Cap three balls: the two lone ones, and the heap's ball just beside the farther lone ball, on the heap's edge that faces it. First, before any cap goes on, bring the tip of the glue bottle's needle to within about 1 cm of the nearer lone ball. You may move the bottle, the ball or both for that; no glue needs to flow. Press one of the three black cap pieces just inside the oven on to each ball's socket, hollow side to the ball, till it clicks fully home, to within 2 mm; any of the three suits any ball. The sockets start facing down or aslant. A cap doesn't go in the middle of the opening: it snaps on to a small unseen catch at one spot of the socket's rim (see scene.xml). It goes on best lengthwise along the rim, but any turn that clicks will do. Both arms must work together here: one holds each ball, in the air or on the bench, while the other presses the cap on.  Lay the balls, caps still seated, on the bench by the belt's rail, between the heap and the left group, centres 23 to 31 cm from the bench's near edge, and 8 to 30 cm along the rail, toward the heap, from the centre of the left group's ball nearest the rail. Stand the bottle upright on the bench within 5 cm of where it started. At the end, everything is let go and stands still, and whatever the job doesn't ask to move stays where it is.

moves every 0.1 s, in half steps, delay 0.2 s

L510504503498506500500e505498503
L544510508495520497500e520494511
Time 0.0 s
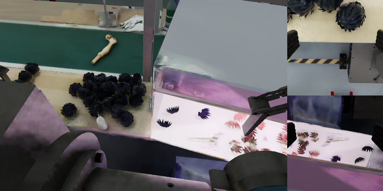C552 R564589288499600500401499513092e614530239 L354649373498600497599502487093e334616334

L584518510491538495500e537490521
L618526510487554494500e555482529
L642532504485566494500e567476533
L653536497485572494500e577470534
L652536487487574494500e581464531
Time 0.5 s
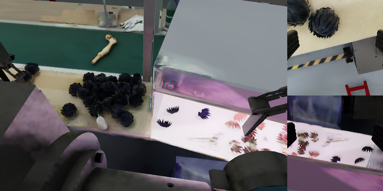C552 R564589288499600500401499513092e614530239 L381657374498599485583494444093e345611339

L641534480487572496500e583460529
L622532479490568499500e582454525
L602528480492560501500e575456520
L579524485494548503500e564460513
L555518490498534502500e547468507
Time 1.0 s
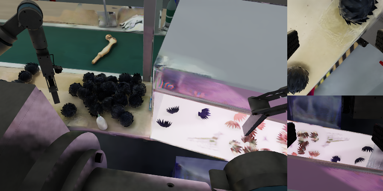C552 R564589288499600500401499513092e614530239 L411666369489597478539484409093e362604345

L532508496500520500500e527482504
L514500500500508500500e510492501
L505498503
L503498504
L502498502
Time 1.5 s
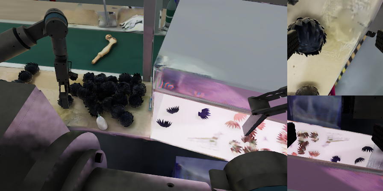C552 R564589288499600500401499513092e614530239 L418669368484596479523483404093e370598346

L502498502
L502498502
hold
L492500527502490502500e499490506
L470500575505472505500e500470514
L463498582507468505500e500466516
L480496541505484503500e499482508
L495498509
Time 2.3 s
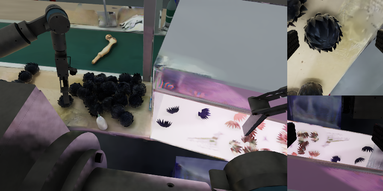C552 R564589288499600500401499513092e614530239 L413668379484597479537487408093e370595348

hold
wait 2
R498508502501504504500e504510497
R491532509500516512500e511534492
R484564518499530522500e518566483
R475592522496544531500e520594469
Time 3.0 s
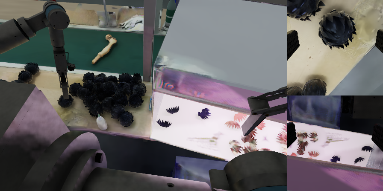C552 R564592289495600500402495518092e615535237 L412668380484597480539487409093e370593349

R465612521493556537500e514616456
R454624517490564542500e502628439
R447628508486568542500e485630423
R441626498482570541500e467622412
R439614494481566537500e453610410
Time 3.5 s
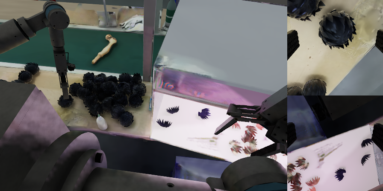C552 R554621294463593504431470566092e615561225 L412668380484597480539487409093e370593349

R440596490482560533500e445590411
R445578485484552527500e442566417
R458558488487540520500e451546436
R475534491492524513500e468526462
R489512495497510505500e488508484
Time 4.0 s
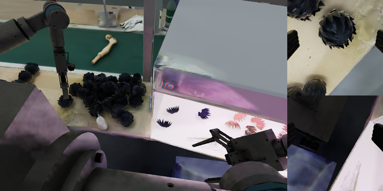C552 R540644292445582515482471594092e605582206 L412668380484597480539487409093e370593349

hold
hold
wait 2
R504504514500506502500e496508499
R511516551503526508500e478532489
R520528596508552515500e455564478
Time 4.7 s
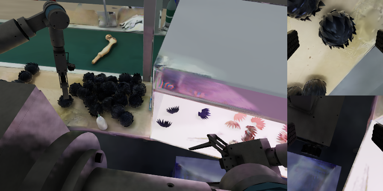C552 R538646292443581517488472595092e599588201 L412668380484597480539487409093e370593349

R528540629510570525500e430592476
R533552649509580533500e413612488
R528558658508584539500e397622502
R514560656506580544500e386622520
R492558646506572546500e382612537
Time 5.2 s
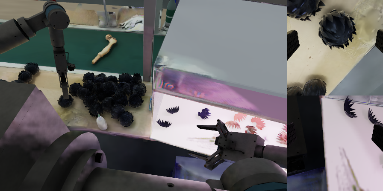C552 R546658326450565557555473579092e583608199 L412668380484597480539487409093e370593349

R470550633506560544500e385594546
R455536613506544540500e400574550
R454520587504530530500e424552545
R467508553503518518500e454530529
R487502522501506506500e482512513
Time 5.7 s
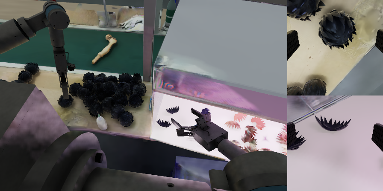C552 R539671358465547581591499540092e558630207 L412668380484597480539487409093e370593349

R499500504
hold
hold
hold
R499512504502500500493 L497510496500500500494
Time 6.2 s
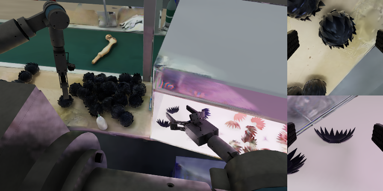C552 R538671360466546582593501538091e553633211 L413668380484597479539487409092e370594348

R497522510502500500493 L493518495500498500494
R495522509500500500495 L493516495500498500495
R494518513 L493516495
R492518517 L493520493
R494514517 L493518495e484504502
R494512515 L495520495e484502502
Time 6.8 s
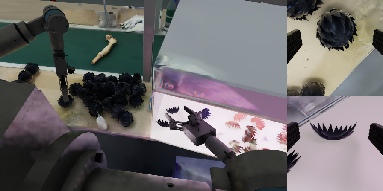C552 R536676363466546582592501538086e552634213 L411673379484597479539487409087e368596348

R494510515 L495524495
R494510515 L495528495
R496508513 L495524495
R495506511 L495518497
R497506508 L497514496
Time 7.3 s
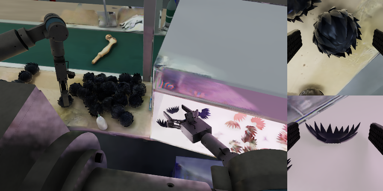C552 R535679367466546582592501538086e550636216 L410679377484597479540487409087e365599347

R497506506 L497512496
R499502504500500500492 L500508498500500500492
R500500502500500500492 L500502500500500500492
R500500500500500500484 L500500500500500500484
R500500500500500500484 L500500500500500500484
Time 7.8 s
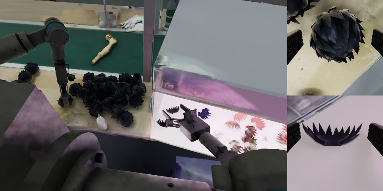C552 R535680368466546582592500538079e550637218 L410681377484597479540487409080e365600346

R500500500500500500484 L500500500500500500484
R500502498500500500484 L500500500500500500484
R500498498500500500484 L500500500500500500484
R500500498500500500484 L500500500500500500484
R500500500500500500484 L500500500500500500484
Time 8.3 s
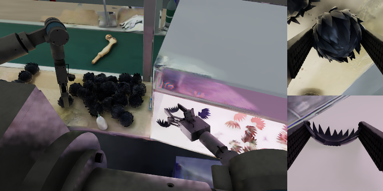C552 R535679369466545583593501538060e550637218 L410681377484597480539487409058e365600346

R500500500500500500492 L500500500500500500492
R500500500500500500492 L500500500500500500492
R500494500500500500492 L500494500500500500492
R502490500 L500486500
R502486500 L500478500
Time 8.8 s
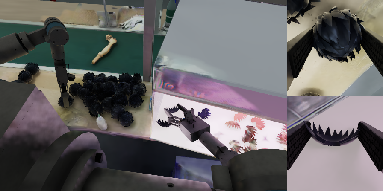C552 R535679368466545582593501538060e550637218 L410681377484597480539487409058e365600347

R502482500 L500472500
R502488500 L500478502
R502492500 L500480502
R502490500 L500476500
R502490500 L500474500
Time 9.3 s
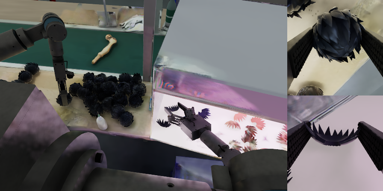C552 R534676368466545582593501538060e551636217 L409675377484597480539487409058e365598347

R502492500 L500476500
R500492500 L500480500
R502494500 L500482500
R502496500 L498486502
R500496500 L498488502
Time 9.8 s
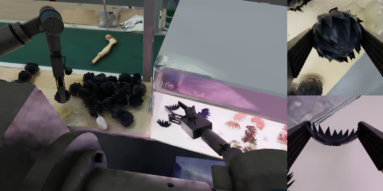C552 R535674368466545582593501538060e552636217 L409670377484597480539487409058e365596348

R500494500 L500488500
R500496500 L500486500
R502496500 L500488500
L500490500
R500496500 L500490500
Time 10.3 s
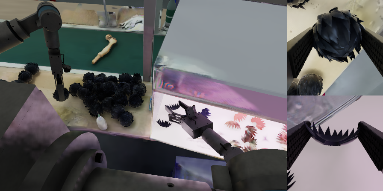C552 R535673368466545582593501538060e552636217 L409667377484597480539487409058e365595349

L500490500
R502498500 L500492500
R502498500 L500492500
R500498500 L500492500
R500498500 L500494500
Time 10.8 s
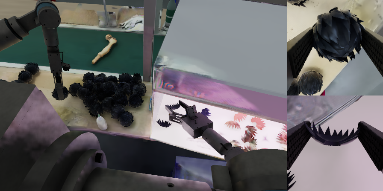C552 R535672368466545582593501538060e552636217 L409665377484597480540487409058e365594349

L500494500e495490507
R500498500 L500494500e493490507
L498494502
R500498500 L500496500
R500496500 L500496500
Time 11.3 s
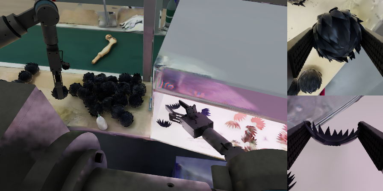C552 R535672368466545582593501538060e552636217 L409663377484597479540487409058e364593350

L500494500
L500494500
R500498500 L500494500
L500494500
R500498500 L500496500
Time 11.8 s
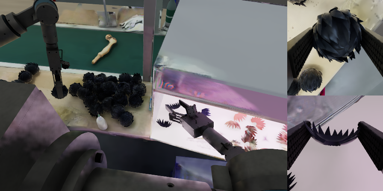C552 R535671368466545582593501538060e552636217 L409662377484597479539487409058e364592350

hold
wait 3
R500508500
R500518500
R500522500
R500520500
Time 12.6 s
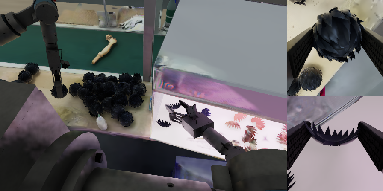C552 R536673368466546582593500538060e552636217 L409662377484597480540487409058e364592350

R500516500
R500510500
R500510500
R500512500
R500510500
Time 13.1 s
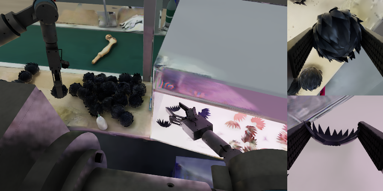C552 R536677368466546582593500538060e551636217 L409662377484597480540487409058e364592350

R498508500
R500508500
R500508500
R500504500500500500524
R498500500500500500524
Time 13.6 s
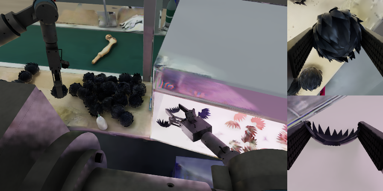C552 R536679368466546582593500538060e551636217 L409661377484597480540487409058e364592350

R498500500500500500518
hold
hold
hold
hold
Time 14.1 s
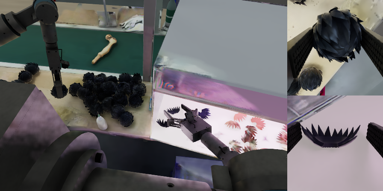C552 R536679368466546582593501538082e551636217 L409661377484597480540487409058e364592350

R503494495
R505486489
R504484487
R505484489
R503492494
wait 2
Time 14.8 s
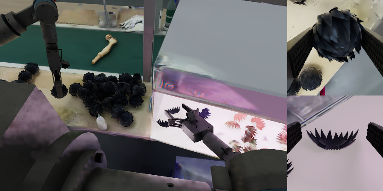C552 R536676366466545582593501538082e552636216 L409661377484597480540487409058e364592350

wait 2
R498510498500494502500
R495520497498488502500
R498512498498494502500
R499504504
R497506506
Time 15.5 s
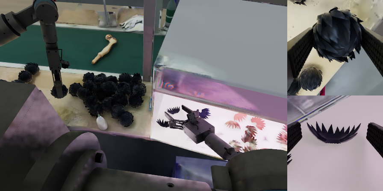C552 R536678365462546580591502542082e554636217 L409661377484597480540487409058e364592350

R495508509
R495506509
R497502506500500500492
R498502502500500500492
R500502500500500500484
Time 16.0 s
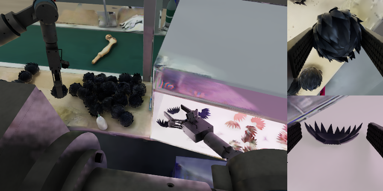C552 R535680367462546580591502542078e553636218 L409661377484597480540487409058e364592350

R500500500500500500484
R500500500500500500484
R500502498500498500484
R500498498500500500484
R500500500500500500484
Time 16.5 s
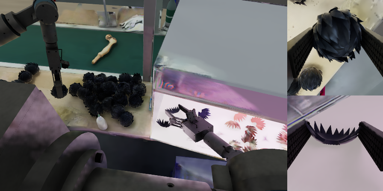C552 R535679367461545581591502542061e553636218 L409661377484597480540487409058e364592350

R500500500500500500492
R500500500500500500492
R502494500500500500492
R502486500
R502478500
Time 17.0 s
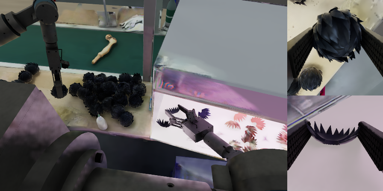C552 R535679367461545580591503542061e554636218 L409661377484597480540487409058e364592350

R504474499
R502480500
R502480500
R502474500
R504480499
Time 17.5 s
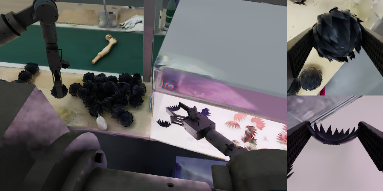C552 R536673367461545580591503542061e556636218 L409661377484597480540487409058e364592350

R502492500
hold
hold
hold
L531496492499512492490e508494501
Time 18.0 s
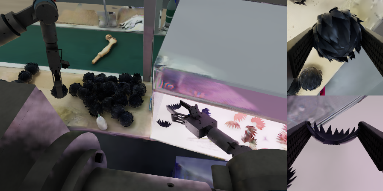C552 R536671367461545580591503542061e557635218 L410661377485597479538487409058e367591350

L608482465497540476490e532484500
L685464424496568460490e560472498
L712452387498582454490e572466494
L686450375496576460490e567466491
L618464407496550474490e547476491
L545484459499520490490e518490497
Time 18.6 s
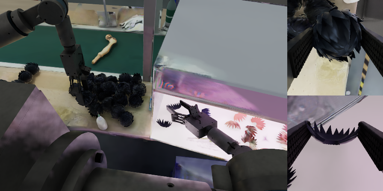C552 R536671367461545580591503542061e557635218 L454651353506598479475481405058e376586350

L507496493
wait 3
Le498502500
L500498498500504498490e498504500
L502496498499510494490e494506499
L500492498499514492490e492510499
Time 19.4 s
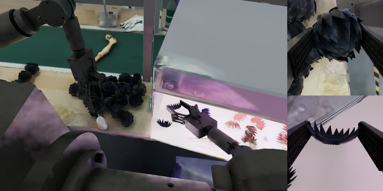C552 R536671367461545580591503542061e557635218 L458650350507597479467482407058e380585349

L499490496497518490490e492514499
L499488496496522488490e490516497
L497486496498526486490e486518498
L495484497497528482490e484522498
L496484499499530480490e481524497
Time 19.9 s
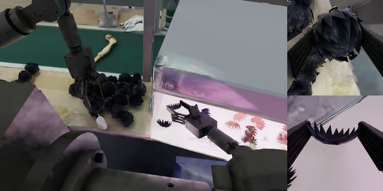C552 R536671367461545580591503542061e557635218 L458647349512596475449484415058e378588349

L492484501501532480490e483524494
L490482503501532478490e483526494
L488480504501534478490e481526493
L487480506505536475490e481526493
L483482508506536473490e479530491
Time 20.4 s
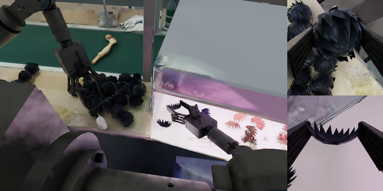C552 R536671367461545580591503542061e557635218 L456642349522593470424497435058e373594347

L479482511506534473490e478530489
L478482513509534475490e480528489
L474484516513534474490e478528489
L472486516514532472490e476530487
L468488519514532474490e478530485
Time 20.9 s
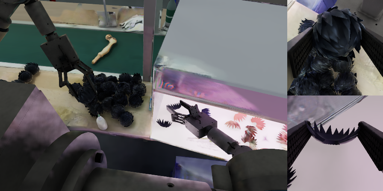C552 R536671367461545580591503542061e557635218 L451637352535588467409523466058e368601345

L466490519517532475490e480528485
L466490519517530475490e480528485
L462492519517526477490e479528483
L462494517519524479490e479526483
L462498517519524479490e479526483
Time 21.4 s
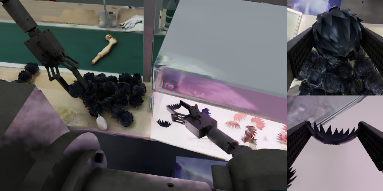C552 R536671367461545580591503542061e557635218 L441633357547583470413549502058e362609341

L462498517520524481490e482524484
L462500515520520485490e482520484
L463500513518518485490e484520484
L465502513516516488490e486518486
L467502511517514490490e488516488
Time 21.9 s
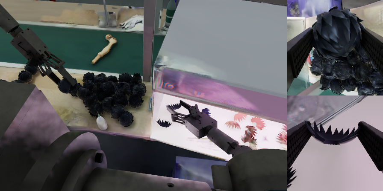C552 R536671367461545580591502542061e557635218 L432633361554580474425560529058e358614337

L471502508515512492490e488514488
L475502508511510492490e491510491
L481502507509508495490e493508493
L486502504508506497490e495506495
L490500503504504497490e495504497
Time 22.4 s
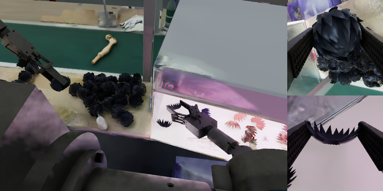C552 R536671367461545580591502542061e557635218 L426633363557579477432561542058e355617334

L494500501e498502498
hold
hold
hold
hold
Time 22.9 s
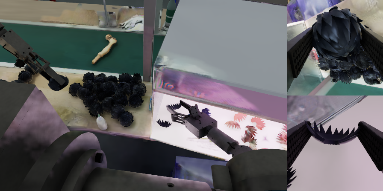C552 R536671367461545580591503542061e557634215 L424633363557579478434561544058e355617334

R499500494498502502490e503496494
R496498474497504508490e506488471
R493494450494508517490e510474444
R490490429492514527490e515456419
R488484413489518534490e519438402
R484482399483522541490e521422394
R481476392480524545490e523404394
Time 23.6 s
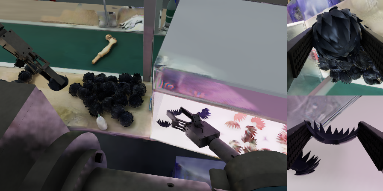C552 R534668353461542582592523532060e560625202 L424633363557579478434561544058e355617334

R478474390474526548490e527390401
R479474394471526551490e528382415
R480476400471526551490e530380429
R483482409468528547490e529382445
R487488419468528543490e527390460
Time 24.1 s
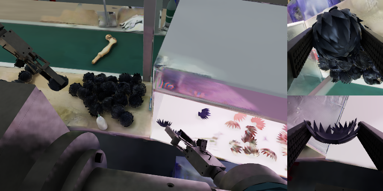C552 R530660326462544582575566500060e566599179 L424633363557579478434561544058e355617334

R489492433472522534490e523408475
R491496449479518525490e516430486
R496498470488510514490e509458493
R498500488495504507490e504484497
hold
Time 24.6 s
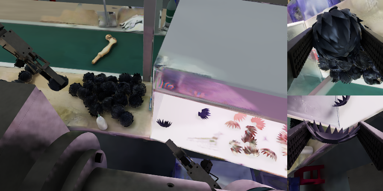C552 R527658311464551578551581471060e571578172 L424633363557579478434561544058e355617334

hold
hold
hold
R494498501e506502503
R483498506502498500490e503512504
R468494515506494501490e493530505
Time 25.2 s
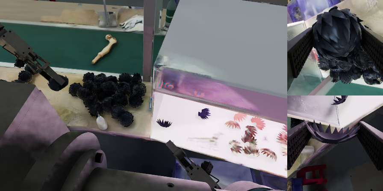C552 R526658311464551578551581471060e571580172 L424633363557579478434561544058e355617334

R450490521510490503490e485548506
R433488528513486504490e481562511
R416486534514484502490e478576519
R402484538516482502490e476586528
R388480540518478501490e473594538
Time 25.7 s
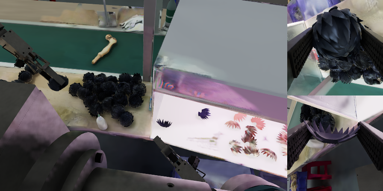C552 R512655317455543578551584484060e569591176 L424633363557579478434561544058e355617334

R377478542520474499490e471602551
R366476541522470497490e471606565
R360476540523468495490e471606579
R356476540525466490490e471604595
R356478536524466486490e473598609
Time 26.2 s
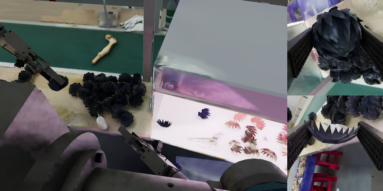C552 R474650327435529570553583515060e561618193 L424633363557579478434561544058e355617334

R362482536526466480490e473588621
R368486535527468476490e474578631
R378490535528470472490e475564639
R392494537530472468490e478550644
R409498545531476465490e480534646
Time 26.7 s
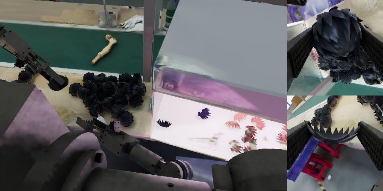C552 R443648335422529556558567546060e555636221 L424633363557579478434561544058e355617334

R426500551533480463490e482520644
R441498557533486463490e481506638
R456494563533490463490e484496631
R469490567531492465490e485486621
R479486568530496470490e487480609
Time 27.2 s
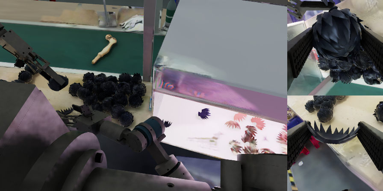C552 R424648350426541554566525571061e550641258 L424633363557579478434561544058e355617334

R487482564529500474490e489476594
R494478557527500476490e491474578
R496480547522502481490e491478562
R499484535514502488490e494482543
R499488520509500493490e497490525
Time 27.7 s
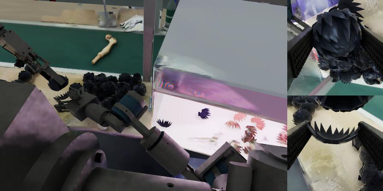C552 R422644364435543563568496573061e547637278 L424633363557579478434561544058e355617334

R501496508e499496510
hold
hold
hold
hold
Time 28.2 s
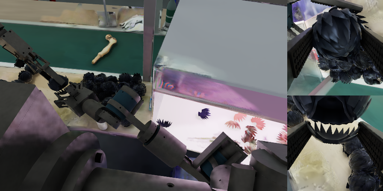C552 R422643367436543564568491573061e546635284 L424633363557579478434561544058e355617334

R498492498
R497486494500498498490
R497486494
R500486500
R500486500
R498486500
R498486500
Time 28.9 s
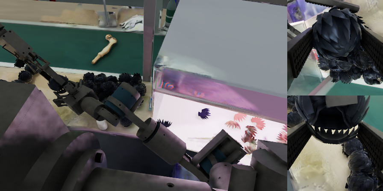C552 R422640366437543564567491573061e546635285 L424633363557579478434561544058e355617334

R498486498
R498486498
R498486500
R500486500
R498484500e490502497
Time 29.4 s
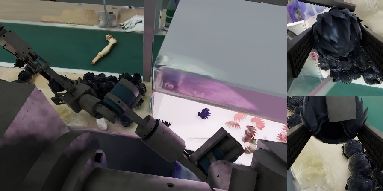C552 R421638366437544563567491574061e544634287 L424633363557579478434561544058e355617334

R498490500e491504495
R498494500
R498494500
R498494500
R498494500
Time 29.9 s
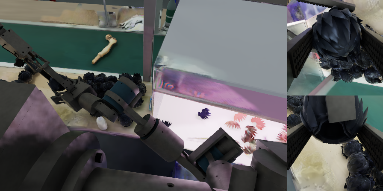C552 R422637366437545563567490573061e543634287 L425632363558578478434561544058e355617334

R498496500
R498498500500498500514
R498498498500498500509
R500498500500500500506
hold
R502506500
hold
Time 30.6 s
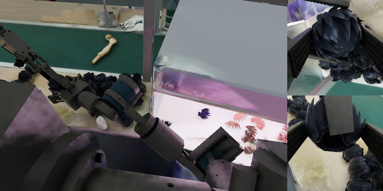C552 R421634366436543563567491574069e543634287 L424633363558579478434561544058e355617334

R504510497500500500518
R506514497500500500518
R506516497500500500513
R504512497
R505508495
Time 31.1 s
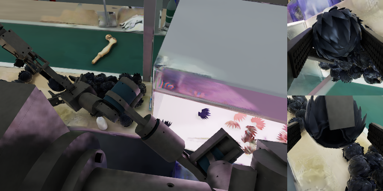C552 R421636366436543563567491574085e544634286 L424633363558579478434561544058e355617334

R507502493
R509502493
R507502493
R507500495
R505500495
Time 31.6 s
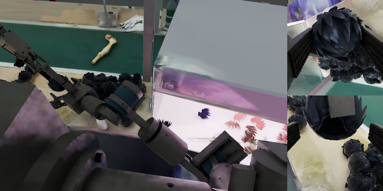C552 R423637364436543563567491574085e546635284 L424633363558579478434561544058e355617334

R505502495e498506486
R505502495e496508484
R505502495
R503500495
R503500495
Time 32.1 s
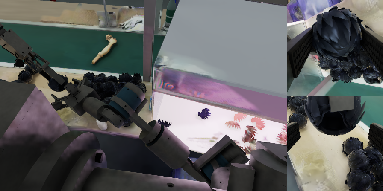C552 R424637363436543563567491574085e546636282 L424633363558579478434561544058e355617334

R504500497
R504502497
R503502495
R503500495
R504500497
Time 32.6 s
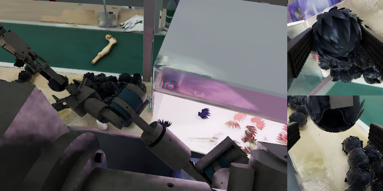C552 R425637362436543563567490574085e547636281 L424633363558579478434561544058e355617334

R504500497e496506488
R503500495e494506487
R503502495
hold
hold
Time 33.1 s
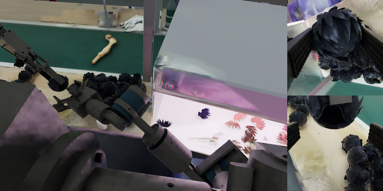C552 R426637361436543563567491574085e547637279 L424633363558579478434561544058e354617334

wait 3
L497508506503498504490e496502499
L489528526507494509490e486502500
L473554550513488518490e472504500
L453576571520484527490e458502500
L434590588527484535490e447502499
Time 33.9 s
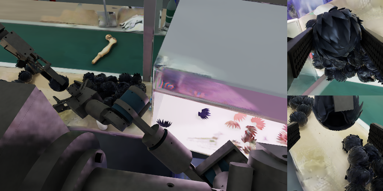C552 R426637361436543563567491574085e547637279 L422639369553584485428553544058e351618334

L413598603534486542490e439500498
L398596611541490545490e435498497
L389586613545496548490e432496493
L386572609547502548490e432494493
L391554600547510548490e432492491
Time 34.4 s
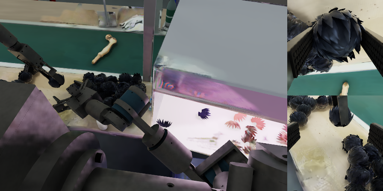C552 R426637361436543563567491574085e547637279 L396665399513596524411501546058e334617333

L405538586545518546490e438490491
L427524571540524541490e444490490
L449516552533526536490e452490489
L467512535526524529490e460492491
L481508523519520522490e471492492
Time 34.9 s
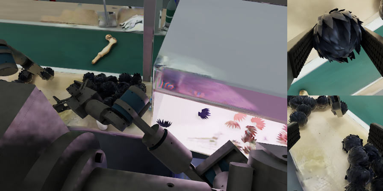C552 R426637361436543563567491574085e547637279 L377673417489582556427455552058e322615331

L490504512510514513490e483496496
L497502505503506506490e494498497
hold
hold
hold
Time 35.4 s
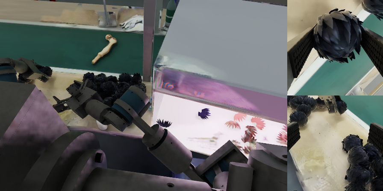C552 R426637361436543563567491574085e547637279 L374675420486576564438443554058e316614330

hold
L500506500
L500512500
L500514500
L500516500
L500514500
L500512500
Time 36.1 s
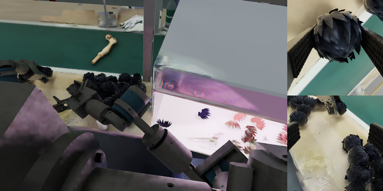C552 R426637361436543563567491574085e547637279 L373677421486576564439443555058e316615329

L500508500500500498514
L500502500500500498512e503510494
L500500500500500500509e505508493
hold
hold
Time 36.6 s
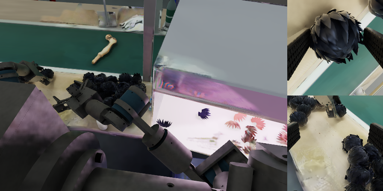C552 R426637361436543563567491574085e547637279 L373679421487576564438443554068e317616328

hold
L501494496500498500506
L503490492500500500506
L504482487500500500508
L504478485500500500506
L504478485
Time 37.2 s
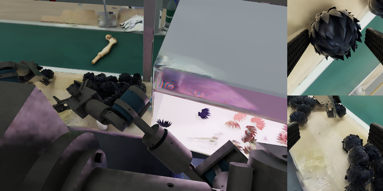C552 R426637361436543563567491574085e547637279 L374677419486576564438443554073e317616328

L502482488
L502482488500500500510
L502478486500500500509
L504476485500500500507
L504478485
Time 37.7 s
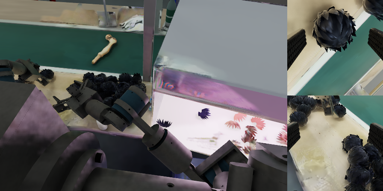C552 R426637361436543563567491574085e547637279 L375671415486576564438443554083e317616328

L503486492
L499496496
hold
hold
hold
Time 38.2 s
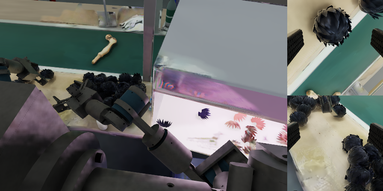C552 R426637361436543563567491574085e547638278 L375668413486576564438443554084e317616328

hold
R499502496498500500500e497502494
R500504486493500505500e493508481
R500508474487498510500e488516459
R501510462480496513500e481522440
R504510453474498518500e475524423
R511510446473498522500e472524403
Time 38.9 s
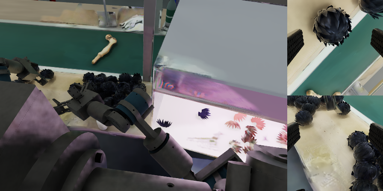C552 R427639356433545559566501575085e545640269 L375668413486576564438443554084e317616328

R521508445471498526500e470520387
R533506445470500530500e467512377
R547506447470504532500e465500368
R564506451472508532500e465488364
R580508454476512530500e466476361
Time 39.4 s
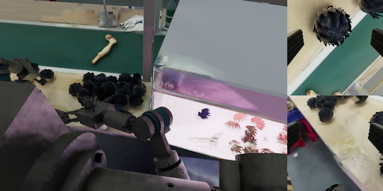C552 R434640342422540547561535571085e537642241 L375668413486576564438443554084e317616328

R599514456480516529500e468462361
R613518456483520525500e471450365
R623522453485522520500e472440375
R630526447488524516500e476432384
R631528443491524509500e479426394
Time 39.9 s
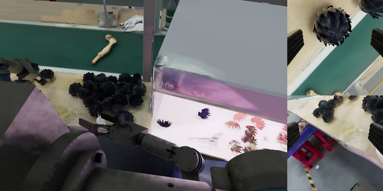C552 R461643331421529554559559555085e530633208 L375668413486576564438443554084e317616328

R627524442492524503500e483426409
R617520443494522499500e487428423
R601516445495518497500e489434437
R582510452497514496500e491444453
R561506463497510496500e495458466
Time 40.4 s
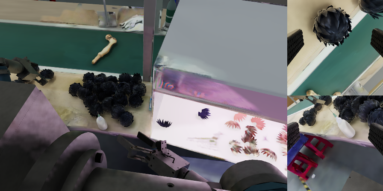C552 R492648316432530567567562540085e526616186 L375668413486576564438443554084e317616328

R535504479498506498500e497474480
R513502492e499490492
hold
hold
hold
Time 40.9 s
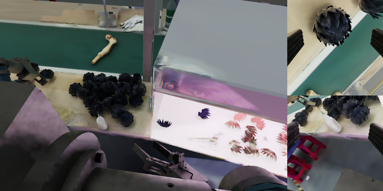C552 R501649311436532570570562536085e525610181 L375668413486576564438443554084e317616328

hold
R502506502501498496500e503506504
R512524510507492489500e513528520
R526548525514484482500e528556544
R540564539521478475500e542574567
R554568553524476468500e551582588
R566564566526474468500e557580605
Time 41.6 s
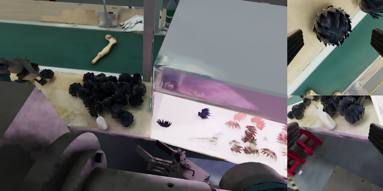C552 R505658316433533566573548549085e530619190 L375668413486576564438443554084e317616328

R573554577528472468500e563574618
R576536582528474470500e564560622
R574520581527478474500e557544617
R565506572524482481500e549530604
R550498556518486485500e540516581
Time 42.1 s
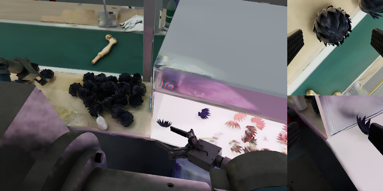C552 R525671336428537558565509575085e545636217 L375668413486576564438443554084e317616328

R529496534511492492500e523508549
R512498512e509502519
hold
hold
hold
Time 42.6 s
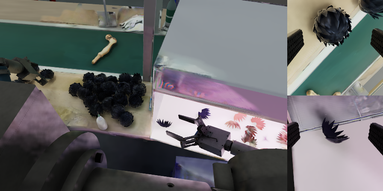C552 R530670342427537557562501579086e551639229 L375668413486576564438443554084e317616328

hold
L504500499500498498500e504502499
L512500498501494494500e510506499
L522500495502488488500e516512496
L529500494503484479500e523520491
L539502490503478475500e529524488
L545502488502472469500e539528487
L552500485503470465500e542532482
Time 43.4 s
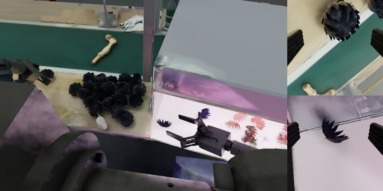C552 R530670342427537557562501579086e551639229 L382668412489576563424452545084e322620327

L554500480503464461500e548534479
L555500478500460458500e553534476
L557498478500458456500e557534474
L557500476498456456500e561532471
L555500474496452454500e564530469
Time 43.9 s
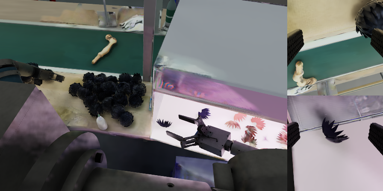C552 R530670342427537557562501579086e551639229 L398668407497578562401489508084e337628320

L552498470495450452500e566528465
L548498469496450454500e563526463
L544500470494448456500e563520463
L540500470492450457500e564516465
L536500471490450459500e561514463
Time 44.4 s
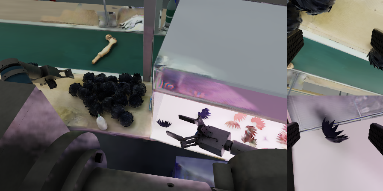C552 R530670342427537557562501579086e551639229 L411667399502581558413530461084e353635312

L532502471489452463500e560508465
L530502472489456465500e554506466
L524502472490458469500e548504467
L521502475490462473500e542502472
L515502480493468479500e535500477
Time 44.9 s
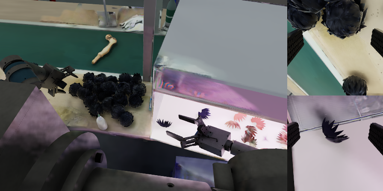C552 R530670342427537557562501579086e551639229 L418667393506585553447547429084e366637304

L512502482494474483500e527500480
L508502487494482487500e520498487
L505502493497490492500e513498492
Le506500497
hold
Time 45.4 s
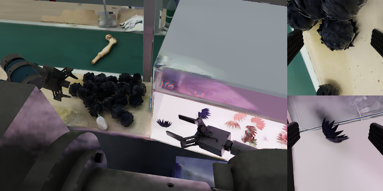C552 R530670342427537557562501579086e551639229 L420668389507587549470549418084e372637300

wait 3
R495508505500500500492 L499510506498502500505
R489514510500500498492 L498520512498504500505
R489514508500500498484 L498520512e456502528
R489516510500500500486 L498520512e448500536
R489518510500500500491 L498522514
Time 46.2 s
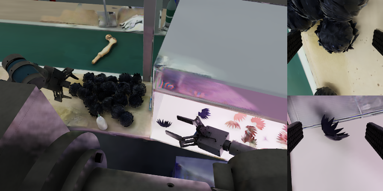C552 R530673343427538557562500579075e550639230 L420671391508587548471548417087e370637300

R489514508 L501518510
R487512510 L501514508e472498518
R482514515 L501512506e467496525
R480514515 L501512508
R486512512 L501510506
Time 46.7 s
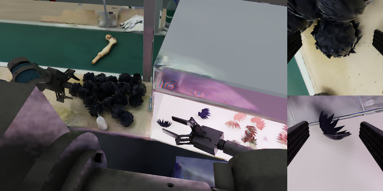C552 R526677346427538557562500579066e548640231 L420676393508587548470548418087e362637306

R489508510 L501508504
R489508508 L501510506e478496515
R489508508 L501510506e474494520
R491508507 L501508506
R495504505500500500492 L500504502500502500492
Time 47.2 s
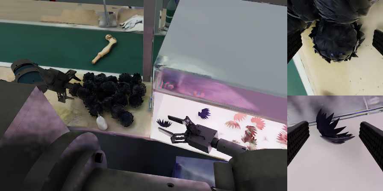C552 R523679349427538557562500579066e546641233 L420678395508587548470548418087e359636309

R498500500500500500492 L500500500500502498492
R500500500498500500484 L500500500500500500484
R500502500498498500484 L502500500500500500484
R498502500500498500484 L500500500500500500484
R498500500500500500487 L498500500500500500484
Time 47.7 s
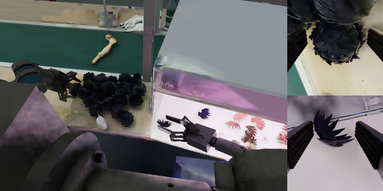C552 R523679350427538557562500579047e546641234 L420678395508587548469548418068e358636310

R500502498500500500491 L500500500500500500484
R500502498500500500494 L502500500500500500484
R500500500500500500495 L500500500500500500484
L500500500500500500492
L500500500500500500492
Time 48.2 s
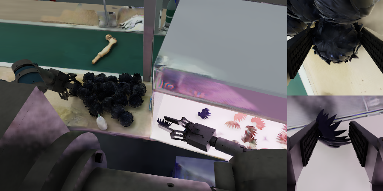C552 R522679349427537557562500579039e546641234 L420678395509587548469548418062e358636310

R507496493500494500506 L498496502500500500492
R514490484500490500500 L496490503
R516488486500490500500 L498490502
R514492488500490500500 L497486505
R514496486500490500500 L495480505e491490519
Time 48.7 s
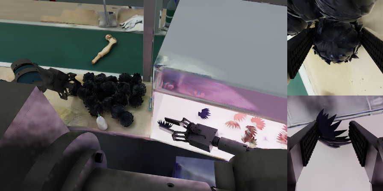C552 R524679347424538553557501582039e549641235 L420677395508587548469548418062e357635311

R514498486500492500500 L495480505e489490522
R509498493 L494488503
R509500495500494500500 L496488503
R511502490500492500500 L496486503
R511502490502492500500 L496486503
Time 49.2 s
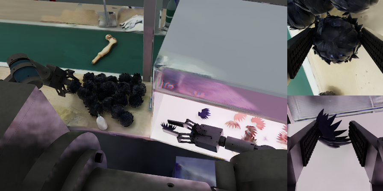C552 R527678343420538547551501586039e555640238 L419673396508587548469548418062e357634314

R511502492502494500500 L496488503
R509500495 L498490502
R504500497500498500540 L500494502
R500500498500498500540 Le493496509
R500498500500500500540 Le491496507
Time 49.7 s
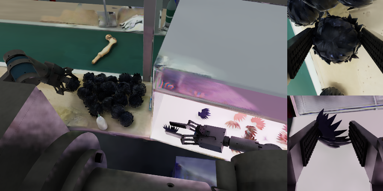C552 R529679342418538544547501588048e558639240 L418671397508587548469548418062e357633315

R500498502500500500522
R500498502500500500510
hold
hold
hold
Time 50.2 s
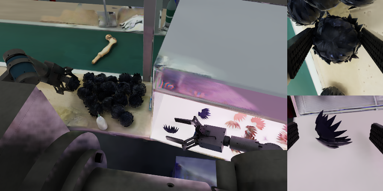C552 R529679342418538543547501588088e557639238 L418670397508587548469548418062e356633316

hold
R500500502502514502500
R501500506502530502500
R497502505501534504500
R499500504503534504500
R499498504502536502500
R499500504500536502500
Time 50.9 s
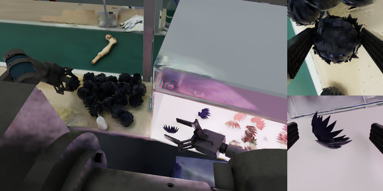C552 R529679343432536564568500573088e543639226 L418670397508587548469548418062e356633316

R501500506502534502500
R503500506502534502500
R503500506503534504500
R503500504502530502500
R500500502500522502500
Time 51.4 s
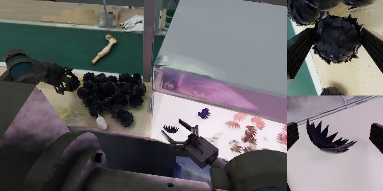C552 R530678345452533581586500551088e523635216 L418670397508587548469548418062e356633316

R500500502500520502500
R503498506502522502500
R503498504502522502500e456472474
R503500504502522500500e465472469
R504500501502522500500
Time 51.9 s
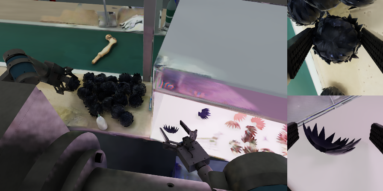C552 R530678347470532590595500531088e506629211 L418670397508587548469548418062e356633316

R503500504502522502500
R502500502500516502500e485482480
R502498502500514502500e496482472
R504500501502518500500
R503500504502520502500
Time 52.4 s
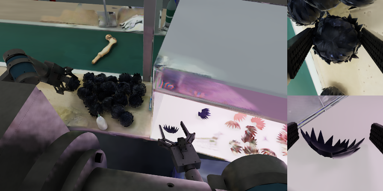C552 R532678347486531594599499515088e498622207 L418670397508587548469548418062e356633316

R503498504500516502500e486482486
R500498500500508500500e509494481
R500502498
hold
hold
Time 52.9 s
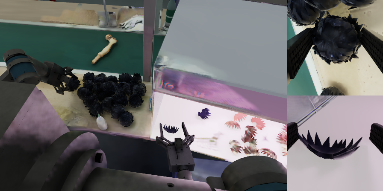C552 R532678348496530595600499504088e494619204 L418670397508587548469548418062e356633316

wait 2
R495504495499500504500
R490508489497502508500
R493508491497502506500e523496475
R497504496e525502476
hold
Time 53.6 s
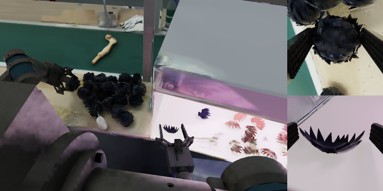C552 R531679346496531595600503503088e495618203 L418670397508587548469548418062e356633316

R500500500500500500492
R500500500500500500492
R500500500500500500484
R500500500500500500484
R500500500500500500484
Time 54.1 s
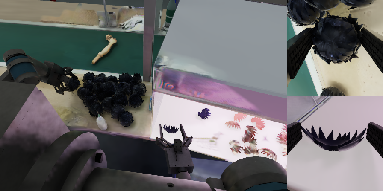C552 R531679346496531595600503503077e497618201 L418670397508587548469548418061e356633316

R500500500500500500484
R500500500500500500484
R500500500500500500484
R500500500500500500492
R500500500500500500492
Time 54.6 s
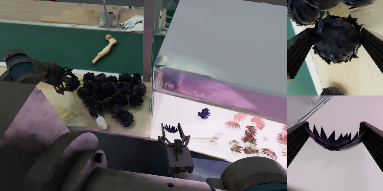C552 R531679346496531595600503503065e497618201 L418670397508587548469548418061e356633316

R500494500500500500492
R502486500
R502478500e536498469
R502474500e547498461
R502482498
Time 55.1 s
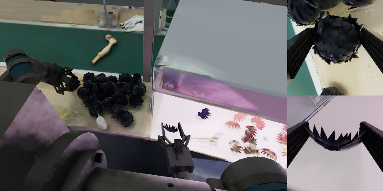C552 R531676346496531595600504503065e499618199 L418670397508587548469548418061e356633316

R502480500
R504474499
R502480498e535498477
R500492500e530500482
hold
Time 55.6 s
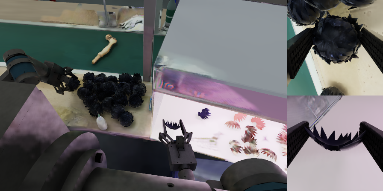C552 R532671346496531595600504503065e505617194 L418670397508587548469548418061e356633316

hold
hold
L496500499498498498490e500500500
L490500497491492493490e505496503
L483500492480484487490e509492509
L481494482471478480490e514488514
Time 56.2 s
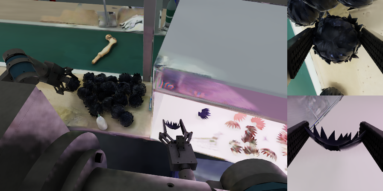C552 R532671346496531595600504503065e508617192 L417671397509588546472546416061e357632317

L486486474464474473490e518486516
L497476462459474467490e522484515
L509460452456476462490e526484514
L523444446455480456490e528482514
L532428441457486452490e530482512
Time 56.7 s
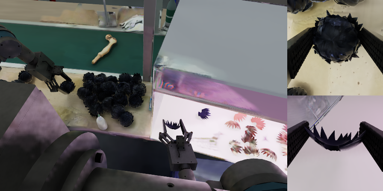C552 R532671346496531595600504503065e508617192 L414666388526595517502517402061e361629320

L536414440461492451490e532482512
L536404442467496452490e532482510
L531402445471498454490e529482508
L524408452478502459490e527484506
L517422461485504466490e525484505
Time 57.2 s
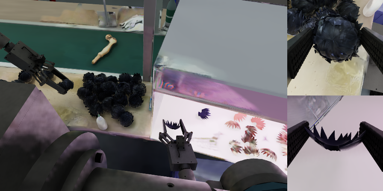C552 R532671346496531595600504503065e508617192 L423644373564576490510479403061e369624323

L510442472488504475490e519488503
L506466483494502485490e510492503
L503486494499500494490e504498499
hold
hold
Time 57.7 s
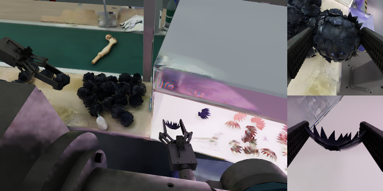C552 R532671346496531595600504503065e508617192 L425631367577561483503470405061e373622324

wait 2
R499498490e497492494
R495492462500494498490e497474476
R488482429500488498490e500452454
R480464404501484496490e503428435
R474444388503480495490e506406426
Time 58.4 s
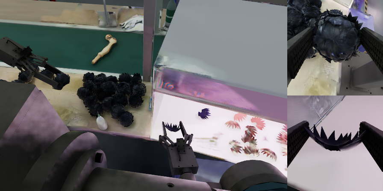C552 R530668339492531595600503507065e508610186 L425631367577561483503470405061e373622323

R469424381503476495490e508390426
R464408384507476493490e509378434
R459396395509476493490e508374444
R461392411509476495490e510380458
R464400428511478494490e510396472
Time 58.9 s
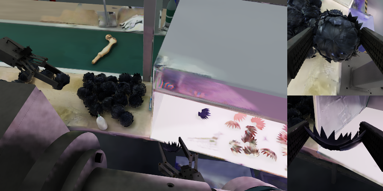C552 R522646310474526593596495528064e509585171 L425631367577561483503470405061e373622323

R471420450509484495490e510418482
R482452470504492497490e505448491
R492482489e502480498
hold
hold
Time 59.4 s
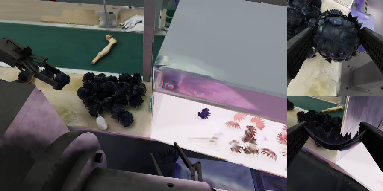C552 R516629299464521591592489539064e511567166 L425631367577561483503470405061e373622323

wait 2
R498504502500500502490e502508500
R489510510501498506490e502522502
R477520521501498508490e501540504
R464528533500498512490e499556510
R450532543500496516490e498572516
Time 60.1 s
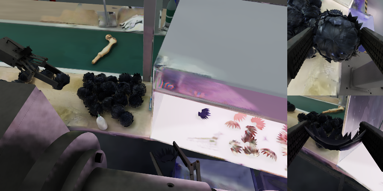C552 R512632302462519591592494539064e511574167 L425631367577561483503470405061e373622323

R435536556501494518490e499588522
R421536568501492520490e500600532
R408532578501488518490e502608544
R393526586501484518490e504614556
R382520593502482516490e506616570
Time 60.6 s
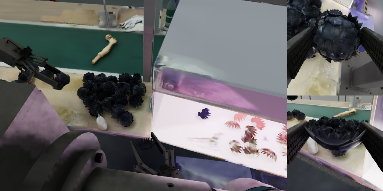C552 R495641316454513588589509546064e511594174 L425631367577561483503470405061e373622323

R372512595504478512490e507614582
R368504593503476506490e511608591
R365496592504476501490e512600601
R367492587506478497490e513590609
R372488583507478493490e516580615
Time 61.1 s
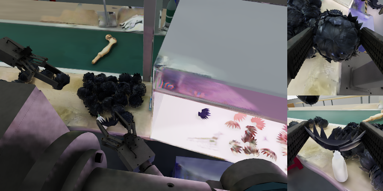C552 R461644340436508577576518562064e514621195 L425631367577561483503470405061e373622323

R381488575509480489490e517568619
R395488569510482484490e516554617
R406488562512484482490e516542613
R421488558514488482490e515532607
R437490551512490482490e515522595
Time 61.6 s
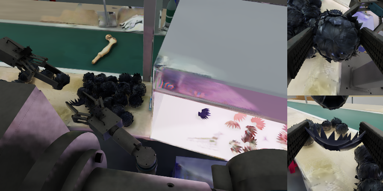C552 R431643358424510565565506575064e517638223 L425631367577561483503470405061e373622323

R450492545510492484490e512514583
R463492538510496486490e511508567
R474494528509498491490e509504547
R486496516505498493490e504502528
R495498505e502500512
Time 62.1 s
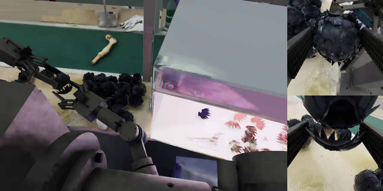C552 R418641369422515561561491579064e520643243 L425631367577561483503470405061e373622323

hold
hold
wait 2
R502492500502496500490
R506486499502494500490
R504486499
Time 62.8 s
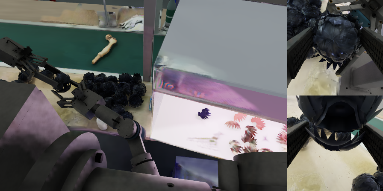C552 R418640370422515560559490580064e521643246 L425631367577561483503470405061e373622323

R502486500
R502488498
R502488498
R500486498
R500486498
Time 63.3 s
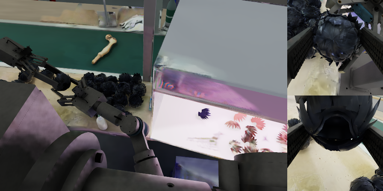C552 R419637369421516559558490581064e522643247 L426630366578561483503470405061e373622323

R500486498
R499484496
R497490496
R498494498e507502505
R498494498e509502507
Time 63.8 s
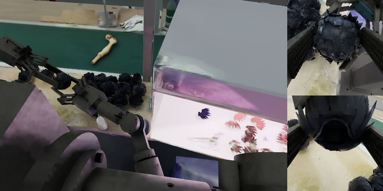C552 R420636369421517560559490580064e522643247 L426630366578560483502471404061e373622323

R498494498
R498494500
R498494498
R498494498
R498496498
R498494498
R498494498
R498494498
R498494498
R498496498
R498494498502498500514
R498494500502498500509
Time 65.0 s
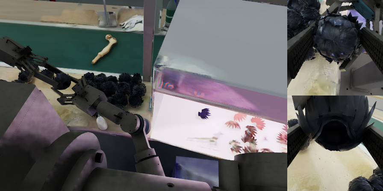C552 R420636369421517559558490580065e523643248 L426630366578560483502471404061e373622323

R498494500502500502506
hold
hold
hold
R502508500500500500515
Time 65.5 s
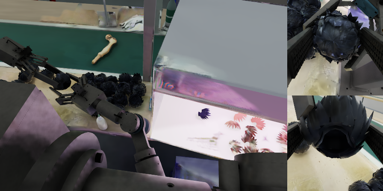C552 R419634369421515559558489580073e523643248 L426630366577561483502470404061e373622323

R504516499500500500515
R504518499500500500511
R502514500
R506508497
R509506495
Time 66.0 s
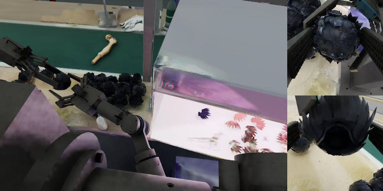C552 R419636369421514559558489581086e524643248 L426630366577561483502470405060e373622323

R511506494
R509504495
R508504497
R508504497
R508504497
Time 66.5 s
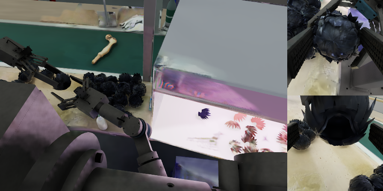C552 R421637367421515559558489581086e526644246 L426630366577561483502470405060e373622323

R506504497
R506504497
R506502497
R506502497
R504504499
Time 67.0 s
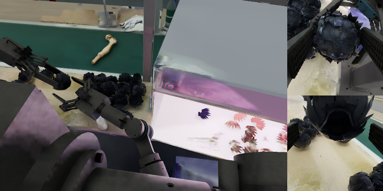C552 R422638366420514559558489581086e527644245 L426630366577561483502470405060e373622323

R504504497
R506502497
R506502497
R504504499
R504504499
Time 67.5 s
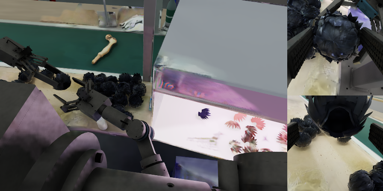C552 R423638366420514559558489581086e528644244 L426630366577561483502470405060e373622323

R504502497
R506502497
R504502497
hold
hold
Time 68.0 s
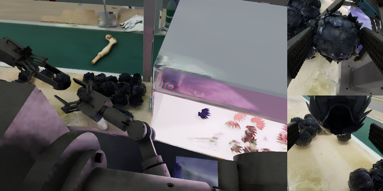C552 R424638365420515559558489581086e529644244 L426630366577561483502470405060e372622323

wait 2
L495508509503500504490e492502501
L487532534514498510490e476508501
L471564569527494522490e455518496
L451592596539494535490e434524493
L429608613551500543490e420528489
L414612621560510552490e411526484
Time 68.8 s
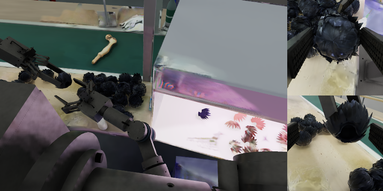C552 R424639365421514559558489581086e529644243 L420643380567574498508489401060e364625322

L408604620567520557490e406524481
L412588609567532559490e406520477
L430572589563540560490e412514476
L453554567556544555490e422508477
L476538544545546546490e434504479
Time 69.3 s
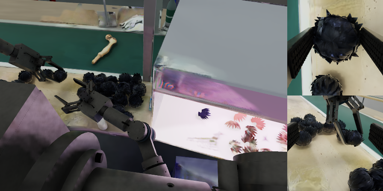C552 R424638365421514559558489581086e529644243 L398667410529588538476546414060e342630318

L491526523533538536490e451500485
L497516510519522520490e470500490
L500506502507508507490e489500495
hold
hold
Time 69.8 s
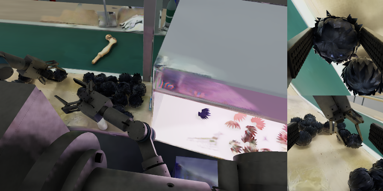C552 R424639365421514559558489581086e529644243 L395674416519582554442554439060e330631314

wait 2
L500506500
L500512500
L500516500
L500516500
L500516500
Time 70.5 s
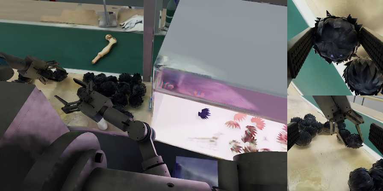C552 R424639365421514559558489581086e529644243 L396675416519582555442554439060e330631313

L500514500
L500506500500500500514
L498502500500500500512
L498500500500500500509
hold
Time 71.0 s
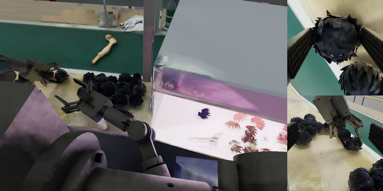C552 R424639365421514559558489581086e529644243 L396677416519582555442554439069e330632312

hold
hold
L499494496
L499488492
L497482490500500500508
L494478489500500500508
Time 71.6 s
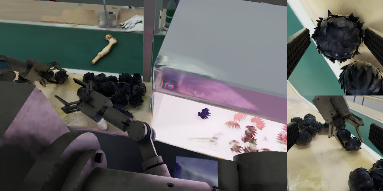C552 R424639365421514559558489581086e529644243 L395676415519582555442554439070e329632312

L494476487500500500506
L496480488
L496480488500500500509
L496478488500500500509
L496476486500500500507
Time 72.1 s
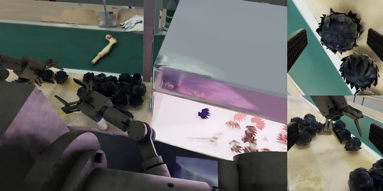C552 R424639365421514559558489581086e529644243 L394671412519582555442554439078e328631312

L496476486
L497486492
L498496498
hold
hold
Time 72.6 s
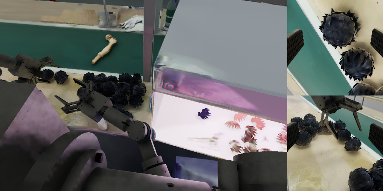C552 R424639365421514559558489581086e529644242 L393667410519582555442554439084e328631313

hold
R504502497e499500496
R511502490497502505500e495498480
R522504481491504507500e490496459
R534506471489506510500e485492439
R547510461488508514500e483486420
R560514453486510516500e481478406
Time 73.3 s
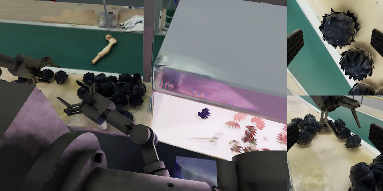C552 R429640362422514561561495579086e527642234 L393667410519582555442554439084e328631313

R573518447484514514500e477468394
R584522440482516513500e476456388
R594526432483516510500e476446384
R601528427485518508500e476434386
R606530421483520506500e476422388
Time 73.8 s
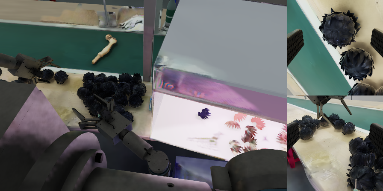C552 R452644345429514569571514569086e521630206 L393667410519582555442554439084e328631313

R609530412484518502500e479412394
R606526408485516496500e480406404
R600522407485516494500e482400414
R590516409487514492500e485398425
R581510412486510490500e489402439
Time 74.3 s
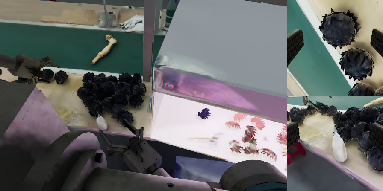C552 R477650325440523577580520556086e517611183 L393667410519582555442554439084e328631313

R569504420488508490500e491410451
R557502429490504489500e493420463
R543500444493502491500e494436475
R531496459495502493500e496452482
R517498475e497470490
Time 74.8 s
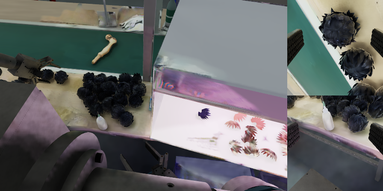C552 R495651305448536578585516550086e514589170 L393667410519582555442554439084e328631313

R507500491e499490496
hold
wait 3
R511508509498504498500e497508505
R545532536497514492500e488532516
R589558570498526486500e476564534
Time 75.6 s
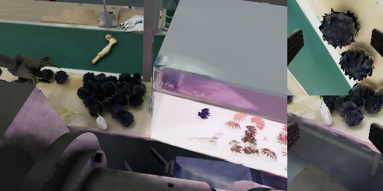C552 R497651303450537578586516548086e512588171 L393667410519582555442554439084e328631313

R629570597499538482500e467588555
R660568615499548482500e460600574
R676558621502554484500e458604593
R680540618504556487500e458598605
R669524610507554493500e459586613
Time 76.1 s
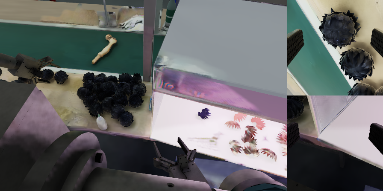C552 R532668328487544589599503513086e505606185 L393667410519582555442554439084e328631313

R647510595507548495500e465570612
R616500577508542497500e469550597
R583494557508532499500e476532576
R547494534504518501500e486518546
R518498514502506500500e495508519
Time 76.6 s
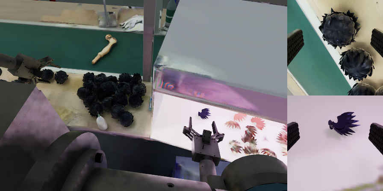C552 R567671350526538589596500472086e497623208 L393667410519582555442554439084e328631313

hold
hold
hold
hold
L509506493498498500500e512504498
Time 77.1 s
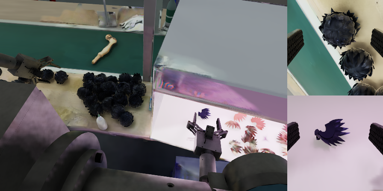C552 R570671352528537588595500469086e496625213 L393667410519582555442554439084e329632312

L535516473498492500500e539518487
L562522453500486498500e569532470
L580518438501480496500e587536456
L582500438505478493500e592532453
L569486448507482493500e581524456
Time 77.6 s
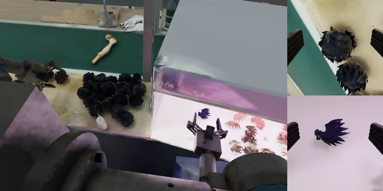C552 R570671352528537588595500469086e496625213 L406669400514581557451556433084e340636308

L544486468503488494500e552512470
L518494487502494498500e523504489
L504498497
hold
hold
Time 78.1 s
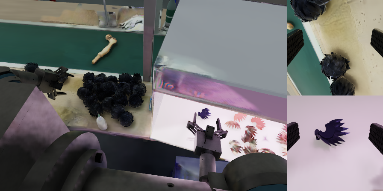C552 R570671352528537588595500469086e496625213 L414667394512579560458559431084e353640301

hold
L507506493500498500500e509502493
L525514476500490498500e535508473
L548518453502480498500e564510451
L566508440508476497500e582508434
L570488440512478496500e585502430
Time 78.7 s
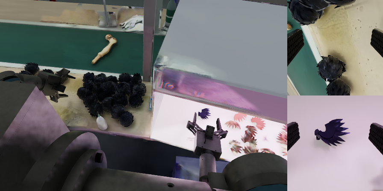C552 R570671352528537588595500469086e496625213 L421670388506578563467561428084e360640295

L562474449511482494500e572496439
L540476468507488495500e547494461
L516490486504494497500e518498483
L503500495
hold
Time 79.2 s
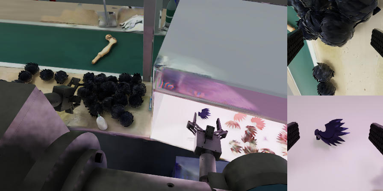C552 R570671352528537588595500469086e496625213 L432666379501573568478567429084e373641284

hold
hold
R501508506500500500495 L497506508500502502495
R502518514500500500495 L496514515503504504495
R501522518500500502495 L494518515505504503495
R502518514500500502494e546516481 L494516513
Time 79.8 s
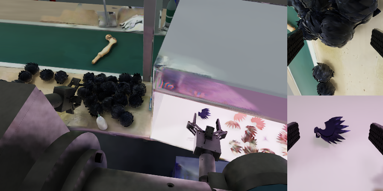C552 R570674353528538588595500469083e497626213 L432667380501573569476567430080e373641284

R504516518500500500495e554518480 L498516514
R507516519 L500518516
R507514523 L501518518
R506510517e527514504 L500514514
R504508516e530512498 L499510510
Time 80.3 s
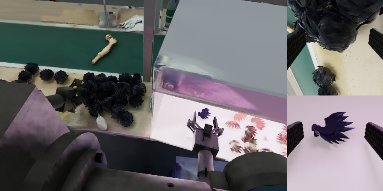C552 R571678358528538588595501469078e505629213 L431672384501572570474568431080e370641286

R504508514 L499510510
R504506512 L499510510
R503506510 L501510510
R503504506500500500495 L501506506500500500495
R502502502500500500495e512502496 L500502500500500500495
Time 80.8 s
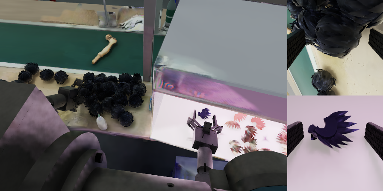C552 R572680361528538588595501469078e509632214 L431674387501572570474568431080e369641287

R500500500500500500495e511502494 L500500500500500500489
R500500500500500500489 L500500500500500500489
R500500500500500500489 L500500500500500500489
R500500500500500500489 L500500500500500500489
R498502500500500502489 L500500500500500500489
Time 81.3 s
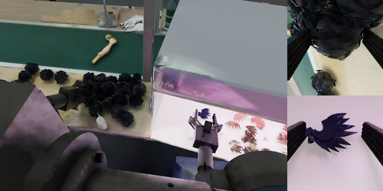C552 R573679362529537588595500469065e510632214 L431675387501572570474568431064e369641287

R498502500500500502489 L500500500500500500489
R500500500500500500489 L500500500500500500489
R498500500500500500489 L500500500500500500489
R498502500500500500490 L500500500500500500495
R498502500500500500492 L500500500500500500495
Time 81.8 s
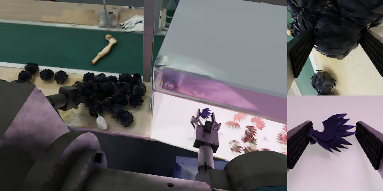C552 R573679362529537588595500469054e510632215 L431675387501572570474568431057e369641287

R498500500498500502495 L500500500500500500495
R498502500498500500495 L500500500500500500505
R494496497500486500505e555504472 L496498499498502498500
R487490494500472500500e606506451 L494496499495502497500
R486494490500466498500 L492498499491502493500
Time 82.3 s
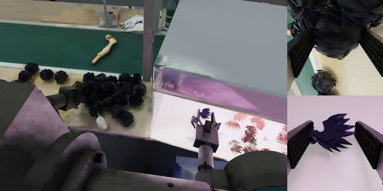C552 R572679362525538589596501472054e515632213 L431674387502572569474567431057e368641287

R487496492500464500500 L490498499491504491500e480502517
R487498492500466500500 L486496498490504489500e473502520
R489498491500466500500e574496498 L484496498488504490500
R486500490500466500500 L484496498484506488500
R489496491500466500500 L483498496482508486500
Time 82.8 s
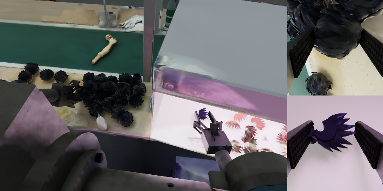C552 R567679359495538592600501505054e541632206 L428674386510578562478563425057e364642290

R489498491500466500500 L484498498484506484500
R489496491500466500500 L486500498484506484500e458496532
R489498491500468500500 L486502498482506484500e453494539
R489498491500466500500 L484500500484506486500
R486498490500466500500 L488502498484508484500
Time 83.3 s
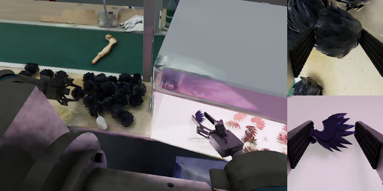C552 R564678357467538587594501535054e558631211 L423675385525584548481552417057e357641295

R489498491502466500500 L490504497482508484500
R489500491500466500500 L490504499482506484500
R491498491500468500500 L492504499484506484500
R488498490502466500500 L494508499484506484500e474492520
R488498490500466500500 L496508499484506484500e477490521
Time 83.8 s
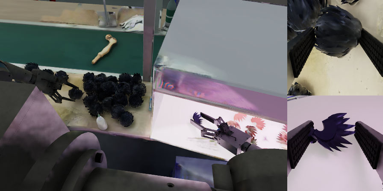C552 R560678354442537572578501562054e572631224 L421675384540586532482541411057e351640300

R495496497500482498500 L496504501491504491500
R495498497500482498500 L498504500491504493500
R492504489500474500500 L500508498488506490500
R495498495500480500500 L498506500490504489500
R495500497500484500500 L498508500491502491500
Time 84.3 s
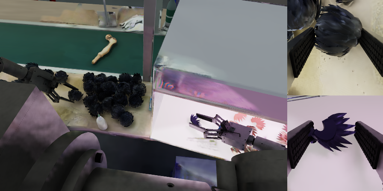C552 R557678351426537556561501579054e581629238 L420677384550584519481532407057e347638304

R493504495500480500500 L500508500489504491500
R493502495500480500500 L500508500489504491500
R497500496502486500500 L500506500493502493500
R500500498500494500536 L500502502498502498527
R502500500500500498536 L498500500500500500527
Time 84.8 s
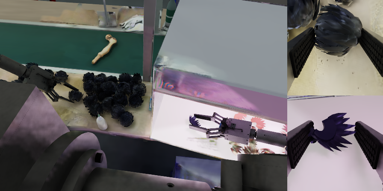C552 R555678350418536544547501588058e584628250 L421679384557581511481526405060e346637307

R502500500500500498527 L498500500500500500519
R502502500500500500509
hold
hold
hold
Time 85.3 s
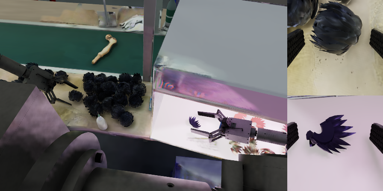C552 R556679350418537544547501588088e584628249 L420679384557582511481526405082e346636307

R500500502500514500500 L500500500499496506500
R503498504500530502500 L500498500496492513500
R504502499500534502500 L500496500494492513500
R502502500502534502500 L498496500494492513500
R502502500502534502500 L500498500496490515500
R502502500500534502500 L500498502496490515500
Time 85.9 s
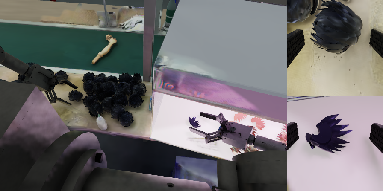C552 R557678351430536562566500575088e578630233 L419679384548587510485520403082e349635310

R502502502500534502500 L500498500494492515500
R504502499500534502500 L500498500494492515500
R504502499500534502500 L500496500496492513500
R504502501502534500500 L498496502496492513500
R504502499502534500500e413504454 L498498500494490515500e510482531
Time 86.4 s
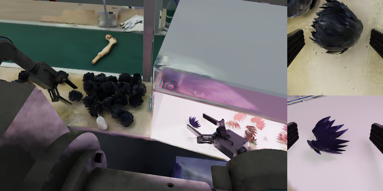C552 R557678352452534581586501551088e562631214 L419679384535593510491514401082e355632316

R504502499502534502500 L500496500494490515500e507478533
R504502499502534502500 L498496502496492515500
R502500502500534502500 L498498502494492515500
R504500501500534502500 L500498500494492513500
R504500499502534500500 L500496500496492513500e510476529
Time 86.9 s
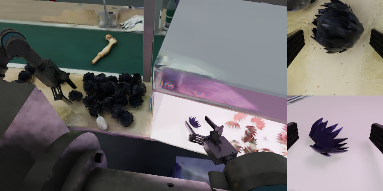C552 R559678353480533592598501521088e540631204 L419679384522597507499507400082e359627323

R504500499502534500500 L500496500494492515500e507474533
R504500499502534502500 L498496502494492515500
R504500499502534502500 L500496502496490513500
R504500499502536502500 L500496500496490513500
R504500499502536502500 L500496500494492515500e512468531
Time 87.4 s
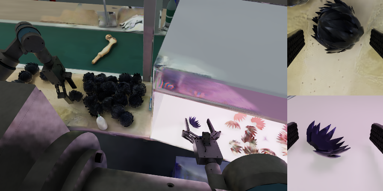C552 R561678353509531595600499490088e514627204 L418678384509600503507502400082e364621329

R502500500503534504500e390468548 L500496500494492515500e509462535
R500500500503520504500e445480526 L498496500497496508500
R498502500501506504500
hold
hold
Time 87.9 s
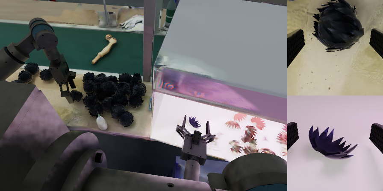C552 R561677353530530591595501469088e493622211 L418678384499600500512500401082e367616334

hold
hold
R493510495490500503492 L510504501500504502500
R486520490483500506492 L520508501501510504500
R493512491488498498489 L514510502502506502500
R499502496495496493494e557508472 L504514501e483494510
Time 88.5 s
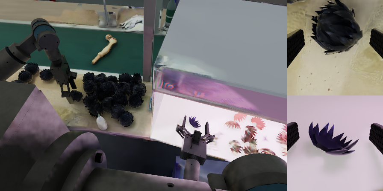C552 R560679352529536589594504467082e498623207 L420679384498600500509500400082e368615335

R502500500498500500484e523504491 L500510500500500500492e484492512
R502500500498500498484 L498502500498502502492
R498502500500500500484e489498506 L500498500500500500484
R498502500500500500484e502500500 L500498500500500500484
R500500500500500500484 L498500502500500500484
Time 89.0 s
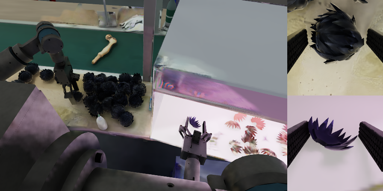C552 R560679352529537588595500469061e506624202 L421680384498600500508500400071e367614336

R500502500500500502489 L500500500500500500484
R500502500500500502492 L500500500500500500484
R500500500500500500493 L500500500500500500484
R500502498498500500493 L500500500500500500492
R500502498498500500493 L500500500500500500492
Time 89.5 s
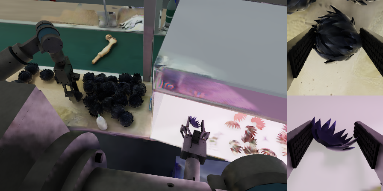C552 R560679352529537588595500469052e508625201 L421680384498600500508501400058e367613336

R492496497500486500490e526502486 L500498500500500500492
R487490494500472502504e569506470 L500496500
R489494491498464498500 L500494500
R489498491497464496500 L500494500e486490514
R488500490500464498500 L500492500e484486516
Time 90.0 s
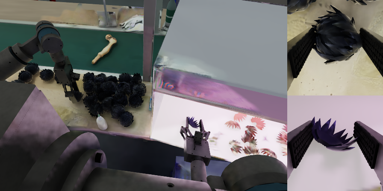C552 R556678351510537592599501489051e520625198 L421679384498600500508500400058e367613337

R486502490500464498500 L498490502
R488502490498466500500 L498488500
R488502490498466500500 L500488500
R488504490498466498500 L500488500
R488504490498466498500 L500488500e488486514
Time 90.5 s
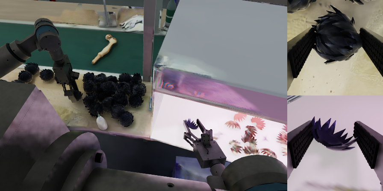C552 R553678348480537591598501521051e542626197 L421677384497600500508500400058e365611339

R488504488498466500500 L500488500e486484516
R488504488498468500500 L498488502
R493504493498478498500 L500492500
R493504493498480498500 L500492500
R489506491498478500500 L500492500
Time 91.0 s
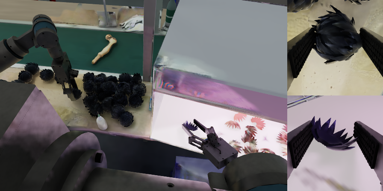C552 R551677346459537583590500544051e558627202 L421674384498600500508500400058e364609341

R491506491498478500500 L500492500
R493506493498488500500 L500494500e489490510
R495506495498490500500 L500494500e488488512
R493508493498486500500 L498494500
R491508493498484498500 L500494500
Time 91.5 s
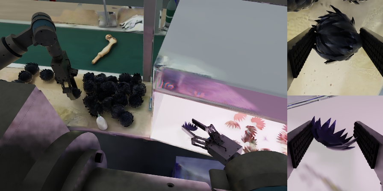C552 R548678345446537576582501558051e566627208 L421673384498600500508500400058e363607342

R493508491498484498500 L500496500
R493508493498488500500 L500496500
R495506495496494501538
R495506495496498501538
R495506497498498500529
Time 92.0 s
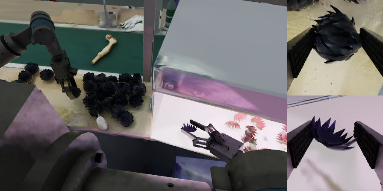C552 R548678344438536570575500566060e570628213 L421672384498600500508500400058e363606343

R495506497498500500510
R495506497
R497504496
hold
hold
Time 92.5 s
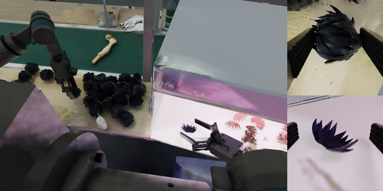C552 R548678344438537569575500566088e569628212 L421672384498600500508500400058e363606343

R502500502500514500500
R505498503502530500500
R504500497504534501500
R504500497504534501500
R506500499504536501500
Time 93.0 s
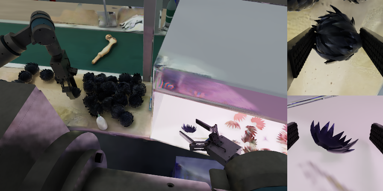C552 R549678344453535581586499550088e557627205 L421672384498600500508500400058e362606343

R504500497504536501500e391496461 Le493494505
R504500497502536502500 Le493494507
R506498499504536499500
R506498497504536499500
R504498497504536501500
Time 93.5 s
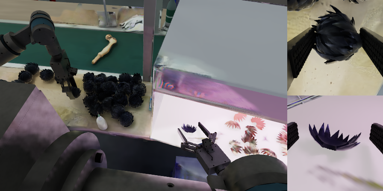C552 R550677344482532593598497520088e530625197 L421671384498600500508500400058e362606343

R504498497504536499500
R504498497502536500500
R502498498502522502500
R500500498500506502500
Re505500495
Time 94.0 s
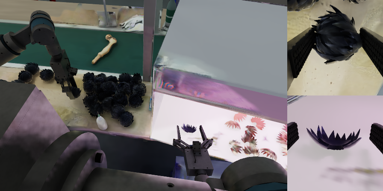C552 R550677344506529595600496495088e507621198 L421671384498600500508500400058e362606343

hold
hold
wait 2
R503506506506504501496
R502512512510506503500
R500510512511506505500
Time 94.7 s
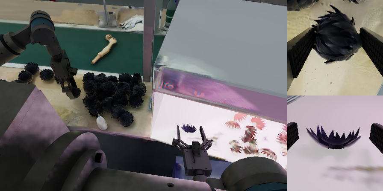C552 R551678344507528596600495494088e504621199 L421671384498600500508500400058e362606344

R501504506504504501484e503504506
R500500502500502502492e513502492
R500502500500500500484
R500500500500500500484
R500500500500500500484
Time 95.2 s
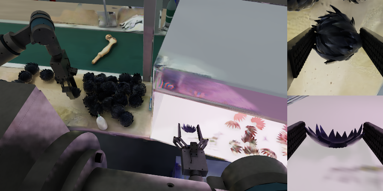C552 R551679346510524597600497491072e502622202 L421671384498600500508500400058e362606344

R500500500500500500484
R500500500500500500484
R500500500500500500492
R500500500500500500492
R502494500500500500492
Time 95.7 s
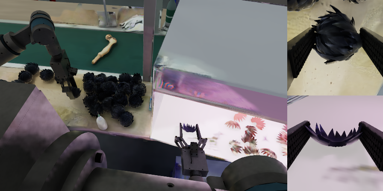C552 R551679346510524597600498490062e502622202 L421671384498600500508500400058e362606344

R502486500
R502478500
R502474500e528494472
R502480500e531496473
R502480498
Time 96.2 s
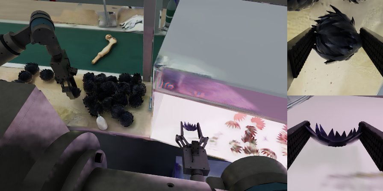C552 R551675346510524597599498490062e503621200 L421671384498600500508500400058e362606344

R504476497
R504480499
R500492500
hold
hold
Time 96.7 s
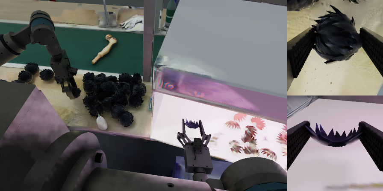C552 R552670346510524597600498490062e507620196 L421671384498600500508500400058e362605344

hold
L496498501498496500490e500496502
L486494502493486505490e505484509
L476486501487474508490e511466519
L469474498481462511490e512452525
L465464493476452514490e516440528
L470452486474448514490e518432528
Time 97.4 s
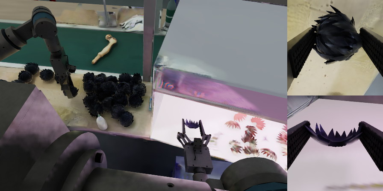C552 R552670346510524597600498490062e507620196 L416669384493599490527492404058e364599347

L477440479471448512490e518430526
L484432472471450512490e517428522
L492432469473454510490e515432518
L500436472477460507490e512442512
L503448477481470507490e511454509
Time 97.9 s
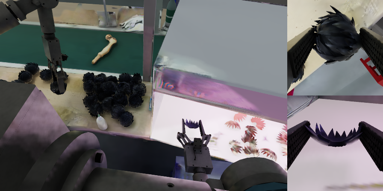C552 R552670346510524597600498490062e507620196 L409653376494591459572476435058e368582353

L504468485488484504490e509470505
L503486494496494501490e500490502
hold
hold
hold
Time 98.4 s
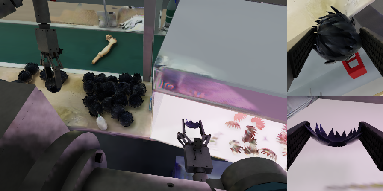C552 R552670346510524597600498490062e507619194 L410647374497588452579473445058e370575355

hold
R486498490501498508490e499492492
R453486464504496528490e493470467
R414468431507494551490e487438439
R390444404508492574490e483408422
R383420389508494588490e482384418
R393396388509496592490e481368424
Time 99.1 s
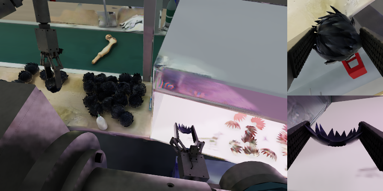C552 R536663333498521598594534495062e505607185 L410647373497588452579473445058e370575355

R415382397509500590490e483366438
R442384415507502580490e488374455
R465402438505502562490e492398471
R485438464503502536490e496436486
R496476484502502514490e497476496
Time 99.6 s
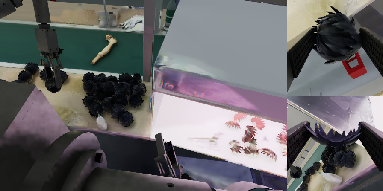C552 R517634309487506599544590500062e502579171 L410647373497588452579473445058e370575355

R499496496
hold
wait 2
R494502503e500506500
R480508513501496504490e501518504
R459514526501490510490e501538508
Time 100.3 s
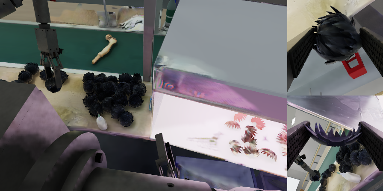C552 R515631308486504599538592501062e501576170 L410647373497588452579473445058e370575355

R437518539504486514490e502558514
R416520552504484516490e501572522
R398520563504480518490e502582530
R380518569504474518490e504594540
R365514575504470516490e505602552
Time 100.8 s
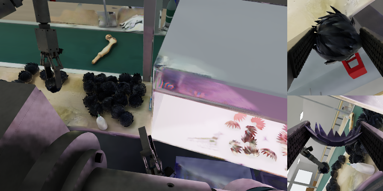C552 R497636319474500597525597507062e502589175 L410647373497588452579473445058e370575355

R353510577506466513490e507606564
R343504577505464509490e509606578
R337500575505462505490e510602587
R336498569504462499490e512598599
R341500565505462493490e515590607
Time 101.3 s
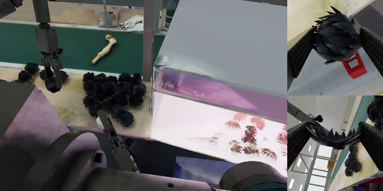C552 R457640338445492583509598515062e504615192 L410647373497588452579473445058e370575355

R353502559505464489490e516580615
R364506555506468483490e517568619
R378510551507472479490e517554619
R398514551507476475490e517542619
R416518552509482475490e516532615
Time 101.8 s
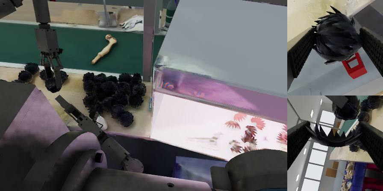C552 R419642353422498562514597520062e508634221 L410647373497588452579473445058e370575355

R433520552511486474490e517520605
R448518548509490477490e513512595
R464514545509492479490e511506581
R475512540507494481490e509502567
R486508530506498487490e509500549
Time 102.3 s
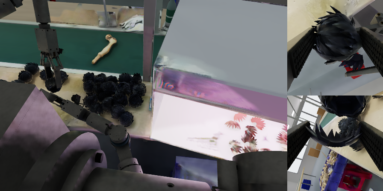C552 R403647365415512552531590529062e511641246 L410647373497588452579473445058e370575355

R492504517503500492490e506500525
R497502506e501500510
hold
hold
hold
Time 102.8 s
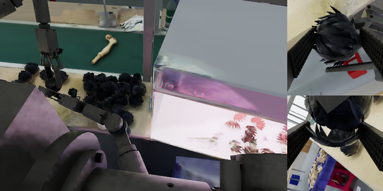C552 R401649370416517552537587531062e513641254 L410647373497588452579473445058e370575355

hold
R503498504502498502490
R505496507504496501490
R505498505
R505498503e521504517
R505496505e523504519
R505496507
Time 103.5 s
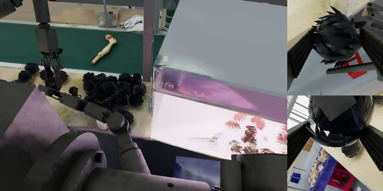C552 R401648370415516550536587533062e514641256 L410647373497588452579473445058e370575355

R505496505
R505496505
R505498505
R505498505e516502514
R503496506e518502516
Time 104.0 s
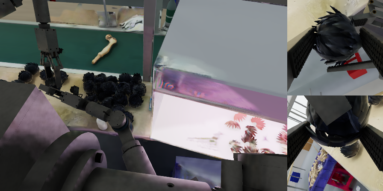C552 R402648371415516550536587534062e518641259 L410647374497588452579473445058e369575355

R503496506
R505496503
R505498503
R503498504
R503496504
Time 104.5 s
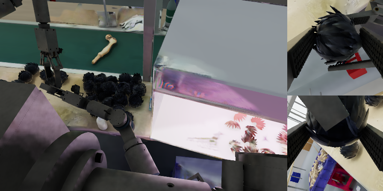C552 R403647372415516550536587533062e520642261 L410647374497588452579473445058e369575355

R503496504e514500512
R503496506e516500514
R505496505
R505496505
R503496506
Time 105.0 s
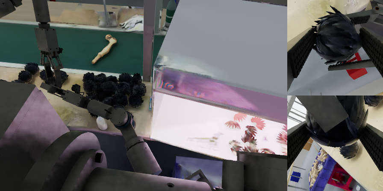C552 R403647373415517549536587533062e522642262 L410647374497588453579473445058e369575355

R503496506
R503496504
R503498504
R503498504
R503496504
R503496504
R503498504
R503498504
R503496504
R501496504
R501498504
R503498504
R503498504
R503496504
R503496504500500500514
R503498504500500500509
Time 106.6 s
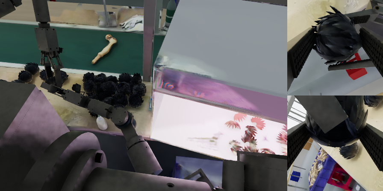C552 R404647373415517549536587533062e522642263 L411646374497588453579473445058e369575355

R503496504500500500506
hold
hold
hold
R497504494500500500517
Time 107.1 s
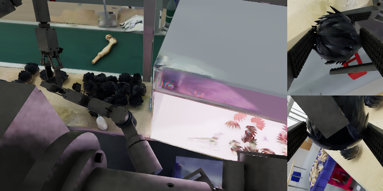C552 R404646373415517549536587533070e522642263 L411646374497588452579473445058e369575355

R494508487500500500517
R494508485500500500513
R494508487
R500504488
R504502487
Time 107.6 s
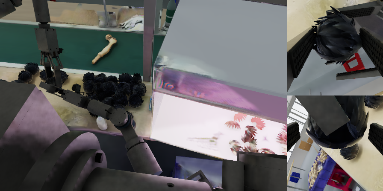C552 R404647372415516550536587534086e522642261 L410646374497588452579473445058e369575355

R507502489
R507504491
R505504491
R503502490
R503502492e514502498
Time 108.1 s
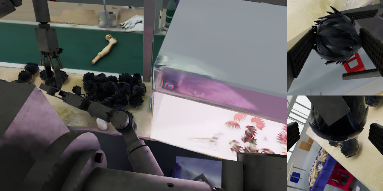C552 R405647370415516550536587534086e524642259 L410646374497588452579473445058e369575355

R503504492e514502500
R503504494
R503502494
R503502494
R501502494
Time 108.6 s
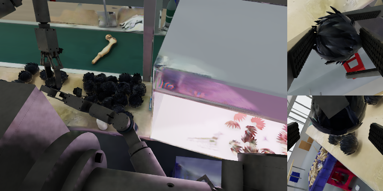C552 R406647368415516550536586534086e526643259 L410646374497588452579473445058e369575355

R501502494
R503502494
R503502494
R501502494
R501502494
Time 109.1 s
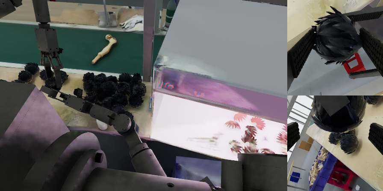C552 R407647367415516550536587534086e526643257 L410646374497588452579473445058e369575355

R501502496
R501502496
R501502494
R501502496
hold
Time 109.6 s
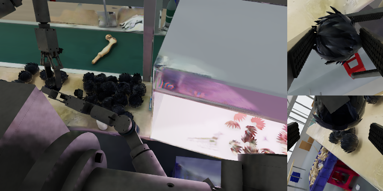C552 R407647366415516550536587534086e527643257 L410646374497588452579473445058e369575355

hold
hold
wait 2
L506508511504498499490e504500499
L518528544512490496490e510498499
L528554583521484493490e516494496
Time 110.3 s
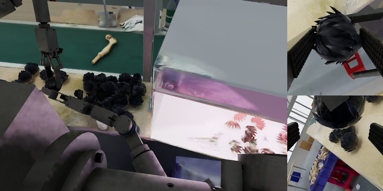C552 R407647366415516550536587534086e527643256 L411648376498589454580474447058e371574354

L528570613529482492490e522492495
L520578626533482493490e523494493
L507578622534488497490e521496493
L494570604532494500490e517502494
L491552580524498501490e511512492
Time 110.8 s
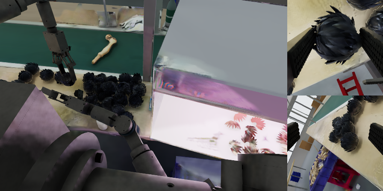C552 R407647366415516550536587534086e527643256 L415666402508597477586482452058e375573353

L490538544514500502490e514496496
L498510516e504496499
hold
Le500490502
Le503484504
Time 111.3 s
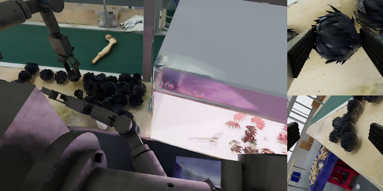C552 R407647366415516550536587534086e527643256 L414673414507599490586489450058e378574352

Le497482506
Le491482509
Le493484507
Le493482507
Le491484509
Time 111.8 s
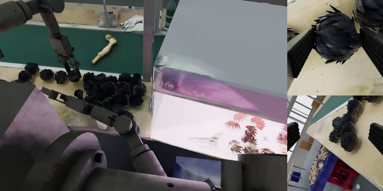C552 R407647366415516550536587534086e527643256 L414674413507599490586489451058e379574351

L500506500
L500512500e501488504
L502516500
L502514502
L500514500e487502508
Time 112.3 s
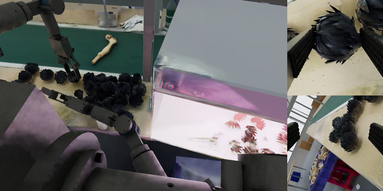C552 R407647366415516550536587534086e527643256 L414676413507599490586489451058e379574351

L500512500e487502508
L500508500498500500514e489500508
L500502500498500500512e491498505
L500500500498500500509
hold
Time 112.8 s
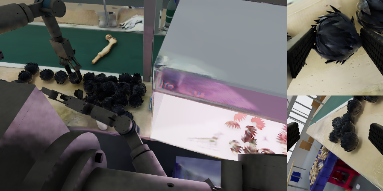C552 R407647366415516550536587534086e527643256 L414677413507599490586489450067e379573351

hold
hold
L500494502498500500506
L500486502498500500506e491490507
L500478502498500500508
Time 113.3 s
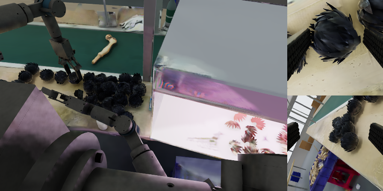C552 R407647366415516550536587534086e527643256 L414678413507599490586488451069e379572352

L498474502498500500506
L499470504e487484508
L499476504e485492508
L498478502500500500509
L498472502500500500509
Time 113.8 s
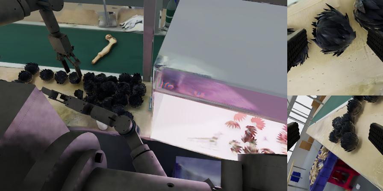C552 R407647366415516550536587534086e527643256 L414671414508599489586488450076e377569353

L496470503500500500507e482510504
L498472502e480510505
L498482502e484512504
L498480502e486506504
L498474502e488500504
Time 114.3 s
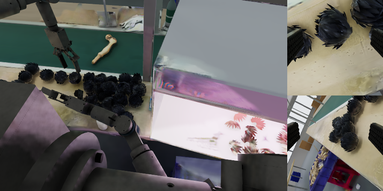C552 R407647366415516550536587534086e527643256 L413664415507599489586488451084e375567354

L498472502e488494504
L498472502
L498472502
L498470502
L499470504
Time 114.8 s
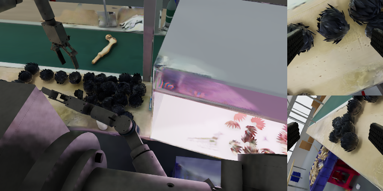C552 R407647366415516550536587534086e527643256 L413658415507599489586488451084e374565355

L498484502
L500494500e494502503
hold
hold
hold
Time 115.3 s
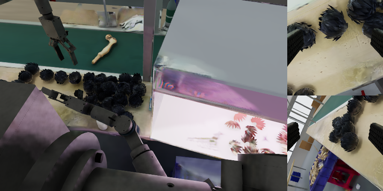C552 R407647366415516550536587534086e527643256 L413654416508599489586488451084e374562355

hold
hold
hold
hold
hold
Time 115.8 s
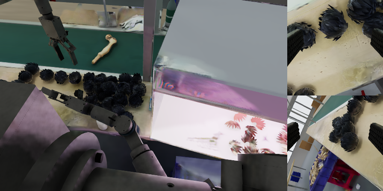C552 R407647366415516550536587534086e527643256 L413654416508599489586488451084e374562355

hold
hold
hold
hold
hold
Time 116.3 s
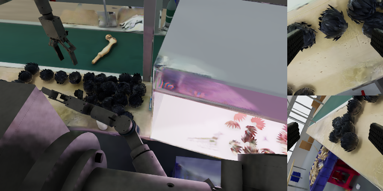C552 R407647366415516550536587534086e527643256 L413654416508599489586488451084e374562355

hold
hold
hold
hold
hold
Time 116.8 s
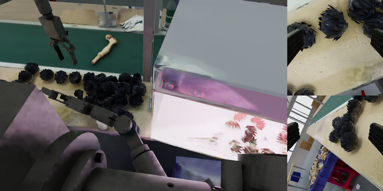C552 R407647366415516550536587534086e527643256 L413654416508599489586488451084e374562355

done
